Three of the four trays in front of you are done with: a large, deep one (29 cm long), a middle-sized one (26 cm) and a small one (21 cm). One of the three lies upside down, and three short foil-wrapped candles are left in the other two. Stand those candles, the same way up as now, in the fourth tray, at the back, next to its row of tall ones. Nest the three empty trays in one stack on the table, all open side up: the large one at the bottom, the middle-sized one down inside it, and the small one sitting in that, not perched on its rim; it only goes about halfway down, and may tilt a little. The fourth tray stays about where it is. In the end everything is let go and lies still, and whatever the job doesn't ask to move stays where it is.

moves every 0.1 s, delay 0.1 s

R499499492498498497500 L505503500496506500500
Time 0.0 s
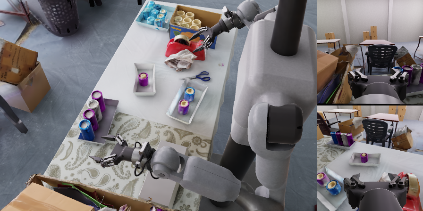C552 R540738531420559489486500599090e653717468 L441733384410524535536502593090e590731329

R498499485497495495500 L510507500492512500500
R497497478497492493500e520476530 L513509497489516500500
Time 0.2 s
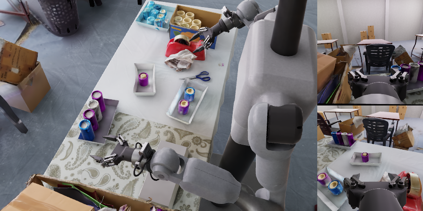C552 R540738528423561485484504599090e654715471 L443734384413527541544507589090e589729323

R497497475496491491500e523468538 L514511498487518499500e485479447
R499500472496490489500 L514512498486517499500e483476449
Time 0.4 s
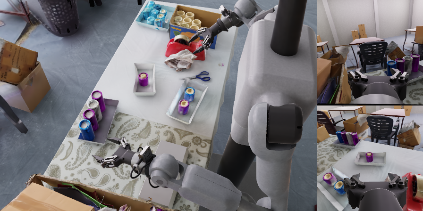C552 R539737523427565479479508597090e658710477 L446736384419531550556514582090e586725313

R497499472495490489500 L516512501487518499500
R496499471495490490500e528424563 L517513503488519499494
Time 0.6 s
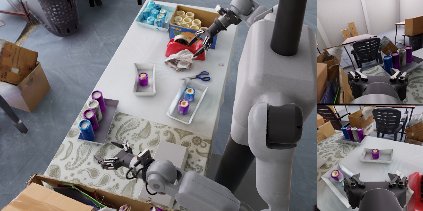C552 R538736517432568471474514596090e662701486 L449738385426537557566521572090e583720304

R501505471496489488500 L516513501487518500494
R505510469496488486500 L516513501487518500494
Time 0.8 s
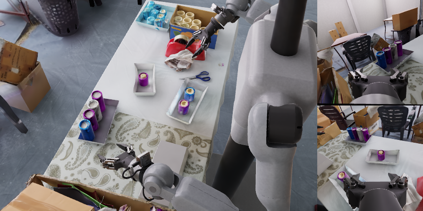C552 R537736512439571465469520593090e665687498 L453741385435543563575527560085e579715297

R501508470496489488500 L517513502487518499500
R501509471496489489494 L517513502487518500500
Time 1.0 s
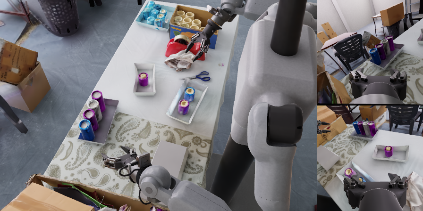C552 R537737506447574458465526590090e664675508 L457744386444549567583532546083e574710291

R500509472495489489494 L517512504487518500500
R498510471499493490493e472450539 L518514503487518499500
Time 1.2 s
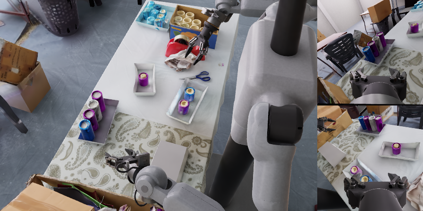C552 R537739500455575452461532586086e660666517 L461747386453556569588535532083e569706287

R498513469504496492495e473450532 L518513503487519500500
R501517461507498493494 L519515503487519500500
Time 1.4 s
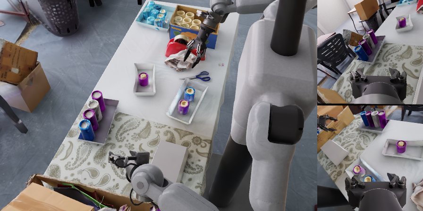C552 R535740495459579454462531587083e655657523 L465749387463562569591537516083e564702285

R501519460510500494495 L519514504488518499500
R501518458511501496495 L520515504488518499500
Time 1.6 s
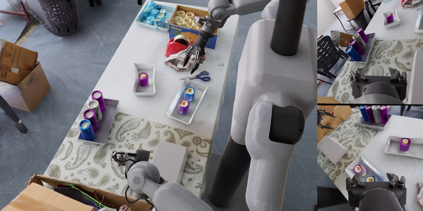C552 R534744489461583461465526590080e650650527 L469752388473569567593537500083e559699284

R501519457511501496500 L520515504487518500500
R501519456510501496500 L517513504489515500500
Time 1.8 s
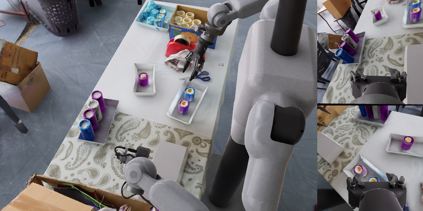C552 R533748483462588471469518593078e643648532 L473756389482575563592536484083e554698284

R500520455510500496500 L514509504492513500500
R500520457509500496500 L508505502496507500500
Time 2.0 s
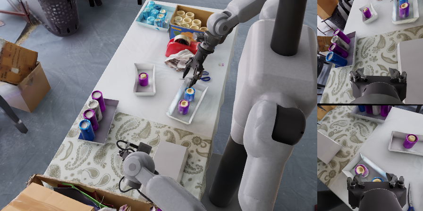C552 R533752476463591479472511595077e632648537 L477758389488579560590535473083e551698285

R500520458509499496500 L502502501
R501518465507499497500
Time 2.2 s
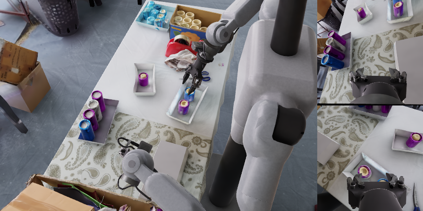C552 R532756470465593487475504597077e616650541 L477758390489579560589535471083e550698285

R501515470505498497500
R502509483503498498500
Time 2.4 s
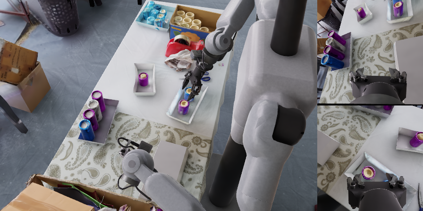C552 R532759465466594491476501597077e603652543 L477758390489579560589534471083e550698285

R501503490501497499500
R501501497
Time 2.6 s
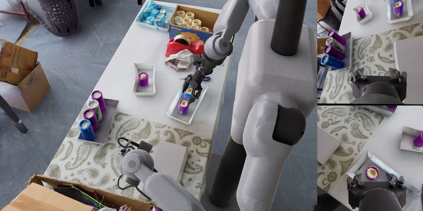C552 R532760463467594491474500596077e598653543 L477758390489579560589535471083e550698285

hold
hold
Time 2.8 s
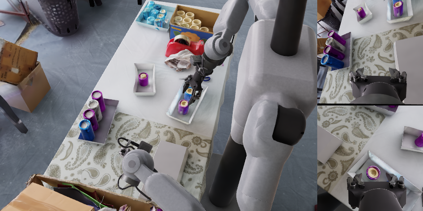C552 R532760463467594491473500596077e596654543 L477758390489579560589535471083e550698285

hold
R496512499 L500512498
R493524497 L500523496
R497526497 L505531493
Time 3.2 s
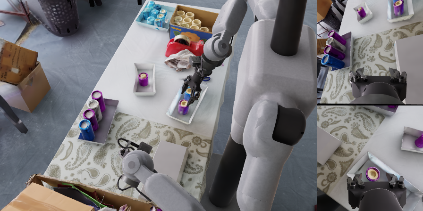C552 R530764463466594491474500597077e593655543 L477762389488579560589535471083e551699285

R502521497 L507530492
R503516498500500499491 L518519492
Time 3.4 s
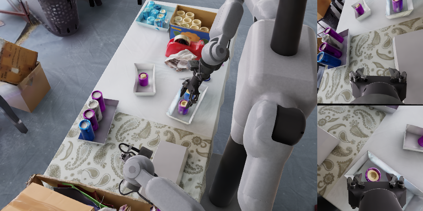C552 R530768462467594491473500596077e590656542 L477768388488579560589535471083e553699285

R502514498500500499491 L527509492
R501508499500499500466 L530501493
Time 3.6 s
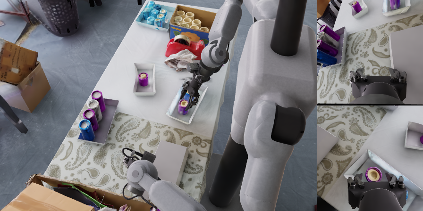C552 R530771462467594491474500596071e588657542 L482770386487579560589536472083e556697283

R502504499499499500471 L533502493
R502501499499500500480 L534502493
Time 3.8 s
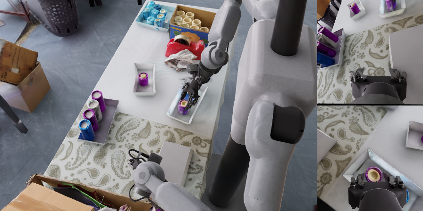C552 R530771462467594490472500596048e588658542 L487770385487579560589536472082e559694280

R502501501500501500493e497497500 L535502492
R502480501500501499493e507489502 L535503492
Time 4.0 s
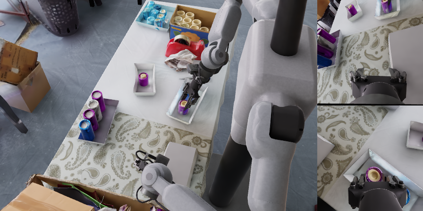C552 R530771462466594490473500596048e588657542 L493770384487579560589536472082e562690277

R502459501500500499493 L534503492
R486441496 L535503492
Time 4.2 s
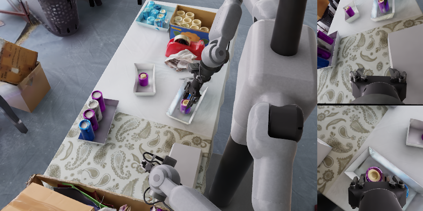C552 R532765462470595491472501596048e591654543 L499769382487579560589536472082e564685274

R477438495500501503490 L535503492
R454457485500501504490 L533503493
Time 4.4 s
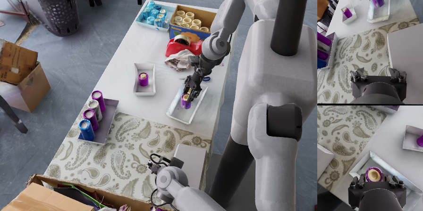C552 R530754461470595491474501596048e591652543 L505769381487579560589537472082e566680271

R437478477500502504504 L530503493
R432491473e415484478 L520484495499500500500
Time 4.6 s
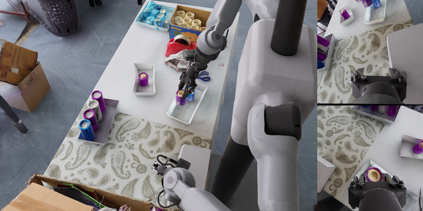C552 R519749458469595492477501597048e581649541 L510769380487579560589537472082e566674269

R433495470500500502490e421482472 L511465496500500502500
R434497472 L525464494504501512500
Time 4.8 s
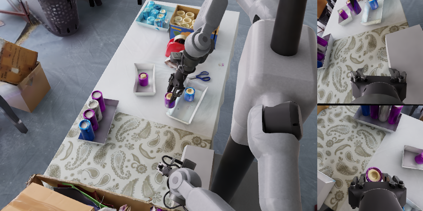C552 R506749452468594491477501597048e566647536 L511763379485578560589538473082e561661268

R434497472501500502504 L550478486505502518500
R434497471501501501500 L576488477506501520500e436426526
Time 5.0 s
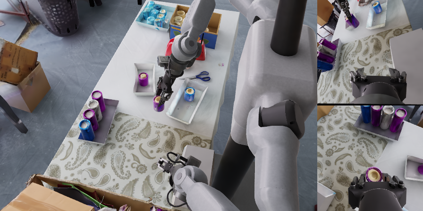C552 R493748447467594492478500598048e554645530 L514759378476574563583549474082e550645269

R436498470500501501490 L587487471507501522500e467472515
R436498470e453489459 L591486469508500523506e495509501
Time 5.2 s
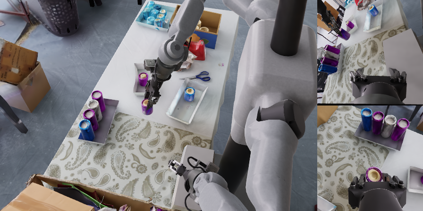C552 R481748442467594493479500598048e544645523 L525757374466567566574562475082e544638271

R437499471500502501504e457488456 L590488472509500521506
R435497474 L576510476507500518505
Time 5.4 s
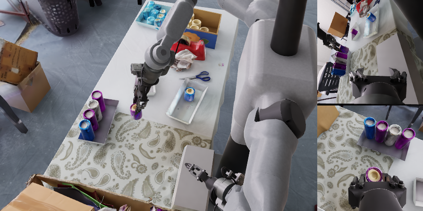C552 R469748436468594493480501598048e535644515 L542753370455554571561577481086e548643270

R436498472501501501490 L555530478505499518500
R437507475 L528539483503499516500
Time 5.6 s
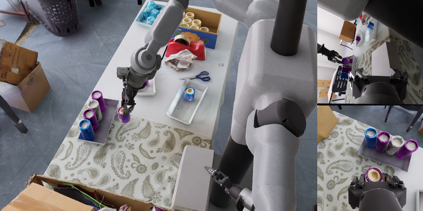C552 R456748432467594494481500598048e528644506 L554757367448543573550585486088e560654267

R439517478500501501504e471506450 L513542489502500513500
R454528489e479508460 L500525494501500508500
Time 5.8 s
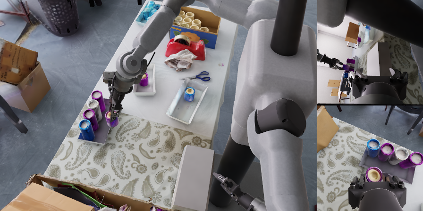C552 R444751427467594493481501598048e523645497 L557765365444536575542590488088e572663266

R468533498501500501490 L498511495
R486522502 L498501499
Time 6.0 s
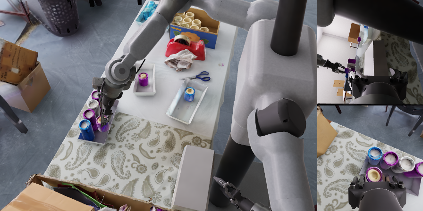C552 R437757426467594493481501598048e520647491 L557767364443536574540591487088e575666267

R496508501501501500504
R498499499
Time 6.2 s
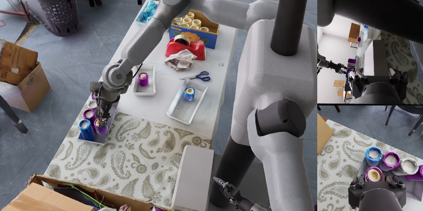C552 R437760427467594494482500598048e519649490 L557767364443536574540591487088e575666267

R497498500500500501490
R497498501
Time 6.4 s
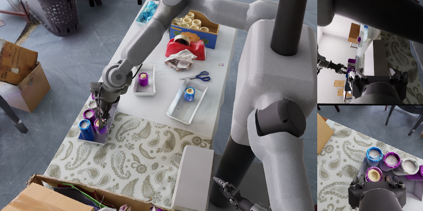C552 R436760426467594494482500598048e519649489 L557767364443536574540591487088e575666267

R498499501500500501504
R498499501
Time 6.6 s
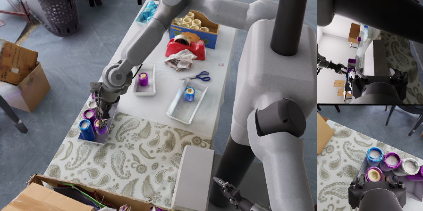C552 R436760426467594494482500598048e519649489 L557767364443536574540591487088e575666267

R499499501500500500490
hold
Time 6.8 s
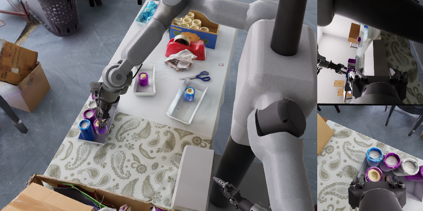C552 R436760426467594494482500598048e519649489 L557767364443536574540591487088e575666267

R499499501500500500504
hold
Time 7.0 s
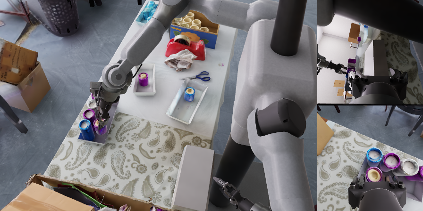C552 R436760426467594494482500598048e519649489 L557767364443536574540591487088e575666267

R500500500500500500490
R497513501 L494508506500495500500
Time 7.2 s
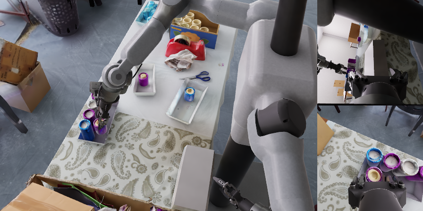C552 R436760426467594494482500598048e519649489 L557767364443536574540591487088e576667267

R494526503500500500504 L489517511500491500500
R497529502 L485515510500493500500
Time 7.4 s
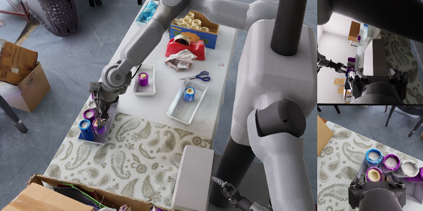C552 R434763427466594494482500598048e519651488 L555771367439535571541591490088e579670268

R500524499500500499490 L484512506499497500500
R500516497 L482509504
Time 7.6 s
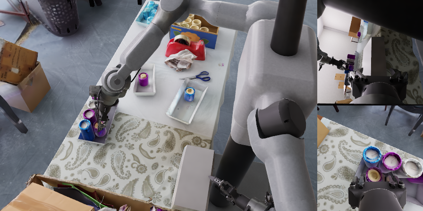C552 R434768428466594494482500598048e518654487 L552773368437536569541591490088e582673269

R500513498500500500504 L482507504
R501508498500499500514e498498494 L482506503
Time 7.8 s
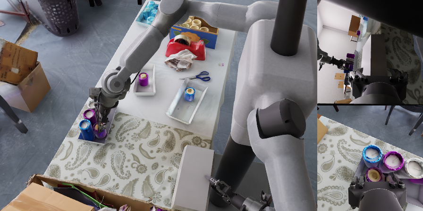C552 R433770428466594494482500598048e518655486 L548775369437536569541591490088e582674269

R501504498e498495495 L483505503
R500500499501500500510 L489499502
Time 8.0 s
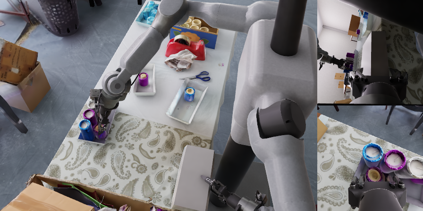C552 R434772428467594493481500598058e518655486 L545776370437536569541591490088e581675269

R500500498 L494492501e501495499
R505481497 L500485500501499504492e504494498
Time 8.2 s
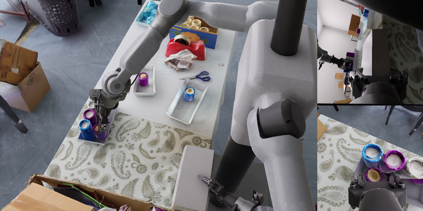C552 R433771428466594494482500598060e518654485 L543775370437536569541591490088e581674269

R508461498 L504481499502499507492
R520452506 L505479498502500508482
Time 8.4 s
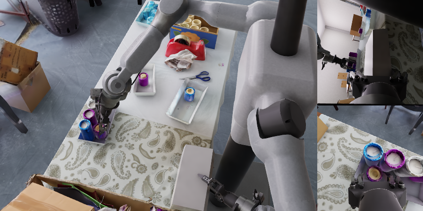C552 R436765427467594494482500598060e518650488 L543770370434531569536593492082e582673269

R533456516 L505477497502500510486
R548476526499503499500 L501477498502500511480
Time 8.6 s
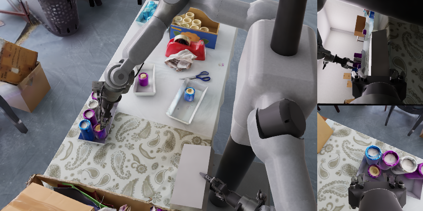C552 R442756429467594494482500598060e521644494 L544765370432525569528596494071e583673269

R553490531499505499500e526479541 L498480499502500510487
R558500534500506498500e528484539 L493482500502500510478
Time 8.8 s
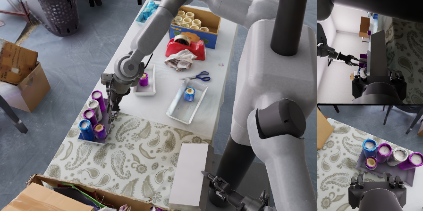C552 R452754435467594494485501599060e526640502 L543761369431518570521598495060e583673269

R558500535501505498500 L490485501502500510484e512503502
R558500533500505498507 L487489502502500509476e513505503
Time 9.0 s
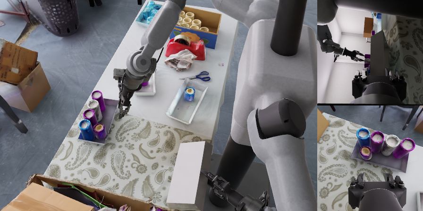C552 R463754441467594496489500599060e532637510 L541757370430512570513599497046e585674269

R559500533500506499507 L485492501502499508483
R559500533500506499509 L487494502501500507476
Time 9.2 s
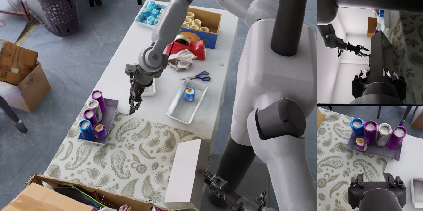C552 R475754447467594498493500600065e539636517 L539755370429507570508600498032e587675270

R559500533500505498506 L488496503501500506483
R558500534500506498507 L490496502501500505475
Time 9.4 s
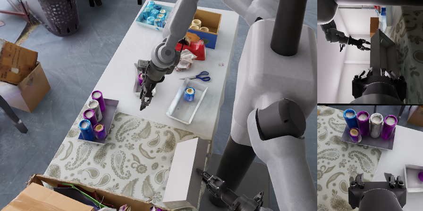C552 R486754454468595499496500600069e546636524 L536754371429503570503600499020e587676271

R558500533500506498505 L492498501501500503481
R559500532499506498505 L497502499500500501485e510501502
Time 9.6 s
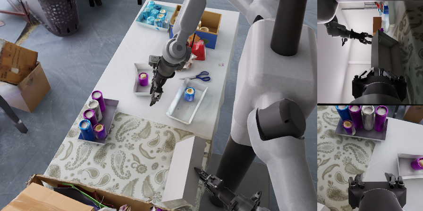C552 R498754460469595500500500600073e556636530 L534752372429499570499600501015e588678271

R559500532499507498500 L500504498499500500486e512500502
R559500533500507498500 L485493502498499497488
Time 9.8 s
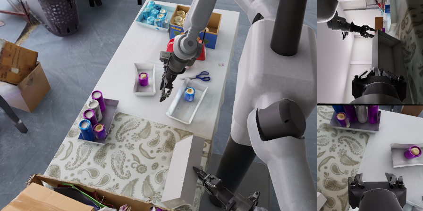C552 R509754467470595501504500600075e567637536 L533752372429498570498600501013e589677271

R559500532499507499500 L467480506498500496488
R559505531499507499500 L462474511497500487489
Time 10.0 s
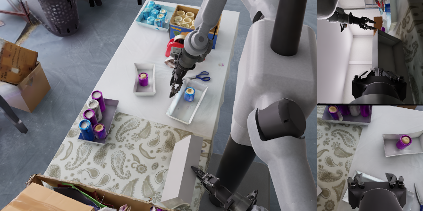C552 R520754473470596502507499600075e582639540 L527748373429501570501600499007e585673269

R559509531499508498500 L467474515495500478494
R549515524499507498500 L471472523496501476500
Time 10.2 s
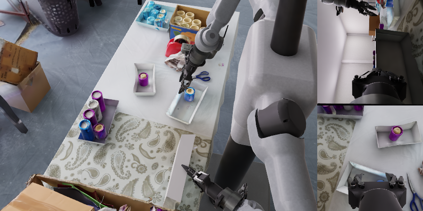C552 R531755480472596504510499600075e599644543 L519746374430517569518598494003e574664267

R538519518498507499500 L470471528497501477500e430450503
R524513509498505498500 L469479529497501477500
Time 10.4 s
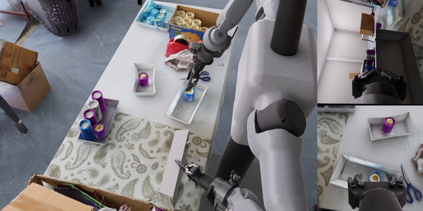C552 R538759484471596505513499599075e613648542 L512742378434532568536593491003e560654267

R512505502499503498500 L468484530497502478499
R502501500 L465488530496501478499e483484505
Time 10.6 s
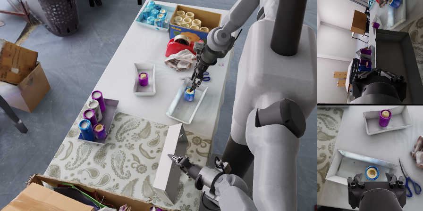C552 R541760484473596504516500599075e617650541 L506741383441546567552584487003e551647268

L463491530496501479499e543551493
L463494530496501478499
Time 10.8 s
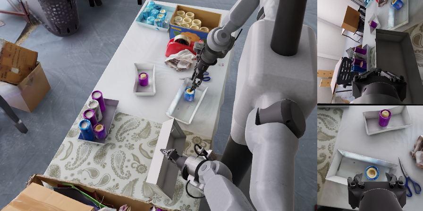C552 R541760484473596504516500599075e617650541 L501741388450557565564575483003e555651268

L456495530496500474499e530633523
L449494536496500471499e482632547
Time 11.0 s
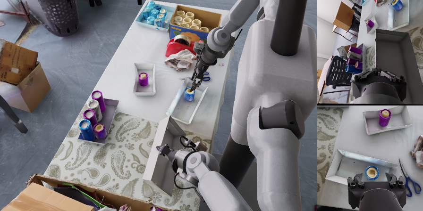C552 R541760484473596504516500599075e617650541 L495743390456566562573566482003e562667269

L450494544496501468499e441616566
L451495549496502467499e414590578
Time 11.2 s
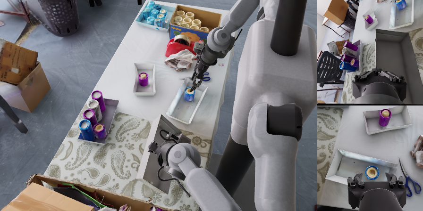C552 R541760484473596504516500599075e617650542 L488744394468574559584551481003e557686277

L453498548496503468499e404556580
L455506540495502471499e413523572
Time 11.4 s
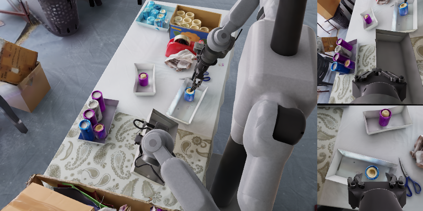C552 R541760484473596504516500599075e617650542 L480744404489581557593529477003e541699291

L460517528494499475499
L470527522494498476499
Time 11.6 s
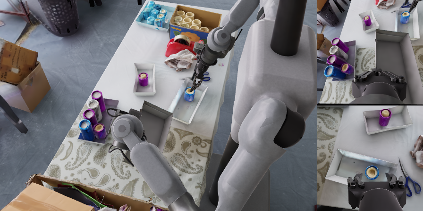C552 R541760484473596504516500599075e617650542 L472747410504584554596511476003e526702305

L474530522494499475499
L476534520496499484499e462485542
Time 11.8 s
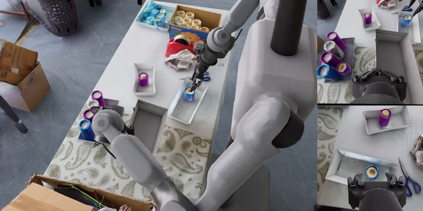C552 R541760484473596504516500599075e617650542 L468753415519584550597493475003e516701316

L477536520497498493499e473486530
L488524507497499497499
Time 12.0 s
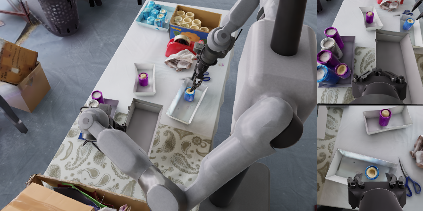C552 R541760484473596504516500599075e617650542 L462760419523584549596488477003e511699323

L498508502
L499500498
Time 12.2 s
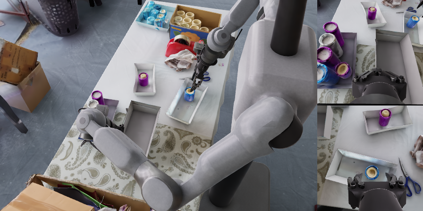C552 R541760484473596504516500599075e617650542 L462762420524584549596486477003e509698325

hold
hold
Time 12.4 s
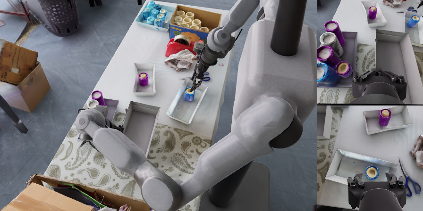C552 R541760484473596504516500599075e616650542 L462761420524584549596486477003e509698325

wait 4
R497512498 L499513497499500499499
R493525496 L498526495498499498499
R497526497 L499528496
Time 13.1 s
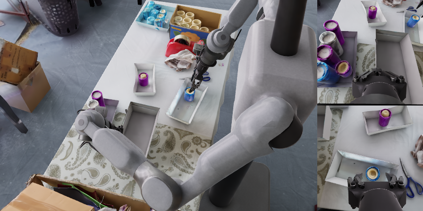C552 R539764484472596504518501598075e609648543 L461766420525584548596485477003e509699326

R501521499 L500522497e497496499
R502517499500499499493 L500515499e496493497
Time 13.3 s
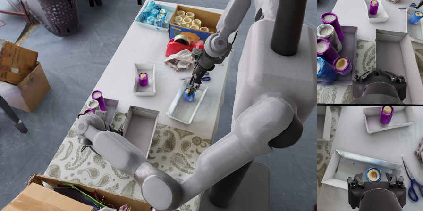C552 R539769483473596504516500599075e602647543 L462770420525584549596484478003e509699326

R502515500500500500493 L499512497
R502508500500500500467 L500507499500500500514
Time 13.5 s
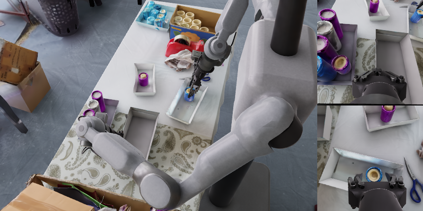C552 R539771483472596505517500599070e599646543 L461772419525584548596484478003e508698326

R502503499500499499471 L501503500500500500513
R500501499500500500480 L501502501500500500510
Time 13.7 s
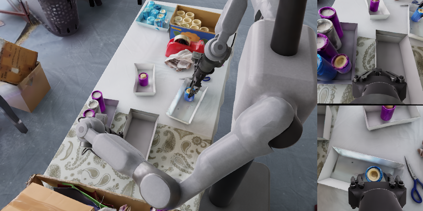C552 R539772483473596505516500599049e598647543 L461773419525584548596484478012e508698326

R499500500500500500493
R500500500500500500493
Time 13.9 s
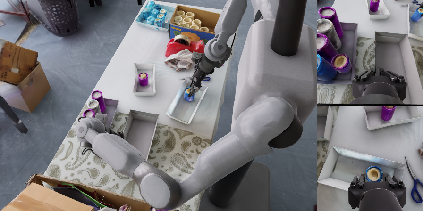C552 R539772483473596505516500599049e597647543 L461773419525584548596484478014e508698326

R500500500500500500493
hold
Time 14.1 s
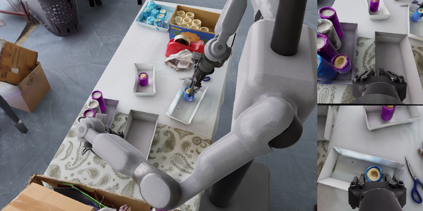C552 R539772483473596505516500599049e597647543 L461773419525584548596484478014e508698326

L499485497
L498469494
R500480500 L510459493504503499507e496480477
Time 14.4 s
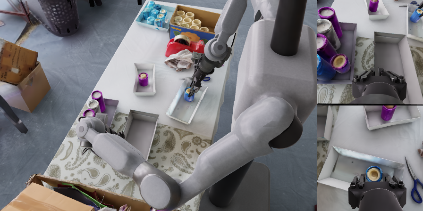C552 R539772483473596505516500599049e599646543 L461768417525584547596483478014e508696323

R500461500 L525460494508507496508e501481471
R488445496 L540476491510510495521
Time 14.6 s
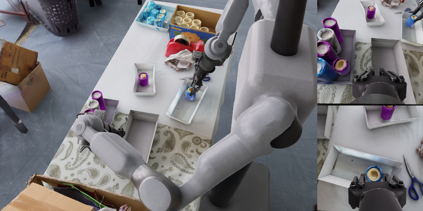C552 R541766483475597505515499599049e605647543 L466760416530580551595482473019e508693318

R479439494499502503490 L549486494511510494517
R458455486499501504490 L546493495509508494511
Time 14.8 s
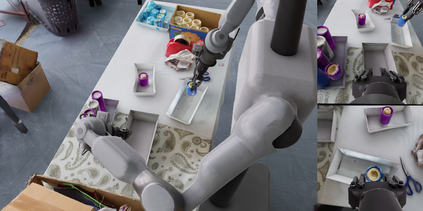C552 R540755482476597504516499599049e609647543 L476757415537575555592480465034e511693313

R441475479500500504490 L536493497508507496500e508493481
R436490478502496502490 L518495498505504498500e500488488
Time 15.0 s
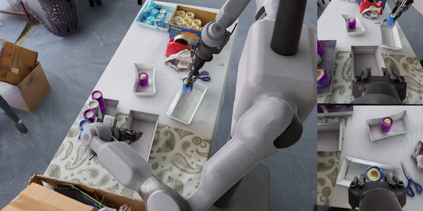C552 R529750478474597503520502598049e597641542 L484755415543569558589479459036e513693310

R436495475502495501490 L505500497
R439498474502497501490
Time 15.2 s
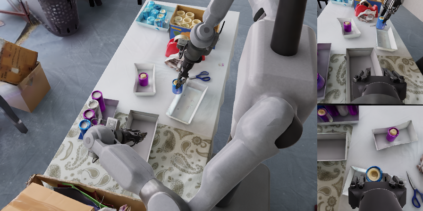C552 R517749473474596503518502598049e579635539 L485755414543569558588479458036e513691308

R439499472502498501490
R440500471 Le494488497
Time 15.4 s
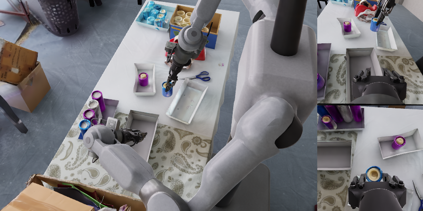C552 R505749468474596504518501598049e565632534 L485755414543569558588479458036e513690308

R439499471 Le493486497
R439499471 L499500497
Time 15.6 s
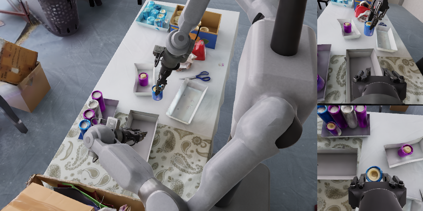C552 R493749463474596504518500598049e553631528 L485755414543569558588480458036e512689308

R440499471e457513470
R440499471e461519471
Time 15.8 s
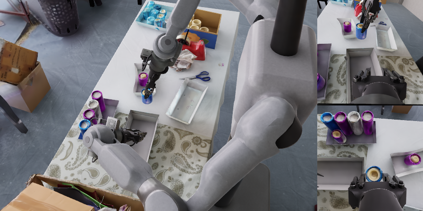C552 R481749458473596505517500599049e544633522 L485755414543569558588480458036e512688307

R441500470
R441500470 Le494487498
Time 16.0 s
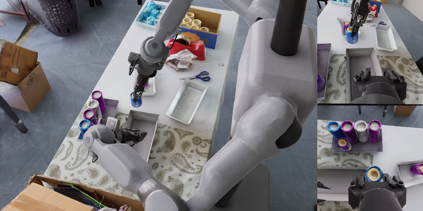C552 R470749453474596505517500599049e537636515 L485755414544569558588479458036e511687307

R440499469 Le493486498
R442509474e471531465
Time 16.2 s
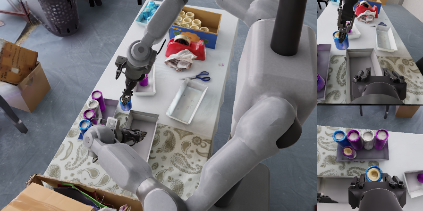C552 R458749448474596505517500599049e530639508 L485755414543569558588480458036e511686307

R443519478e474541466
R461532488
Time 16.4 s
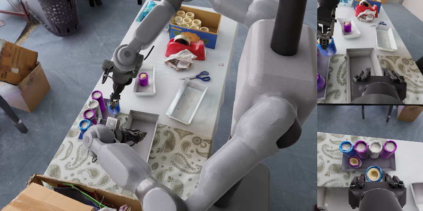C552 R446752444473596505516499599049e525645501 L485755414543569558588480458036e510685307

R474534494
R488520498 Le496491499
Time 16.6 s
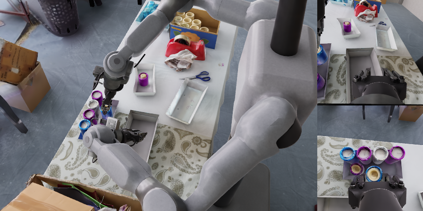C552 R440758443473596504516501599049e523650497 L485755414544569558588479458036e510684307

R497507500e499511498 Le496492499
R499499498e501506501
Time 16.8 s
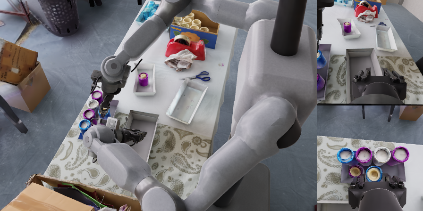C552 R439760443473596505516500599049e522653495 L485755414543569558588479458036e510683306

hold
hold
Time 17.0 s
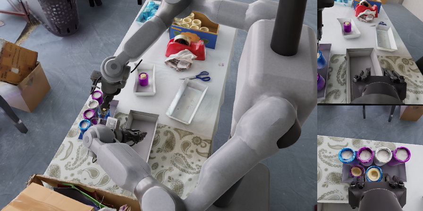C552 R440761442473596504516500599049e522653495 L485755414543569558588479458036e510683306

R499499502
R499499502
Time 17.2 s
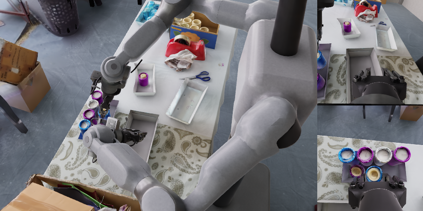C552 R440761443473596504516500599049e522654495 L485755414544569558588479458036e509683306

hold
hold
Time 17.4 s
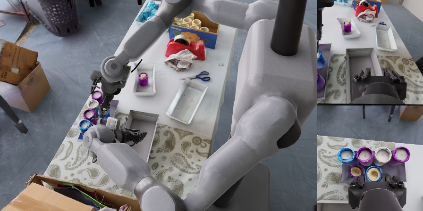C552 R439760443473596504516500599049e522654495 L485755414543569558588479458036e509683306

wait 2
R497512501
R495525502
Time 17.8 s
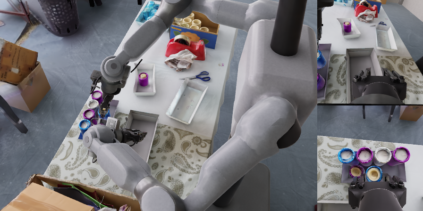C552 R438761443472596505517500599049e522655495 L485755414543569558588479458036e509683306

R498529500
R501525497e500521494
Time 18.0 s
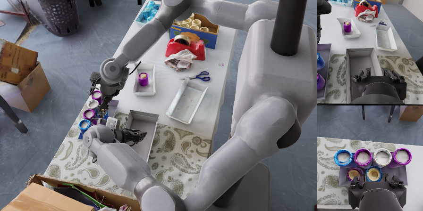C552 R437767444473596505517500599049e522657494 L485755414543569558588479458036e509683306

R500517497e501517496
R502514496 Le496492500
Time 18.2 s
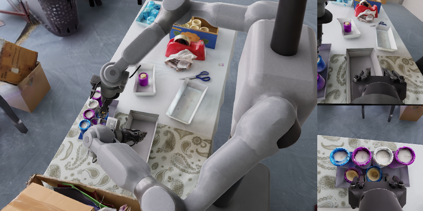C552 R437770445473596505517500599049e522660493 L485755414543569558588479458036e509682306

R501508496499500500509 Le496492500
R501503496
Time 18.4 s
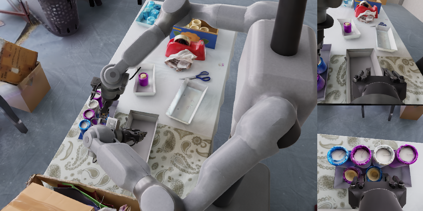C552 R437772444473596505517500599049e522662493 L485754414543569558588480458036e509681306

R501501497
R501501497
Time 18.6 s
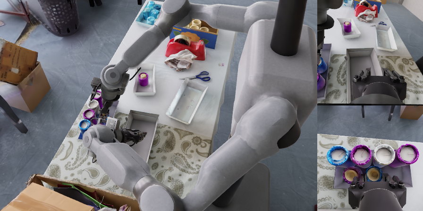C552 R437772444473596505517500599049e522662493 L485755414543569558588480458036e509681306

R501501497
R501501497500500500514
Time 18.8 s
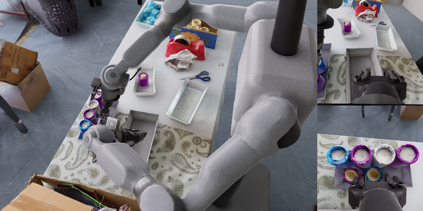C552 R437772444473596505517500599049e522662493 L485755414544569558588479458036e509681306

R501501497500500500512
R501501498500500499508
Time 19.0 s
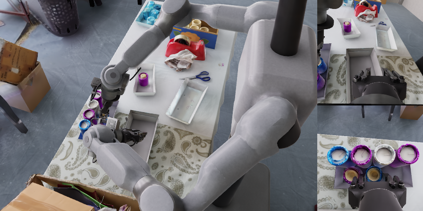C552 R437772444472596505517500599058e522662493 L485755414543569558588479458036e508681306

hold
hold
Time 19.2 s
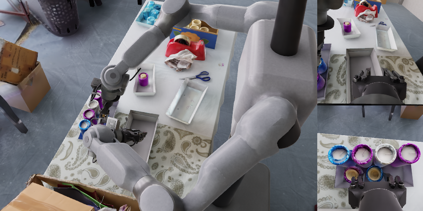C552 R437772444473596504517500599059e522662493 L485755414543569558588479458036e508681306

hold
hold
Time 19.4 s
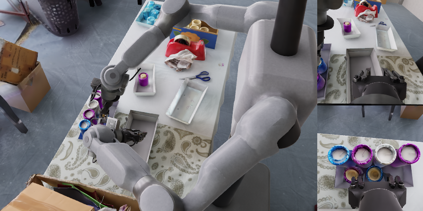C552 R437772444473596505517500599059e522662493 L485755414543569558588479458036e508681306

R503481499
R507461499
R512452513 L509501517
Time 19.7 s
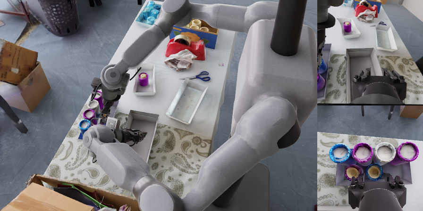C552 R440766442474597505517500599059e522659495 L485755414543569558588479458036e508681307

R519455530 L518502534
R527474548500501501505e532487550 L530501548
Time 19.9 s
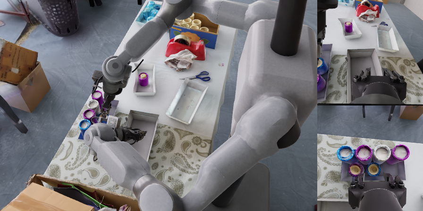C552 R444757447474596504516500599059e526654502 L487755420542569558589480459036e507682309

R530488555500501501505e538493551 L533502551
R535499560500501500509 L534502553
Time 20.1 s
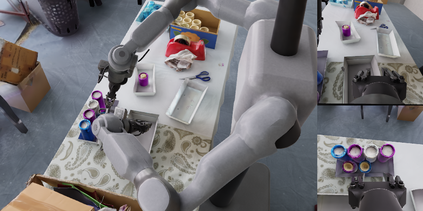C552 R449755456473596504516500599063e532652511 L493755431542569558589480459036e506685314

R535499559500501500507 L533502552
R535499560500501500509 L532503552
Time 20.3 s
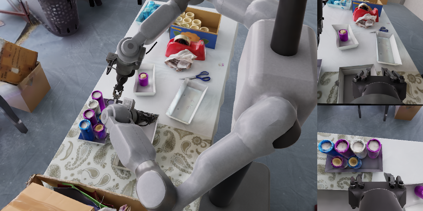C552 R456755467473596504516500599068e541651520 L499756442543569558589480459036e504688321

R534499560500501500506 L532503552
R535499560500502500506e548484532 L533503552
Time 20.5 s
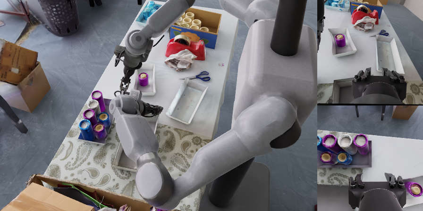C552 R463754478473596504515500599072e550650527 L505756453543569558589480458036e503691328

R535499559e549482528 L531503552500499499500
R535502560 L530509551
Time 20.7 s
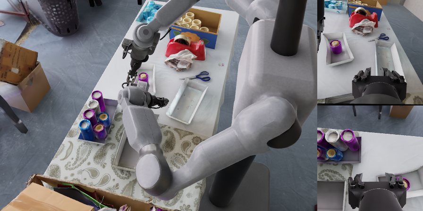C552 R470755489473596504516501599075e559647533 L511757464543569558589480459036e503694337

R535507559 L530515549
R530514548 L522523536e502507536
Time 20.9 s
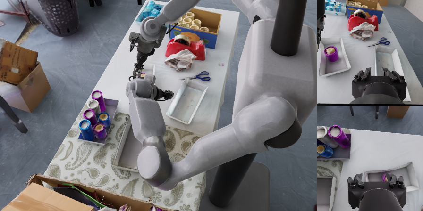C552 R476756500472596504515500599075e568646537 L517759475543568559589480459036e503697345

R524518538e526495509 L514529524e501504527
R515513520e511494503 L503521510
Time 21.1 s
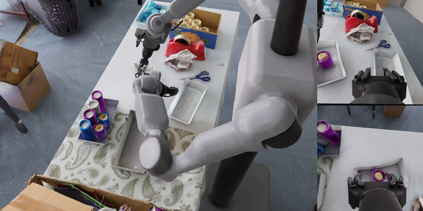C552 R480759506472596504516501599075e574646539 L521764480543569559589480459036e504699350

R506503511 L501507503
R499498502
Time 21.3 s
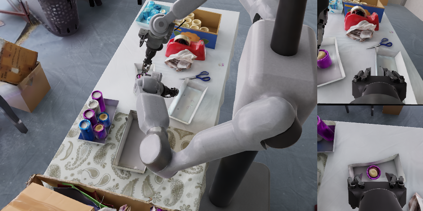C552 R482760509473596504517500599075e575645540 L521766481543569558589479459036e504699352

hold
hold
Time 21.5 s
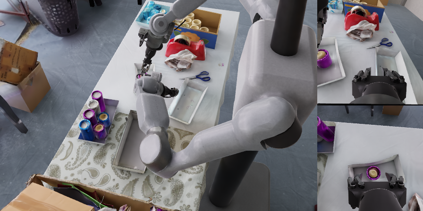C552 R482760509473596504517500599075e575645540 L521766481543569559589479459036e504699352

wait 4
R498513500 L504514498
R495526500 L507527497
R500529500 L508529495499501500496
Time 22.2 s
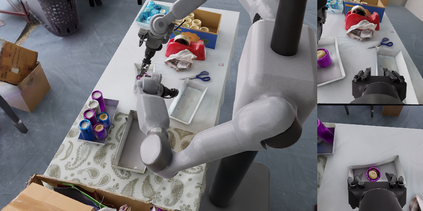C552 R480764510472596504518501598075e574646539 L522771480543568559589479459036e505701352

R502523498e484498495 L505522497
R501517498500499499493e485495495 L502515499500500501487
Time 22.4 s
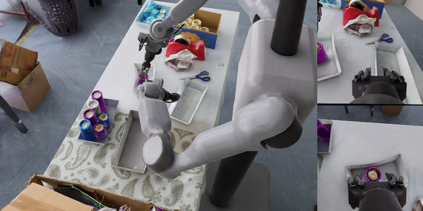C552 R481769509472596504518501598075e571647538 L523775480543569558589479459034e507702353

R500513500501499499493 L503515498499500500489e498498502
R498507500501500500467 L503509498500500500471e497496502
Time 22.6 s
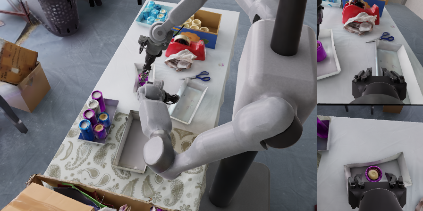C552 R481772510472596504517500598070e569646538 L524778480543569558589479459025e507702353

R500504498500500500471 L499503499500501501476
R501502498500499499480 L499500499500501501487
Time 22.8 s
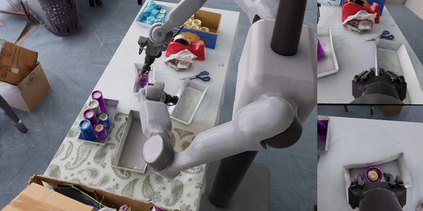C552 R480772509472596505518500598048e569646537 L524778480544568559589479459004e506702353

R501501499500499499493 L498502499
R501501499500500500493 L499503498
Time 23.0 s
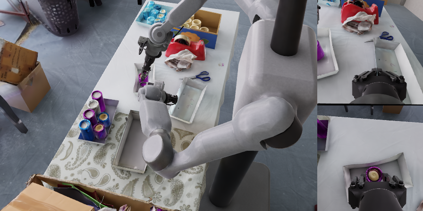C552 R480772509473596505517500599048e568646537 L524778480544568559588479458004e506701353

R501501499500500500493 L499503498
R501501499 L499503498
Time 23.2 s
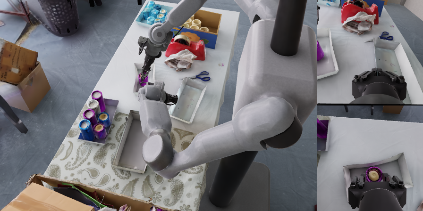C552 R480772509472596505517500598048e568646537 L524778480543568559589479458004e506701353

L499503498
R501482500 L499484498
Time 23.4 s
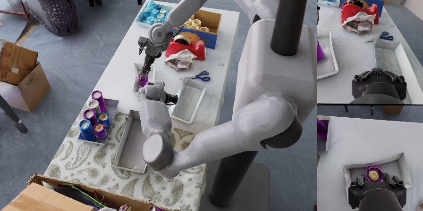C552 R480772509472596505517500599048e569646538 L524778480543568559589479458004e506701353

R501464500 L499465498
R492445497 L497446500
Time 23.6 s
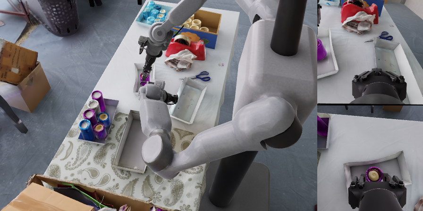C552 R483767509475597505516500599048e571644538 L524773478542570557589479459003e504699352

R487437493e508470500 L499436502
R476453474e483469490 L489443490502499500500
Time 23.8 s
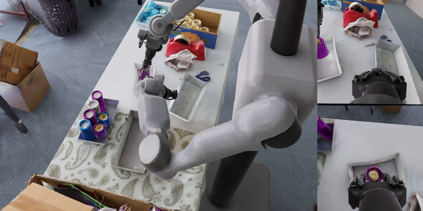C552 R482756507475597504518501598048e572639538 L523761478542570557589479460002e502696349

R467471460 L478454477502497500500e485469470
R465488448 L466475465501496500499e488469462
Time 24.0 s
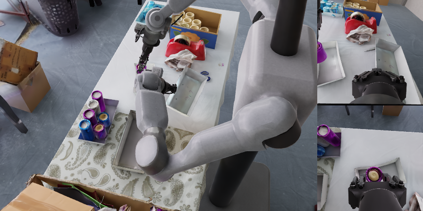C552 R476750500474596504519501598048e566635535 L518753473541569559590479462002e499690343

R463494446 L462488461501497501499
R464498444 L461498458500496500499
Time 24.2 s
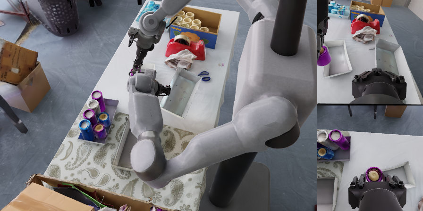C552 R469749490473596505519501598048e557633530 L510750465539569561591480464002e498685335

R465498444 L461497459500495501499
R464498444 L460497459501495501499
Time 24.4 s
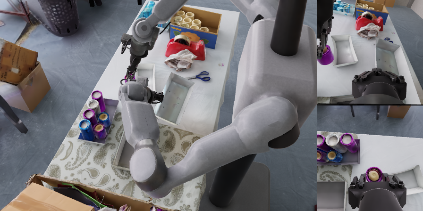C552 R463749479473596505518500598048e547633524 L502751456536570562593480468002e499683328

R465498444 L460496459501496501499e504481469
R462509451 L458497459501495501499e504481472
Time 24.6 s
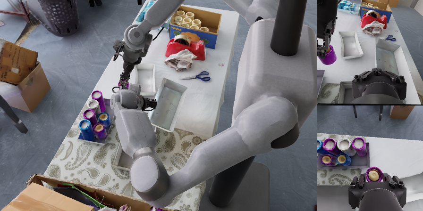C552 R456749469473596505518500598048e538634516 L494750447534570563594481470002e500679321

R460520458 L457497459501495501499
R467529476e474533472 L458498458500495500499
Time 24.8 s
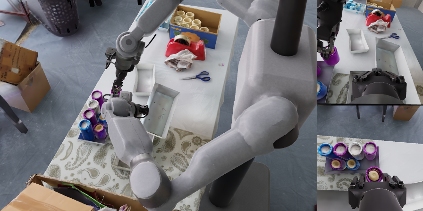C552 R448753462473596505518500598048e531638509 L485750439531569565595482474002e501676315

R475531489e484535482 L457498459500495501499
R488520499 L457501459501497501499
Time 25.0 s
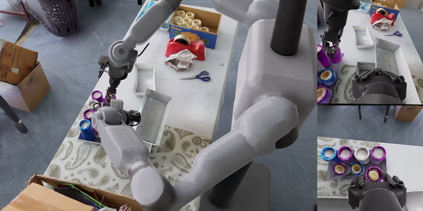C552 R443759459473596505517500599048e528643505 L476750430528570566596483477002e502674311

R496506498 L458505459
R496497497 L469517472
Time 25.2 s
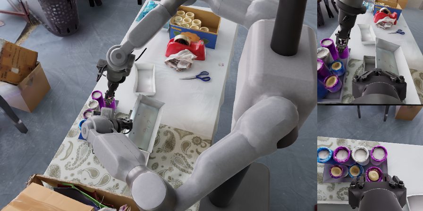C552 R443761459473596505517500599048e527646504 L469751422528569566596483477002e503673310

R496497498 L482527485
R497497499e501506502 L497519496e502513505
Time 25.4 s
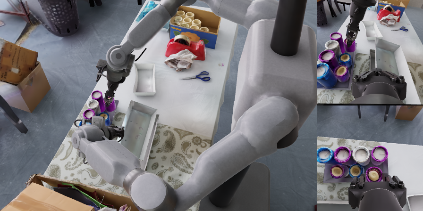C552 R443761459473596505517500599048e527646504 L464756418527570567596484478002e503675310

R498497499e502506503 L501506499e502508501
L499496503
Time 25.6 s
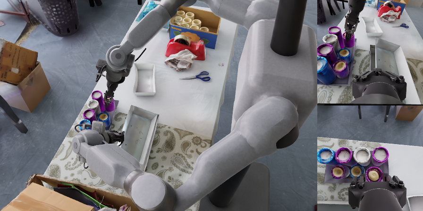C552 R442761458473596504517500599048e527647504 L464759417527570566596483478002e503676311

L500497503
L501497502
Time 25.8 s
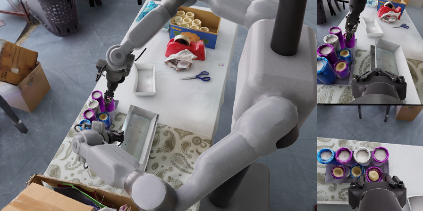C552 R442761459473596504517500599048e527647505 L464759417527570566596483478002e504676311

L501497502
L501497502
L501498502
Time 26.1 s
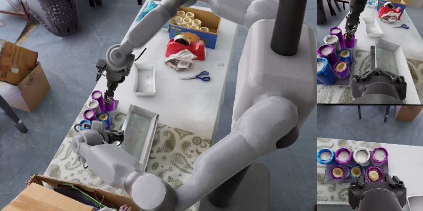C552 R442761459473596505517500599048e527647505 L464758417527570566596483478002e504676311

hold
hold
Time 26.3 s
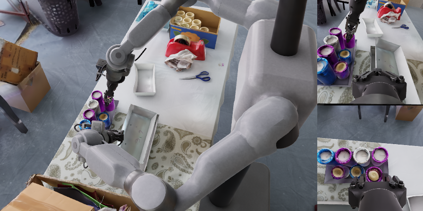C552 R442761459473596505517500599048e527648505 L464758418528569566596483478002e503677311

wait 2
R496513500 L500515500499499499499
R493525501 L501531500
R496528500 L501533498
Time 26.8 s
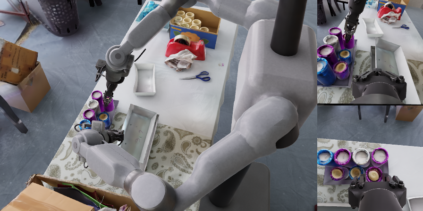C552 R440765460472596504517500598048e527650504 L464763419528569567596483478002e503679313

R498524499 L499526496
R498516498 L496517498
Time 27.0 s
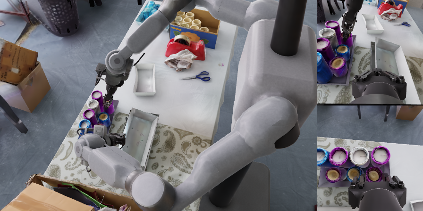C552 R440769460473596504517500599048e526653502 L464768419528569566596482478002e503681314

R498512498 L498515498
R499507498500500500509 L499510497499500500514
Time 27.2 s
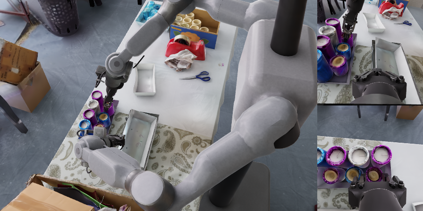C552 R440772460473596504517500599048e525654501 L464770419528569567596482478002e503682316

R500503499 L499506497499500500509
L499503498499500500506
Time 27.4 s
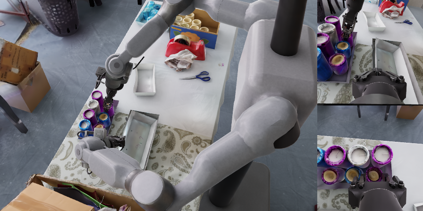C552 R440772460473596505517500598049e525654501 L464771418528569566596482478011e503682316

L499503498
L499503497
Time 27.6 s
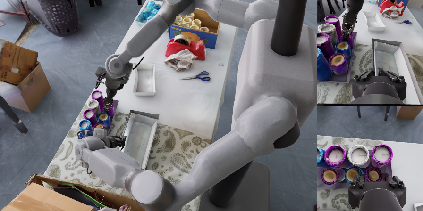C552 R440772460473596505517500598049e525654501 L464771419528569566596482478011e503682316

L499503497
R499500499500500500514 L499484497
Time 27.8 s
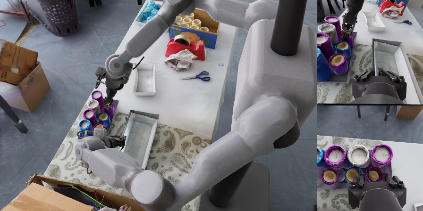C552 R440772460473596505517500598049e525654501 L464771419528569566596482478011e503682316

R500500499500500500512 L499464497
R504481500500500500508e505494509 L499454483
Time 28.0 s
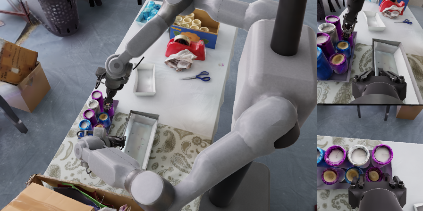C552 R440772459473596505517500598058e525654501 L463766417528571565596481480011e503679313

R508461500e509484516 L501456470e513485468
R513453516498499501500 L500471452500500500518e519488464
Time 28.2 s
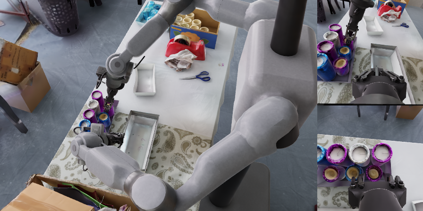C552 R442766459474596505517499599059e527652504 L463757410528571565596481479011e506675307

R520457533497498502500 L500479448501500500518
R527476553497498502496 L500485443501500500531
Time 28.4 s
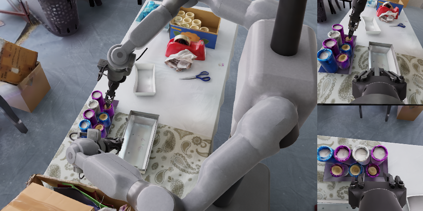C552 R446758463473596502514502599059e533647511 L464753399528570565596481479025e510673300

R529492560496498502500 L499483444501500501522
R533502564496499501489 L499485454500500501517
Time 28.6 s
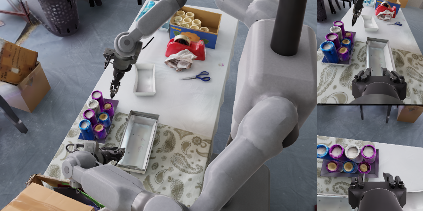C552 R451756474471596499511505599057e542645521 L464750387528570566596481479044e514670294

R533502564497499501491e551488537 L499487463500500500507
R533501563497499502486e550485531 L500492482
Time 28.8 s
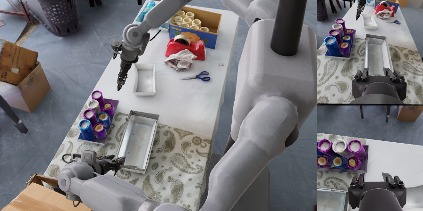C552 R457757485470595495509508599050e551643528 L464748379529570565596481478049e517668291

R532500564497498502490 L498497494
R533501564497499501486 L500498502
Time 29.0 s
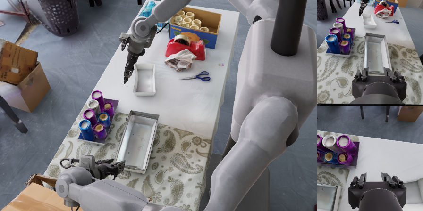C552 R463757496469595492505510599042e561642534 L463747377528570565596481479050e517668290

R532501563497499501491 L500498502
R532501561497499501493e544492514 L500498501
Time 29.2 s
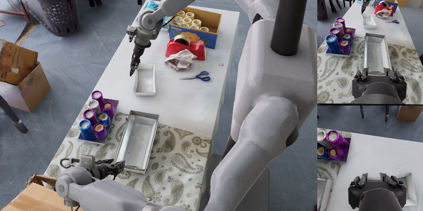C552 R470757508469594489502512599035e570641538 L463747377528570565596481479050e517668290

R532502563497500502500e540489510 L500498501
R531506563497499502500 L500498501
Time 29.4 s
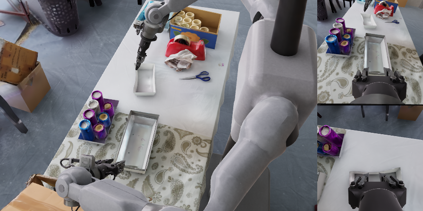C552 R476758519468594486500515599033e578640540 L463747377528570565596481479050e517668290

R530512562497499501500 Le498493500
R524521549498500501500 Le498492500
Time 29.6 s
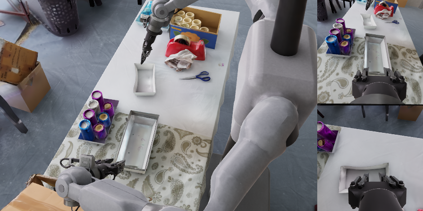C552 R482760530467593482497518598033e584640541 L463747378528570566596481479050e517667290

R518527536498500501500
R512520516e493497499
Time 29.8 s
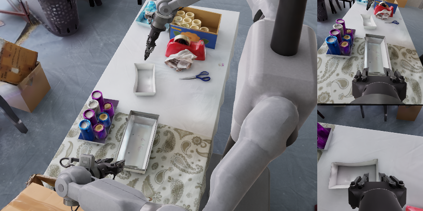C552 R484764537465592480496520598033e585641542 L463747377528570566596481479050e517666290

R507509509e493494498
hold
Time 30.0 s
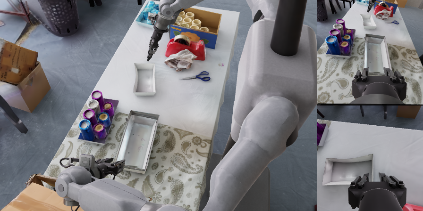C552 R487767539467592481498520598033e585641542 L463747377528570565596481479050e517666290

R497498500
hold
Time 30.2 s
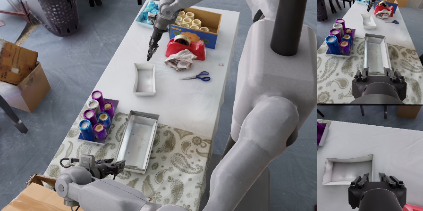C552 R486767539466592481497519598033e584640541 L463747377528570565596481479050e517666290

hold
hold
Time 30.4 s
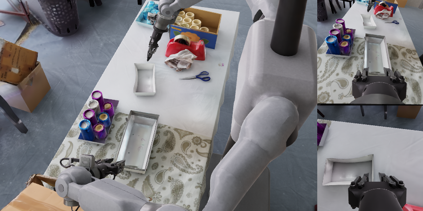C552 R486767539466592481497519598033e584640541 L463747377528570565596481479050e517666290

hold
R495512497
R491525494
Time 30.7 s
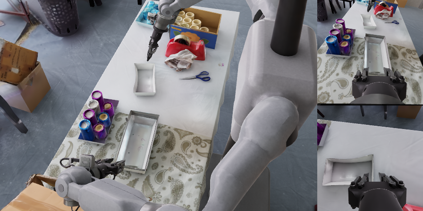C552 R485768539465592481498520598033e582641541 L463747377528570566596481479050e517666290

R494527493
R496522494
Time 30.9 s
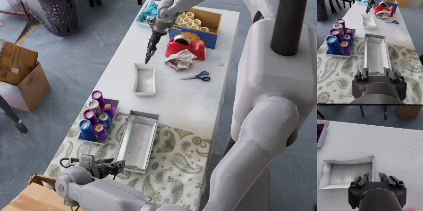C552 R483773537466592481497520598033e578642540 L463747377528570566596481479050e517666290

R495516496501500499489e480500494
R496514497501500500489e481499494
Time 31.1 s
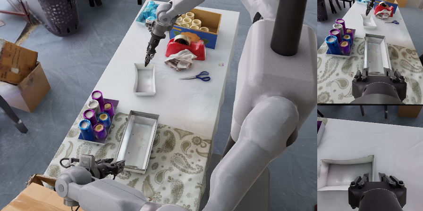C552 R482776536466592481498520598030e574643539 L463747377528570566596481479050e517666290

R499509499501499499470
R501503501500500499476
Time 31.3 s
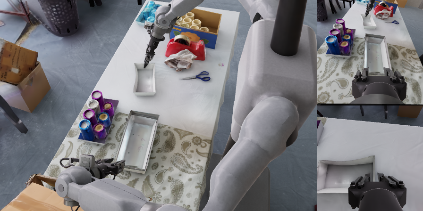C552 R482778536466592481497519598014e572643538 L463747377528570566596481479050e517666290

R501501500500500500486
hold
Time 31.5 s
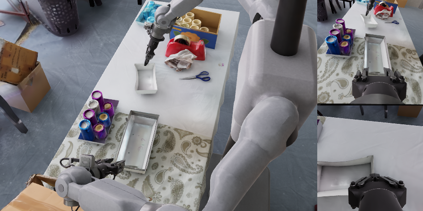C552 R481778536466592481497519598002e571642538 L463747377528570566596481479050e517666290

hold
hold
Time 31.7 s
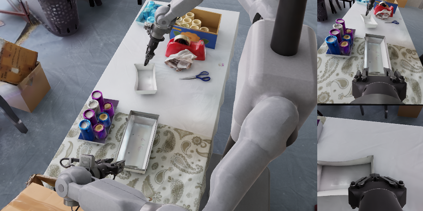C552 R482778536466592481497519598002e572642538 L463747377528570566596481479050e517666290

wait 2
R501480500
R500460500
R493441495
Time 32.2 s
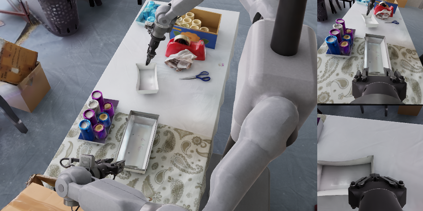C552 R484772536468593481498519598002e576639539 L463747377528570566596481479050e517666290

R493434490500502502499
R493450467499503502499e520476500
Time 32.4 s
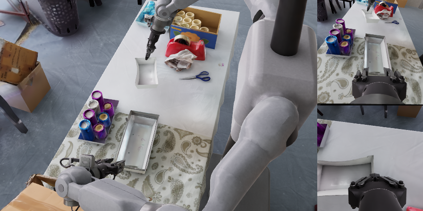C552 R484761534469593482499518598002e581635540 L463747377528570566596481479050e517666290

R492467447499504503499e507478497
R498485434500502501499
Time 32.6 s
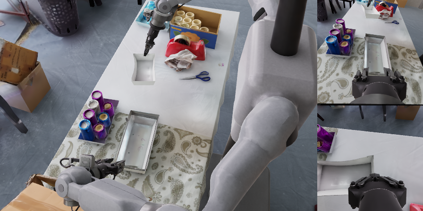C552 R482754525466593483503519598002e583632540 L463747377528570566596481479050e517666290

R498492431500501501499
R499496431499502500499
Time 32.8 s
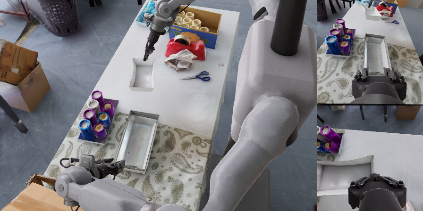C552 R482753512465592485506518598002e582630539 L463747377528570566596481479050e517666290

R499497430499502500499e471485489
R500498430500501500499e465485486
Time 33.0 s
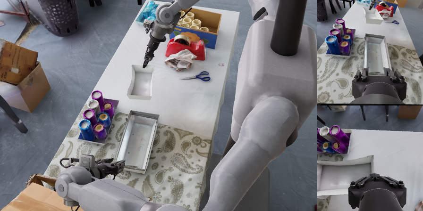C552 R481752499463592485509520598002e577627538 L463747377528570566596481479050e517666290

R502499431501501499499
R501499430500501499499
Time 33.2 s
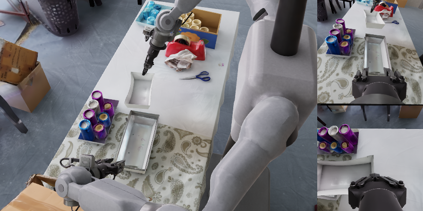C552 R481752487464592487512519597002e570625535 L463747377528570566596481479050e517666290

R501499429500501500499
R501499429500501500499
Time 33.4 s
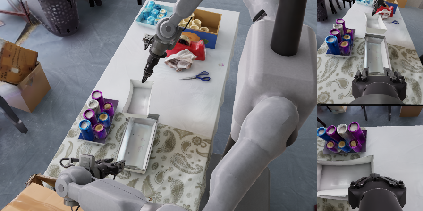C552 R481752474463592488515519597002e562624531 L463747377528570566596481479050e517666290

R502499428500501499499
R501502429e455516474
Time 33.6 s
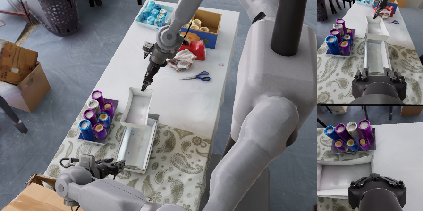C552 R481752461463592489518519597002e553625526 L463747377528570566596481479050e517666290

R501506429500499500499e456526474
R503520447
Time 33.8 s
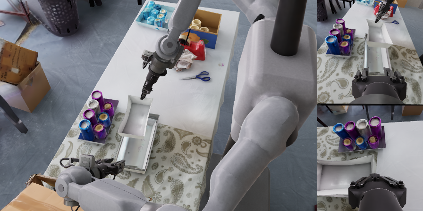C552 R481752448462592490519518597002e545629521 L463747377528570566596481479050e517666290

R503530464
R501522485e487522493
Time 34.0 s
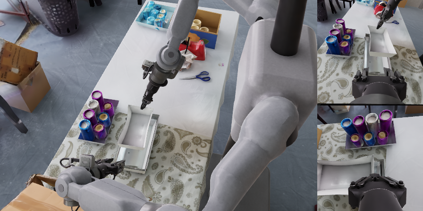C552 R481758441463592489518519597002e539634517 L463747377528570566596481479050e517666290

R501508493e497513500
R499500497
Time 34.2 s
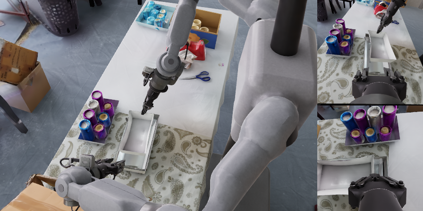C552 R482760439463592489517519597002e538637516 L463747377528570566596481479050e517666290

R498498499
R498499500
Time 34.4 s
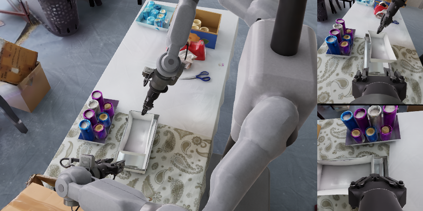C552 R482760439463592489517519597002e538637516 L463747377528570566596481479050e517666290

R498499500
R498499500
R499499499
hold
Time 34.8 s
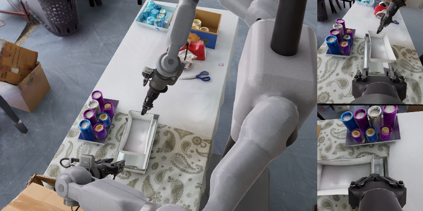C552 R482760439463592489517519597002e537638516 L463747377528570566596481479050e517666290

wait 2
R501515501504502499499
R502530503508505498499
R505531498505502497499e486528488
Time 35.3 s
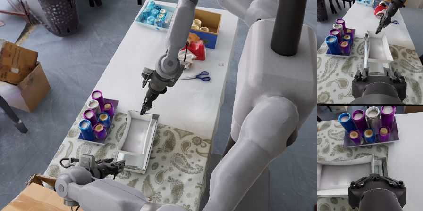C552 R481765441463593495522514597002e535640514 L463747377528570566596481479050e517666290

R506525496e497528499
R503517498
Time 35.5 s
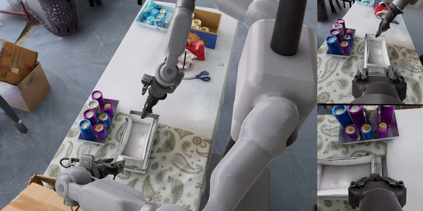C552 R482769439464593496521512597002e533645512 L463747377528570566596481479050e517666290

R502513501
R501507500500500500514
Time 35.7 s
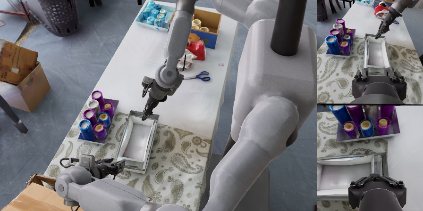C552 R482772440465593496521512597002e533647512 L463747377528570566596481479050e517666290

R501503499500500500513e501507501
R502502499500500500510e501506501
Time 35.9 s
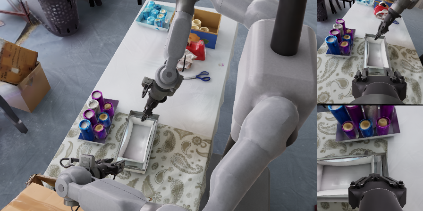C552 R482772440464593496521512597011e533648512 L463747377528570566596481479050e517666290

R502502500
R502501501
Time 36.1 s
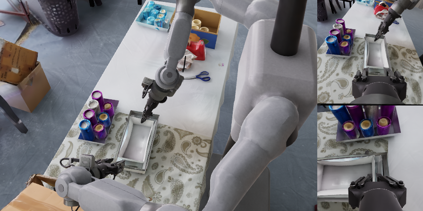C552 R482772440464593496521512597013e533649512 L463747377528570566596481479050e517666290

R502501500
hold
R508484501
R514467502
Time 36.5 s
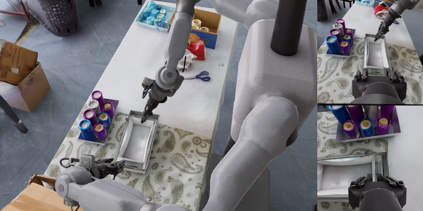C552 R484771440465594496522512597013e534647514 L463747377528570566596481479050e517666290

R516451505500500501525
R518445510500500501525e530481528
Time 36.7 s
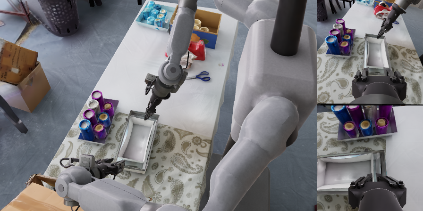C552 R488762441465594497522511597020e537644517 L463747377528570566596481479050e517666290

R517453513499500501540e533489529
R514463513498501501527
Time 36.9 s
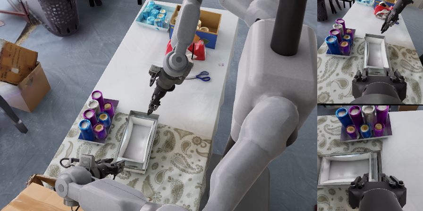C552 R492753443465594496521512597043e543640522 L463747377528570566596481479050e517666290

R508480509500501500517
R500491503500500501505
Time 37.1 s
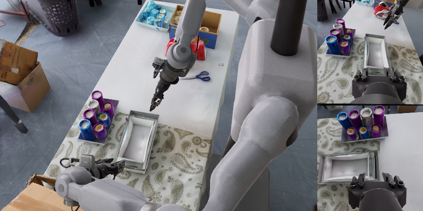C552 R494748445465594496522512597059e547639525 L463747377528570566596481479050e517666290

R498498500e502503502
hold
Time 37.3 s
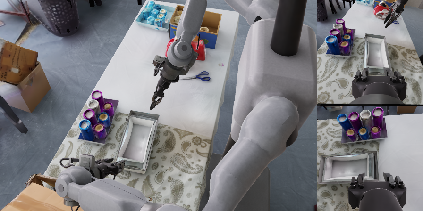C552 R494748445465594496521512597059e548639525 L463747377528570566596481479050e517666290

hold
hold
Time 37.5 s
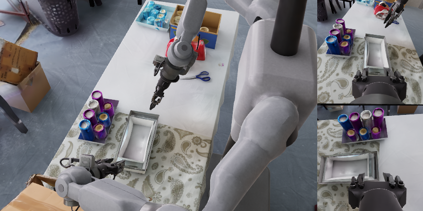C552 R494748445465594496521512597059e548639526 L463747377528570566596481479050e517666290

hold
hold
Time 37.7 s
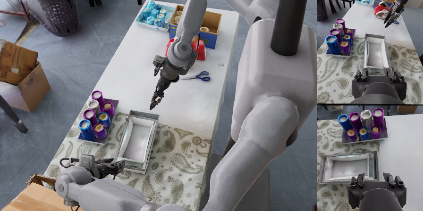C552 R494748445465594496521512597059e548639526 L463747377528570566596481479050e517666290

hold
hold
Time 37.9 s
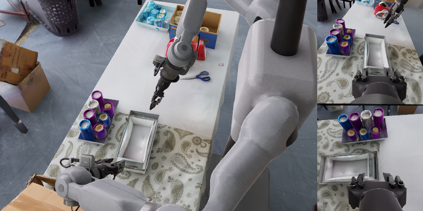C552 R494748445465593496521512597059e548639526 L463747377528570566596481479050e517666290

hold
hold
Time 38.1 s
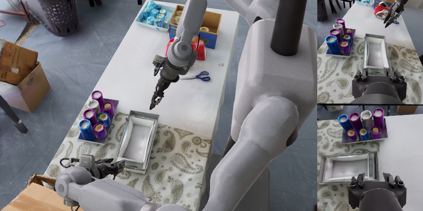C552 R494748445465593496521512597059e548639526 L463747377528570566596481479050e517666290

hold
hold
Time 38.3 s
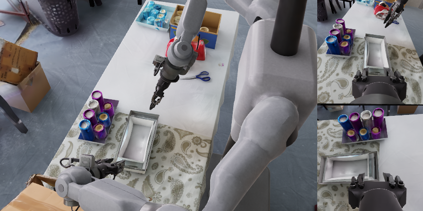C552 R494748445465593496521512597059e548639526 L463747377528570566596481479050e517666290

hold
hold
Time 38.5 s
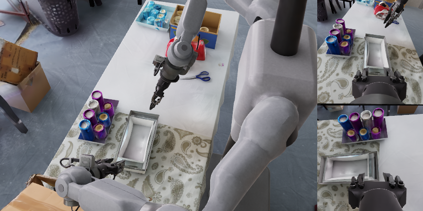C552 R494748445465593496521512597059e548639526 L463747377528570566596481479050e517666290

hold
hold
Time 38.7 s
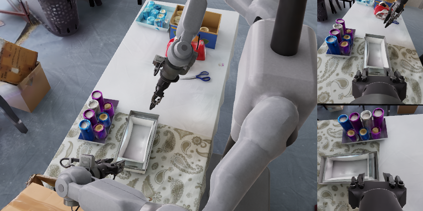C552 R494748445465593496521512597059e548639526 L463747377528570566596481479050e517666290

done
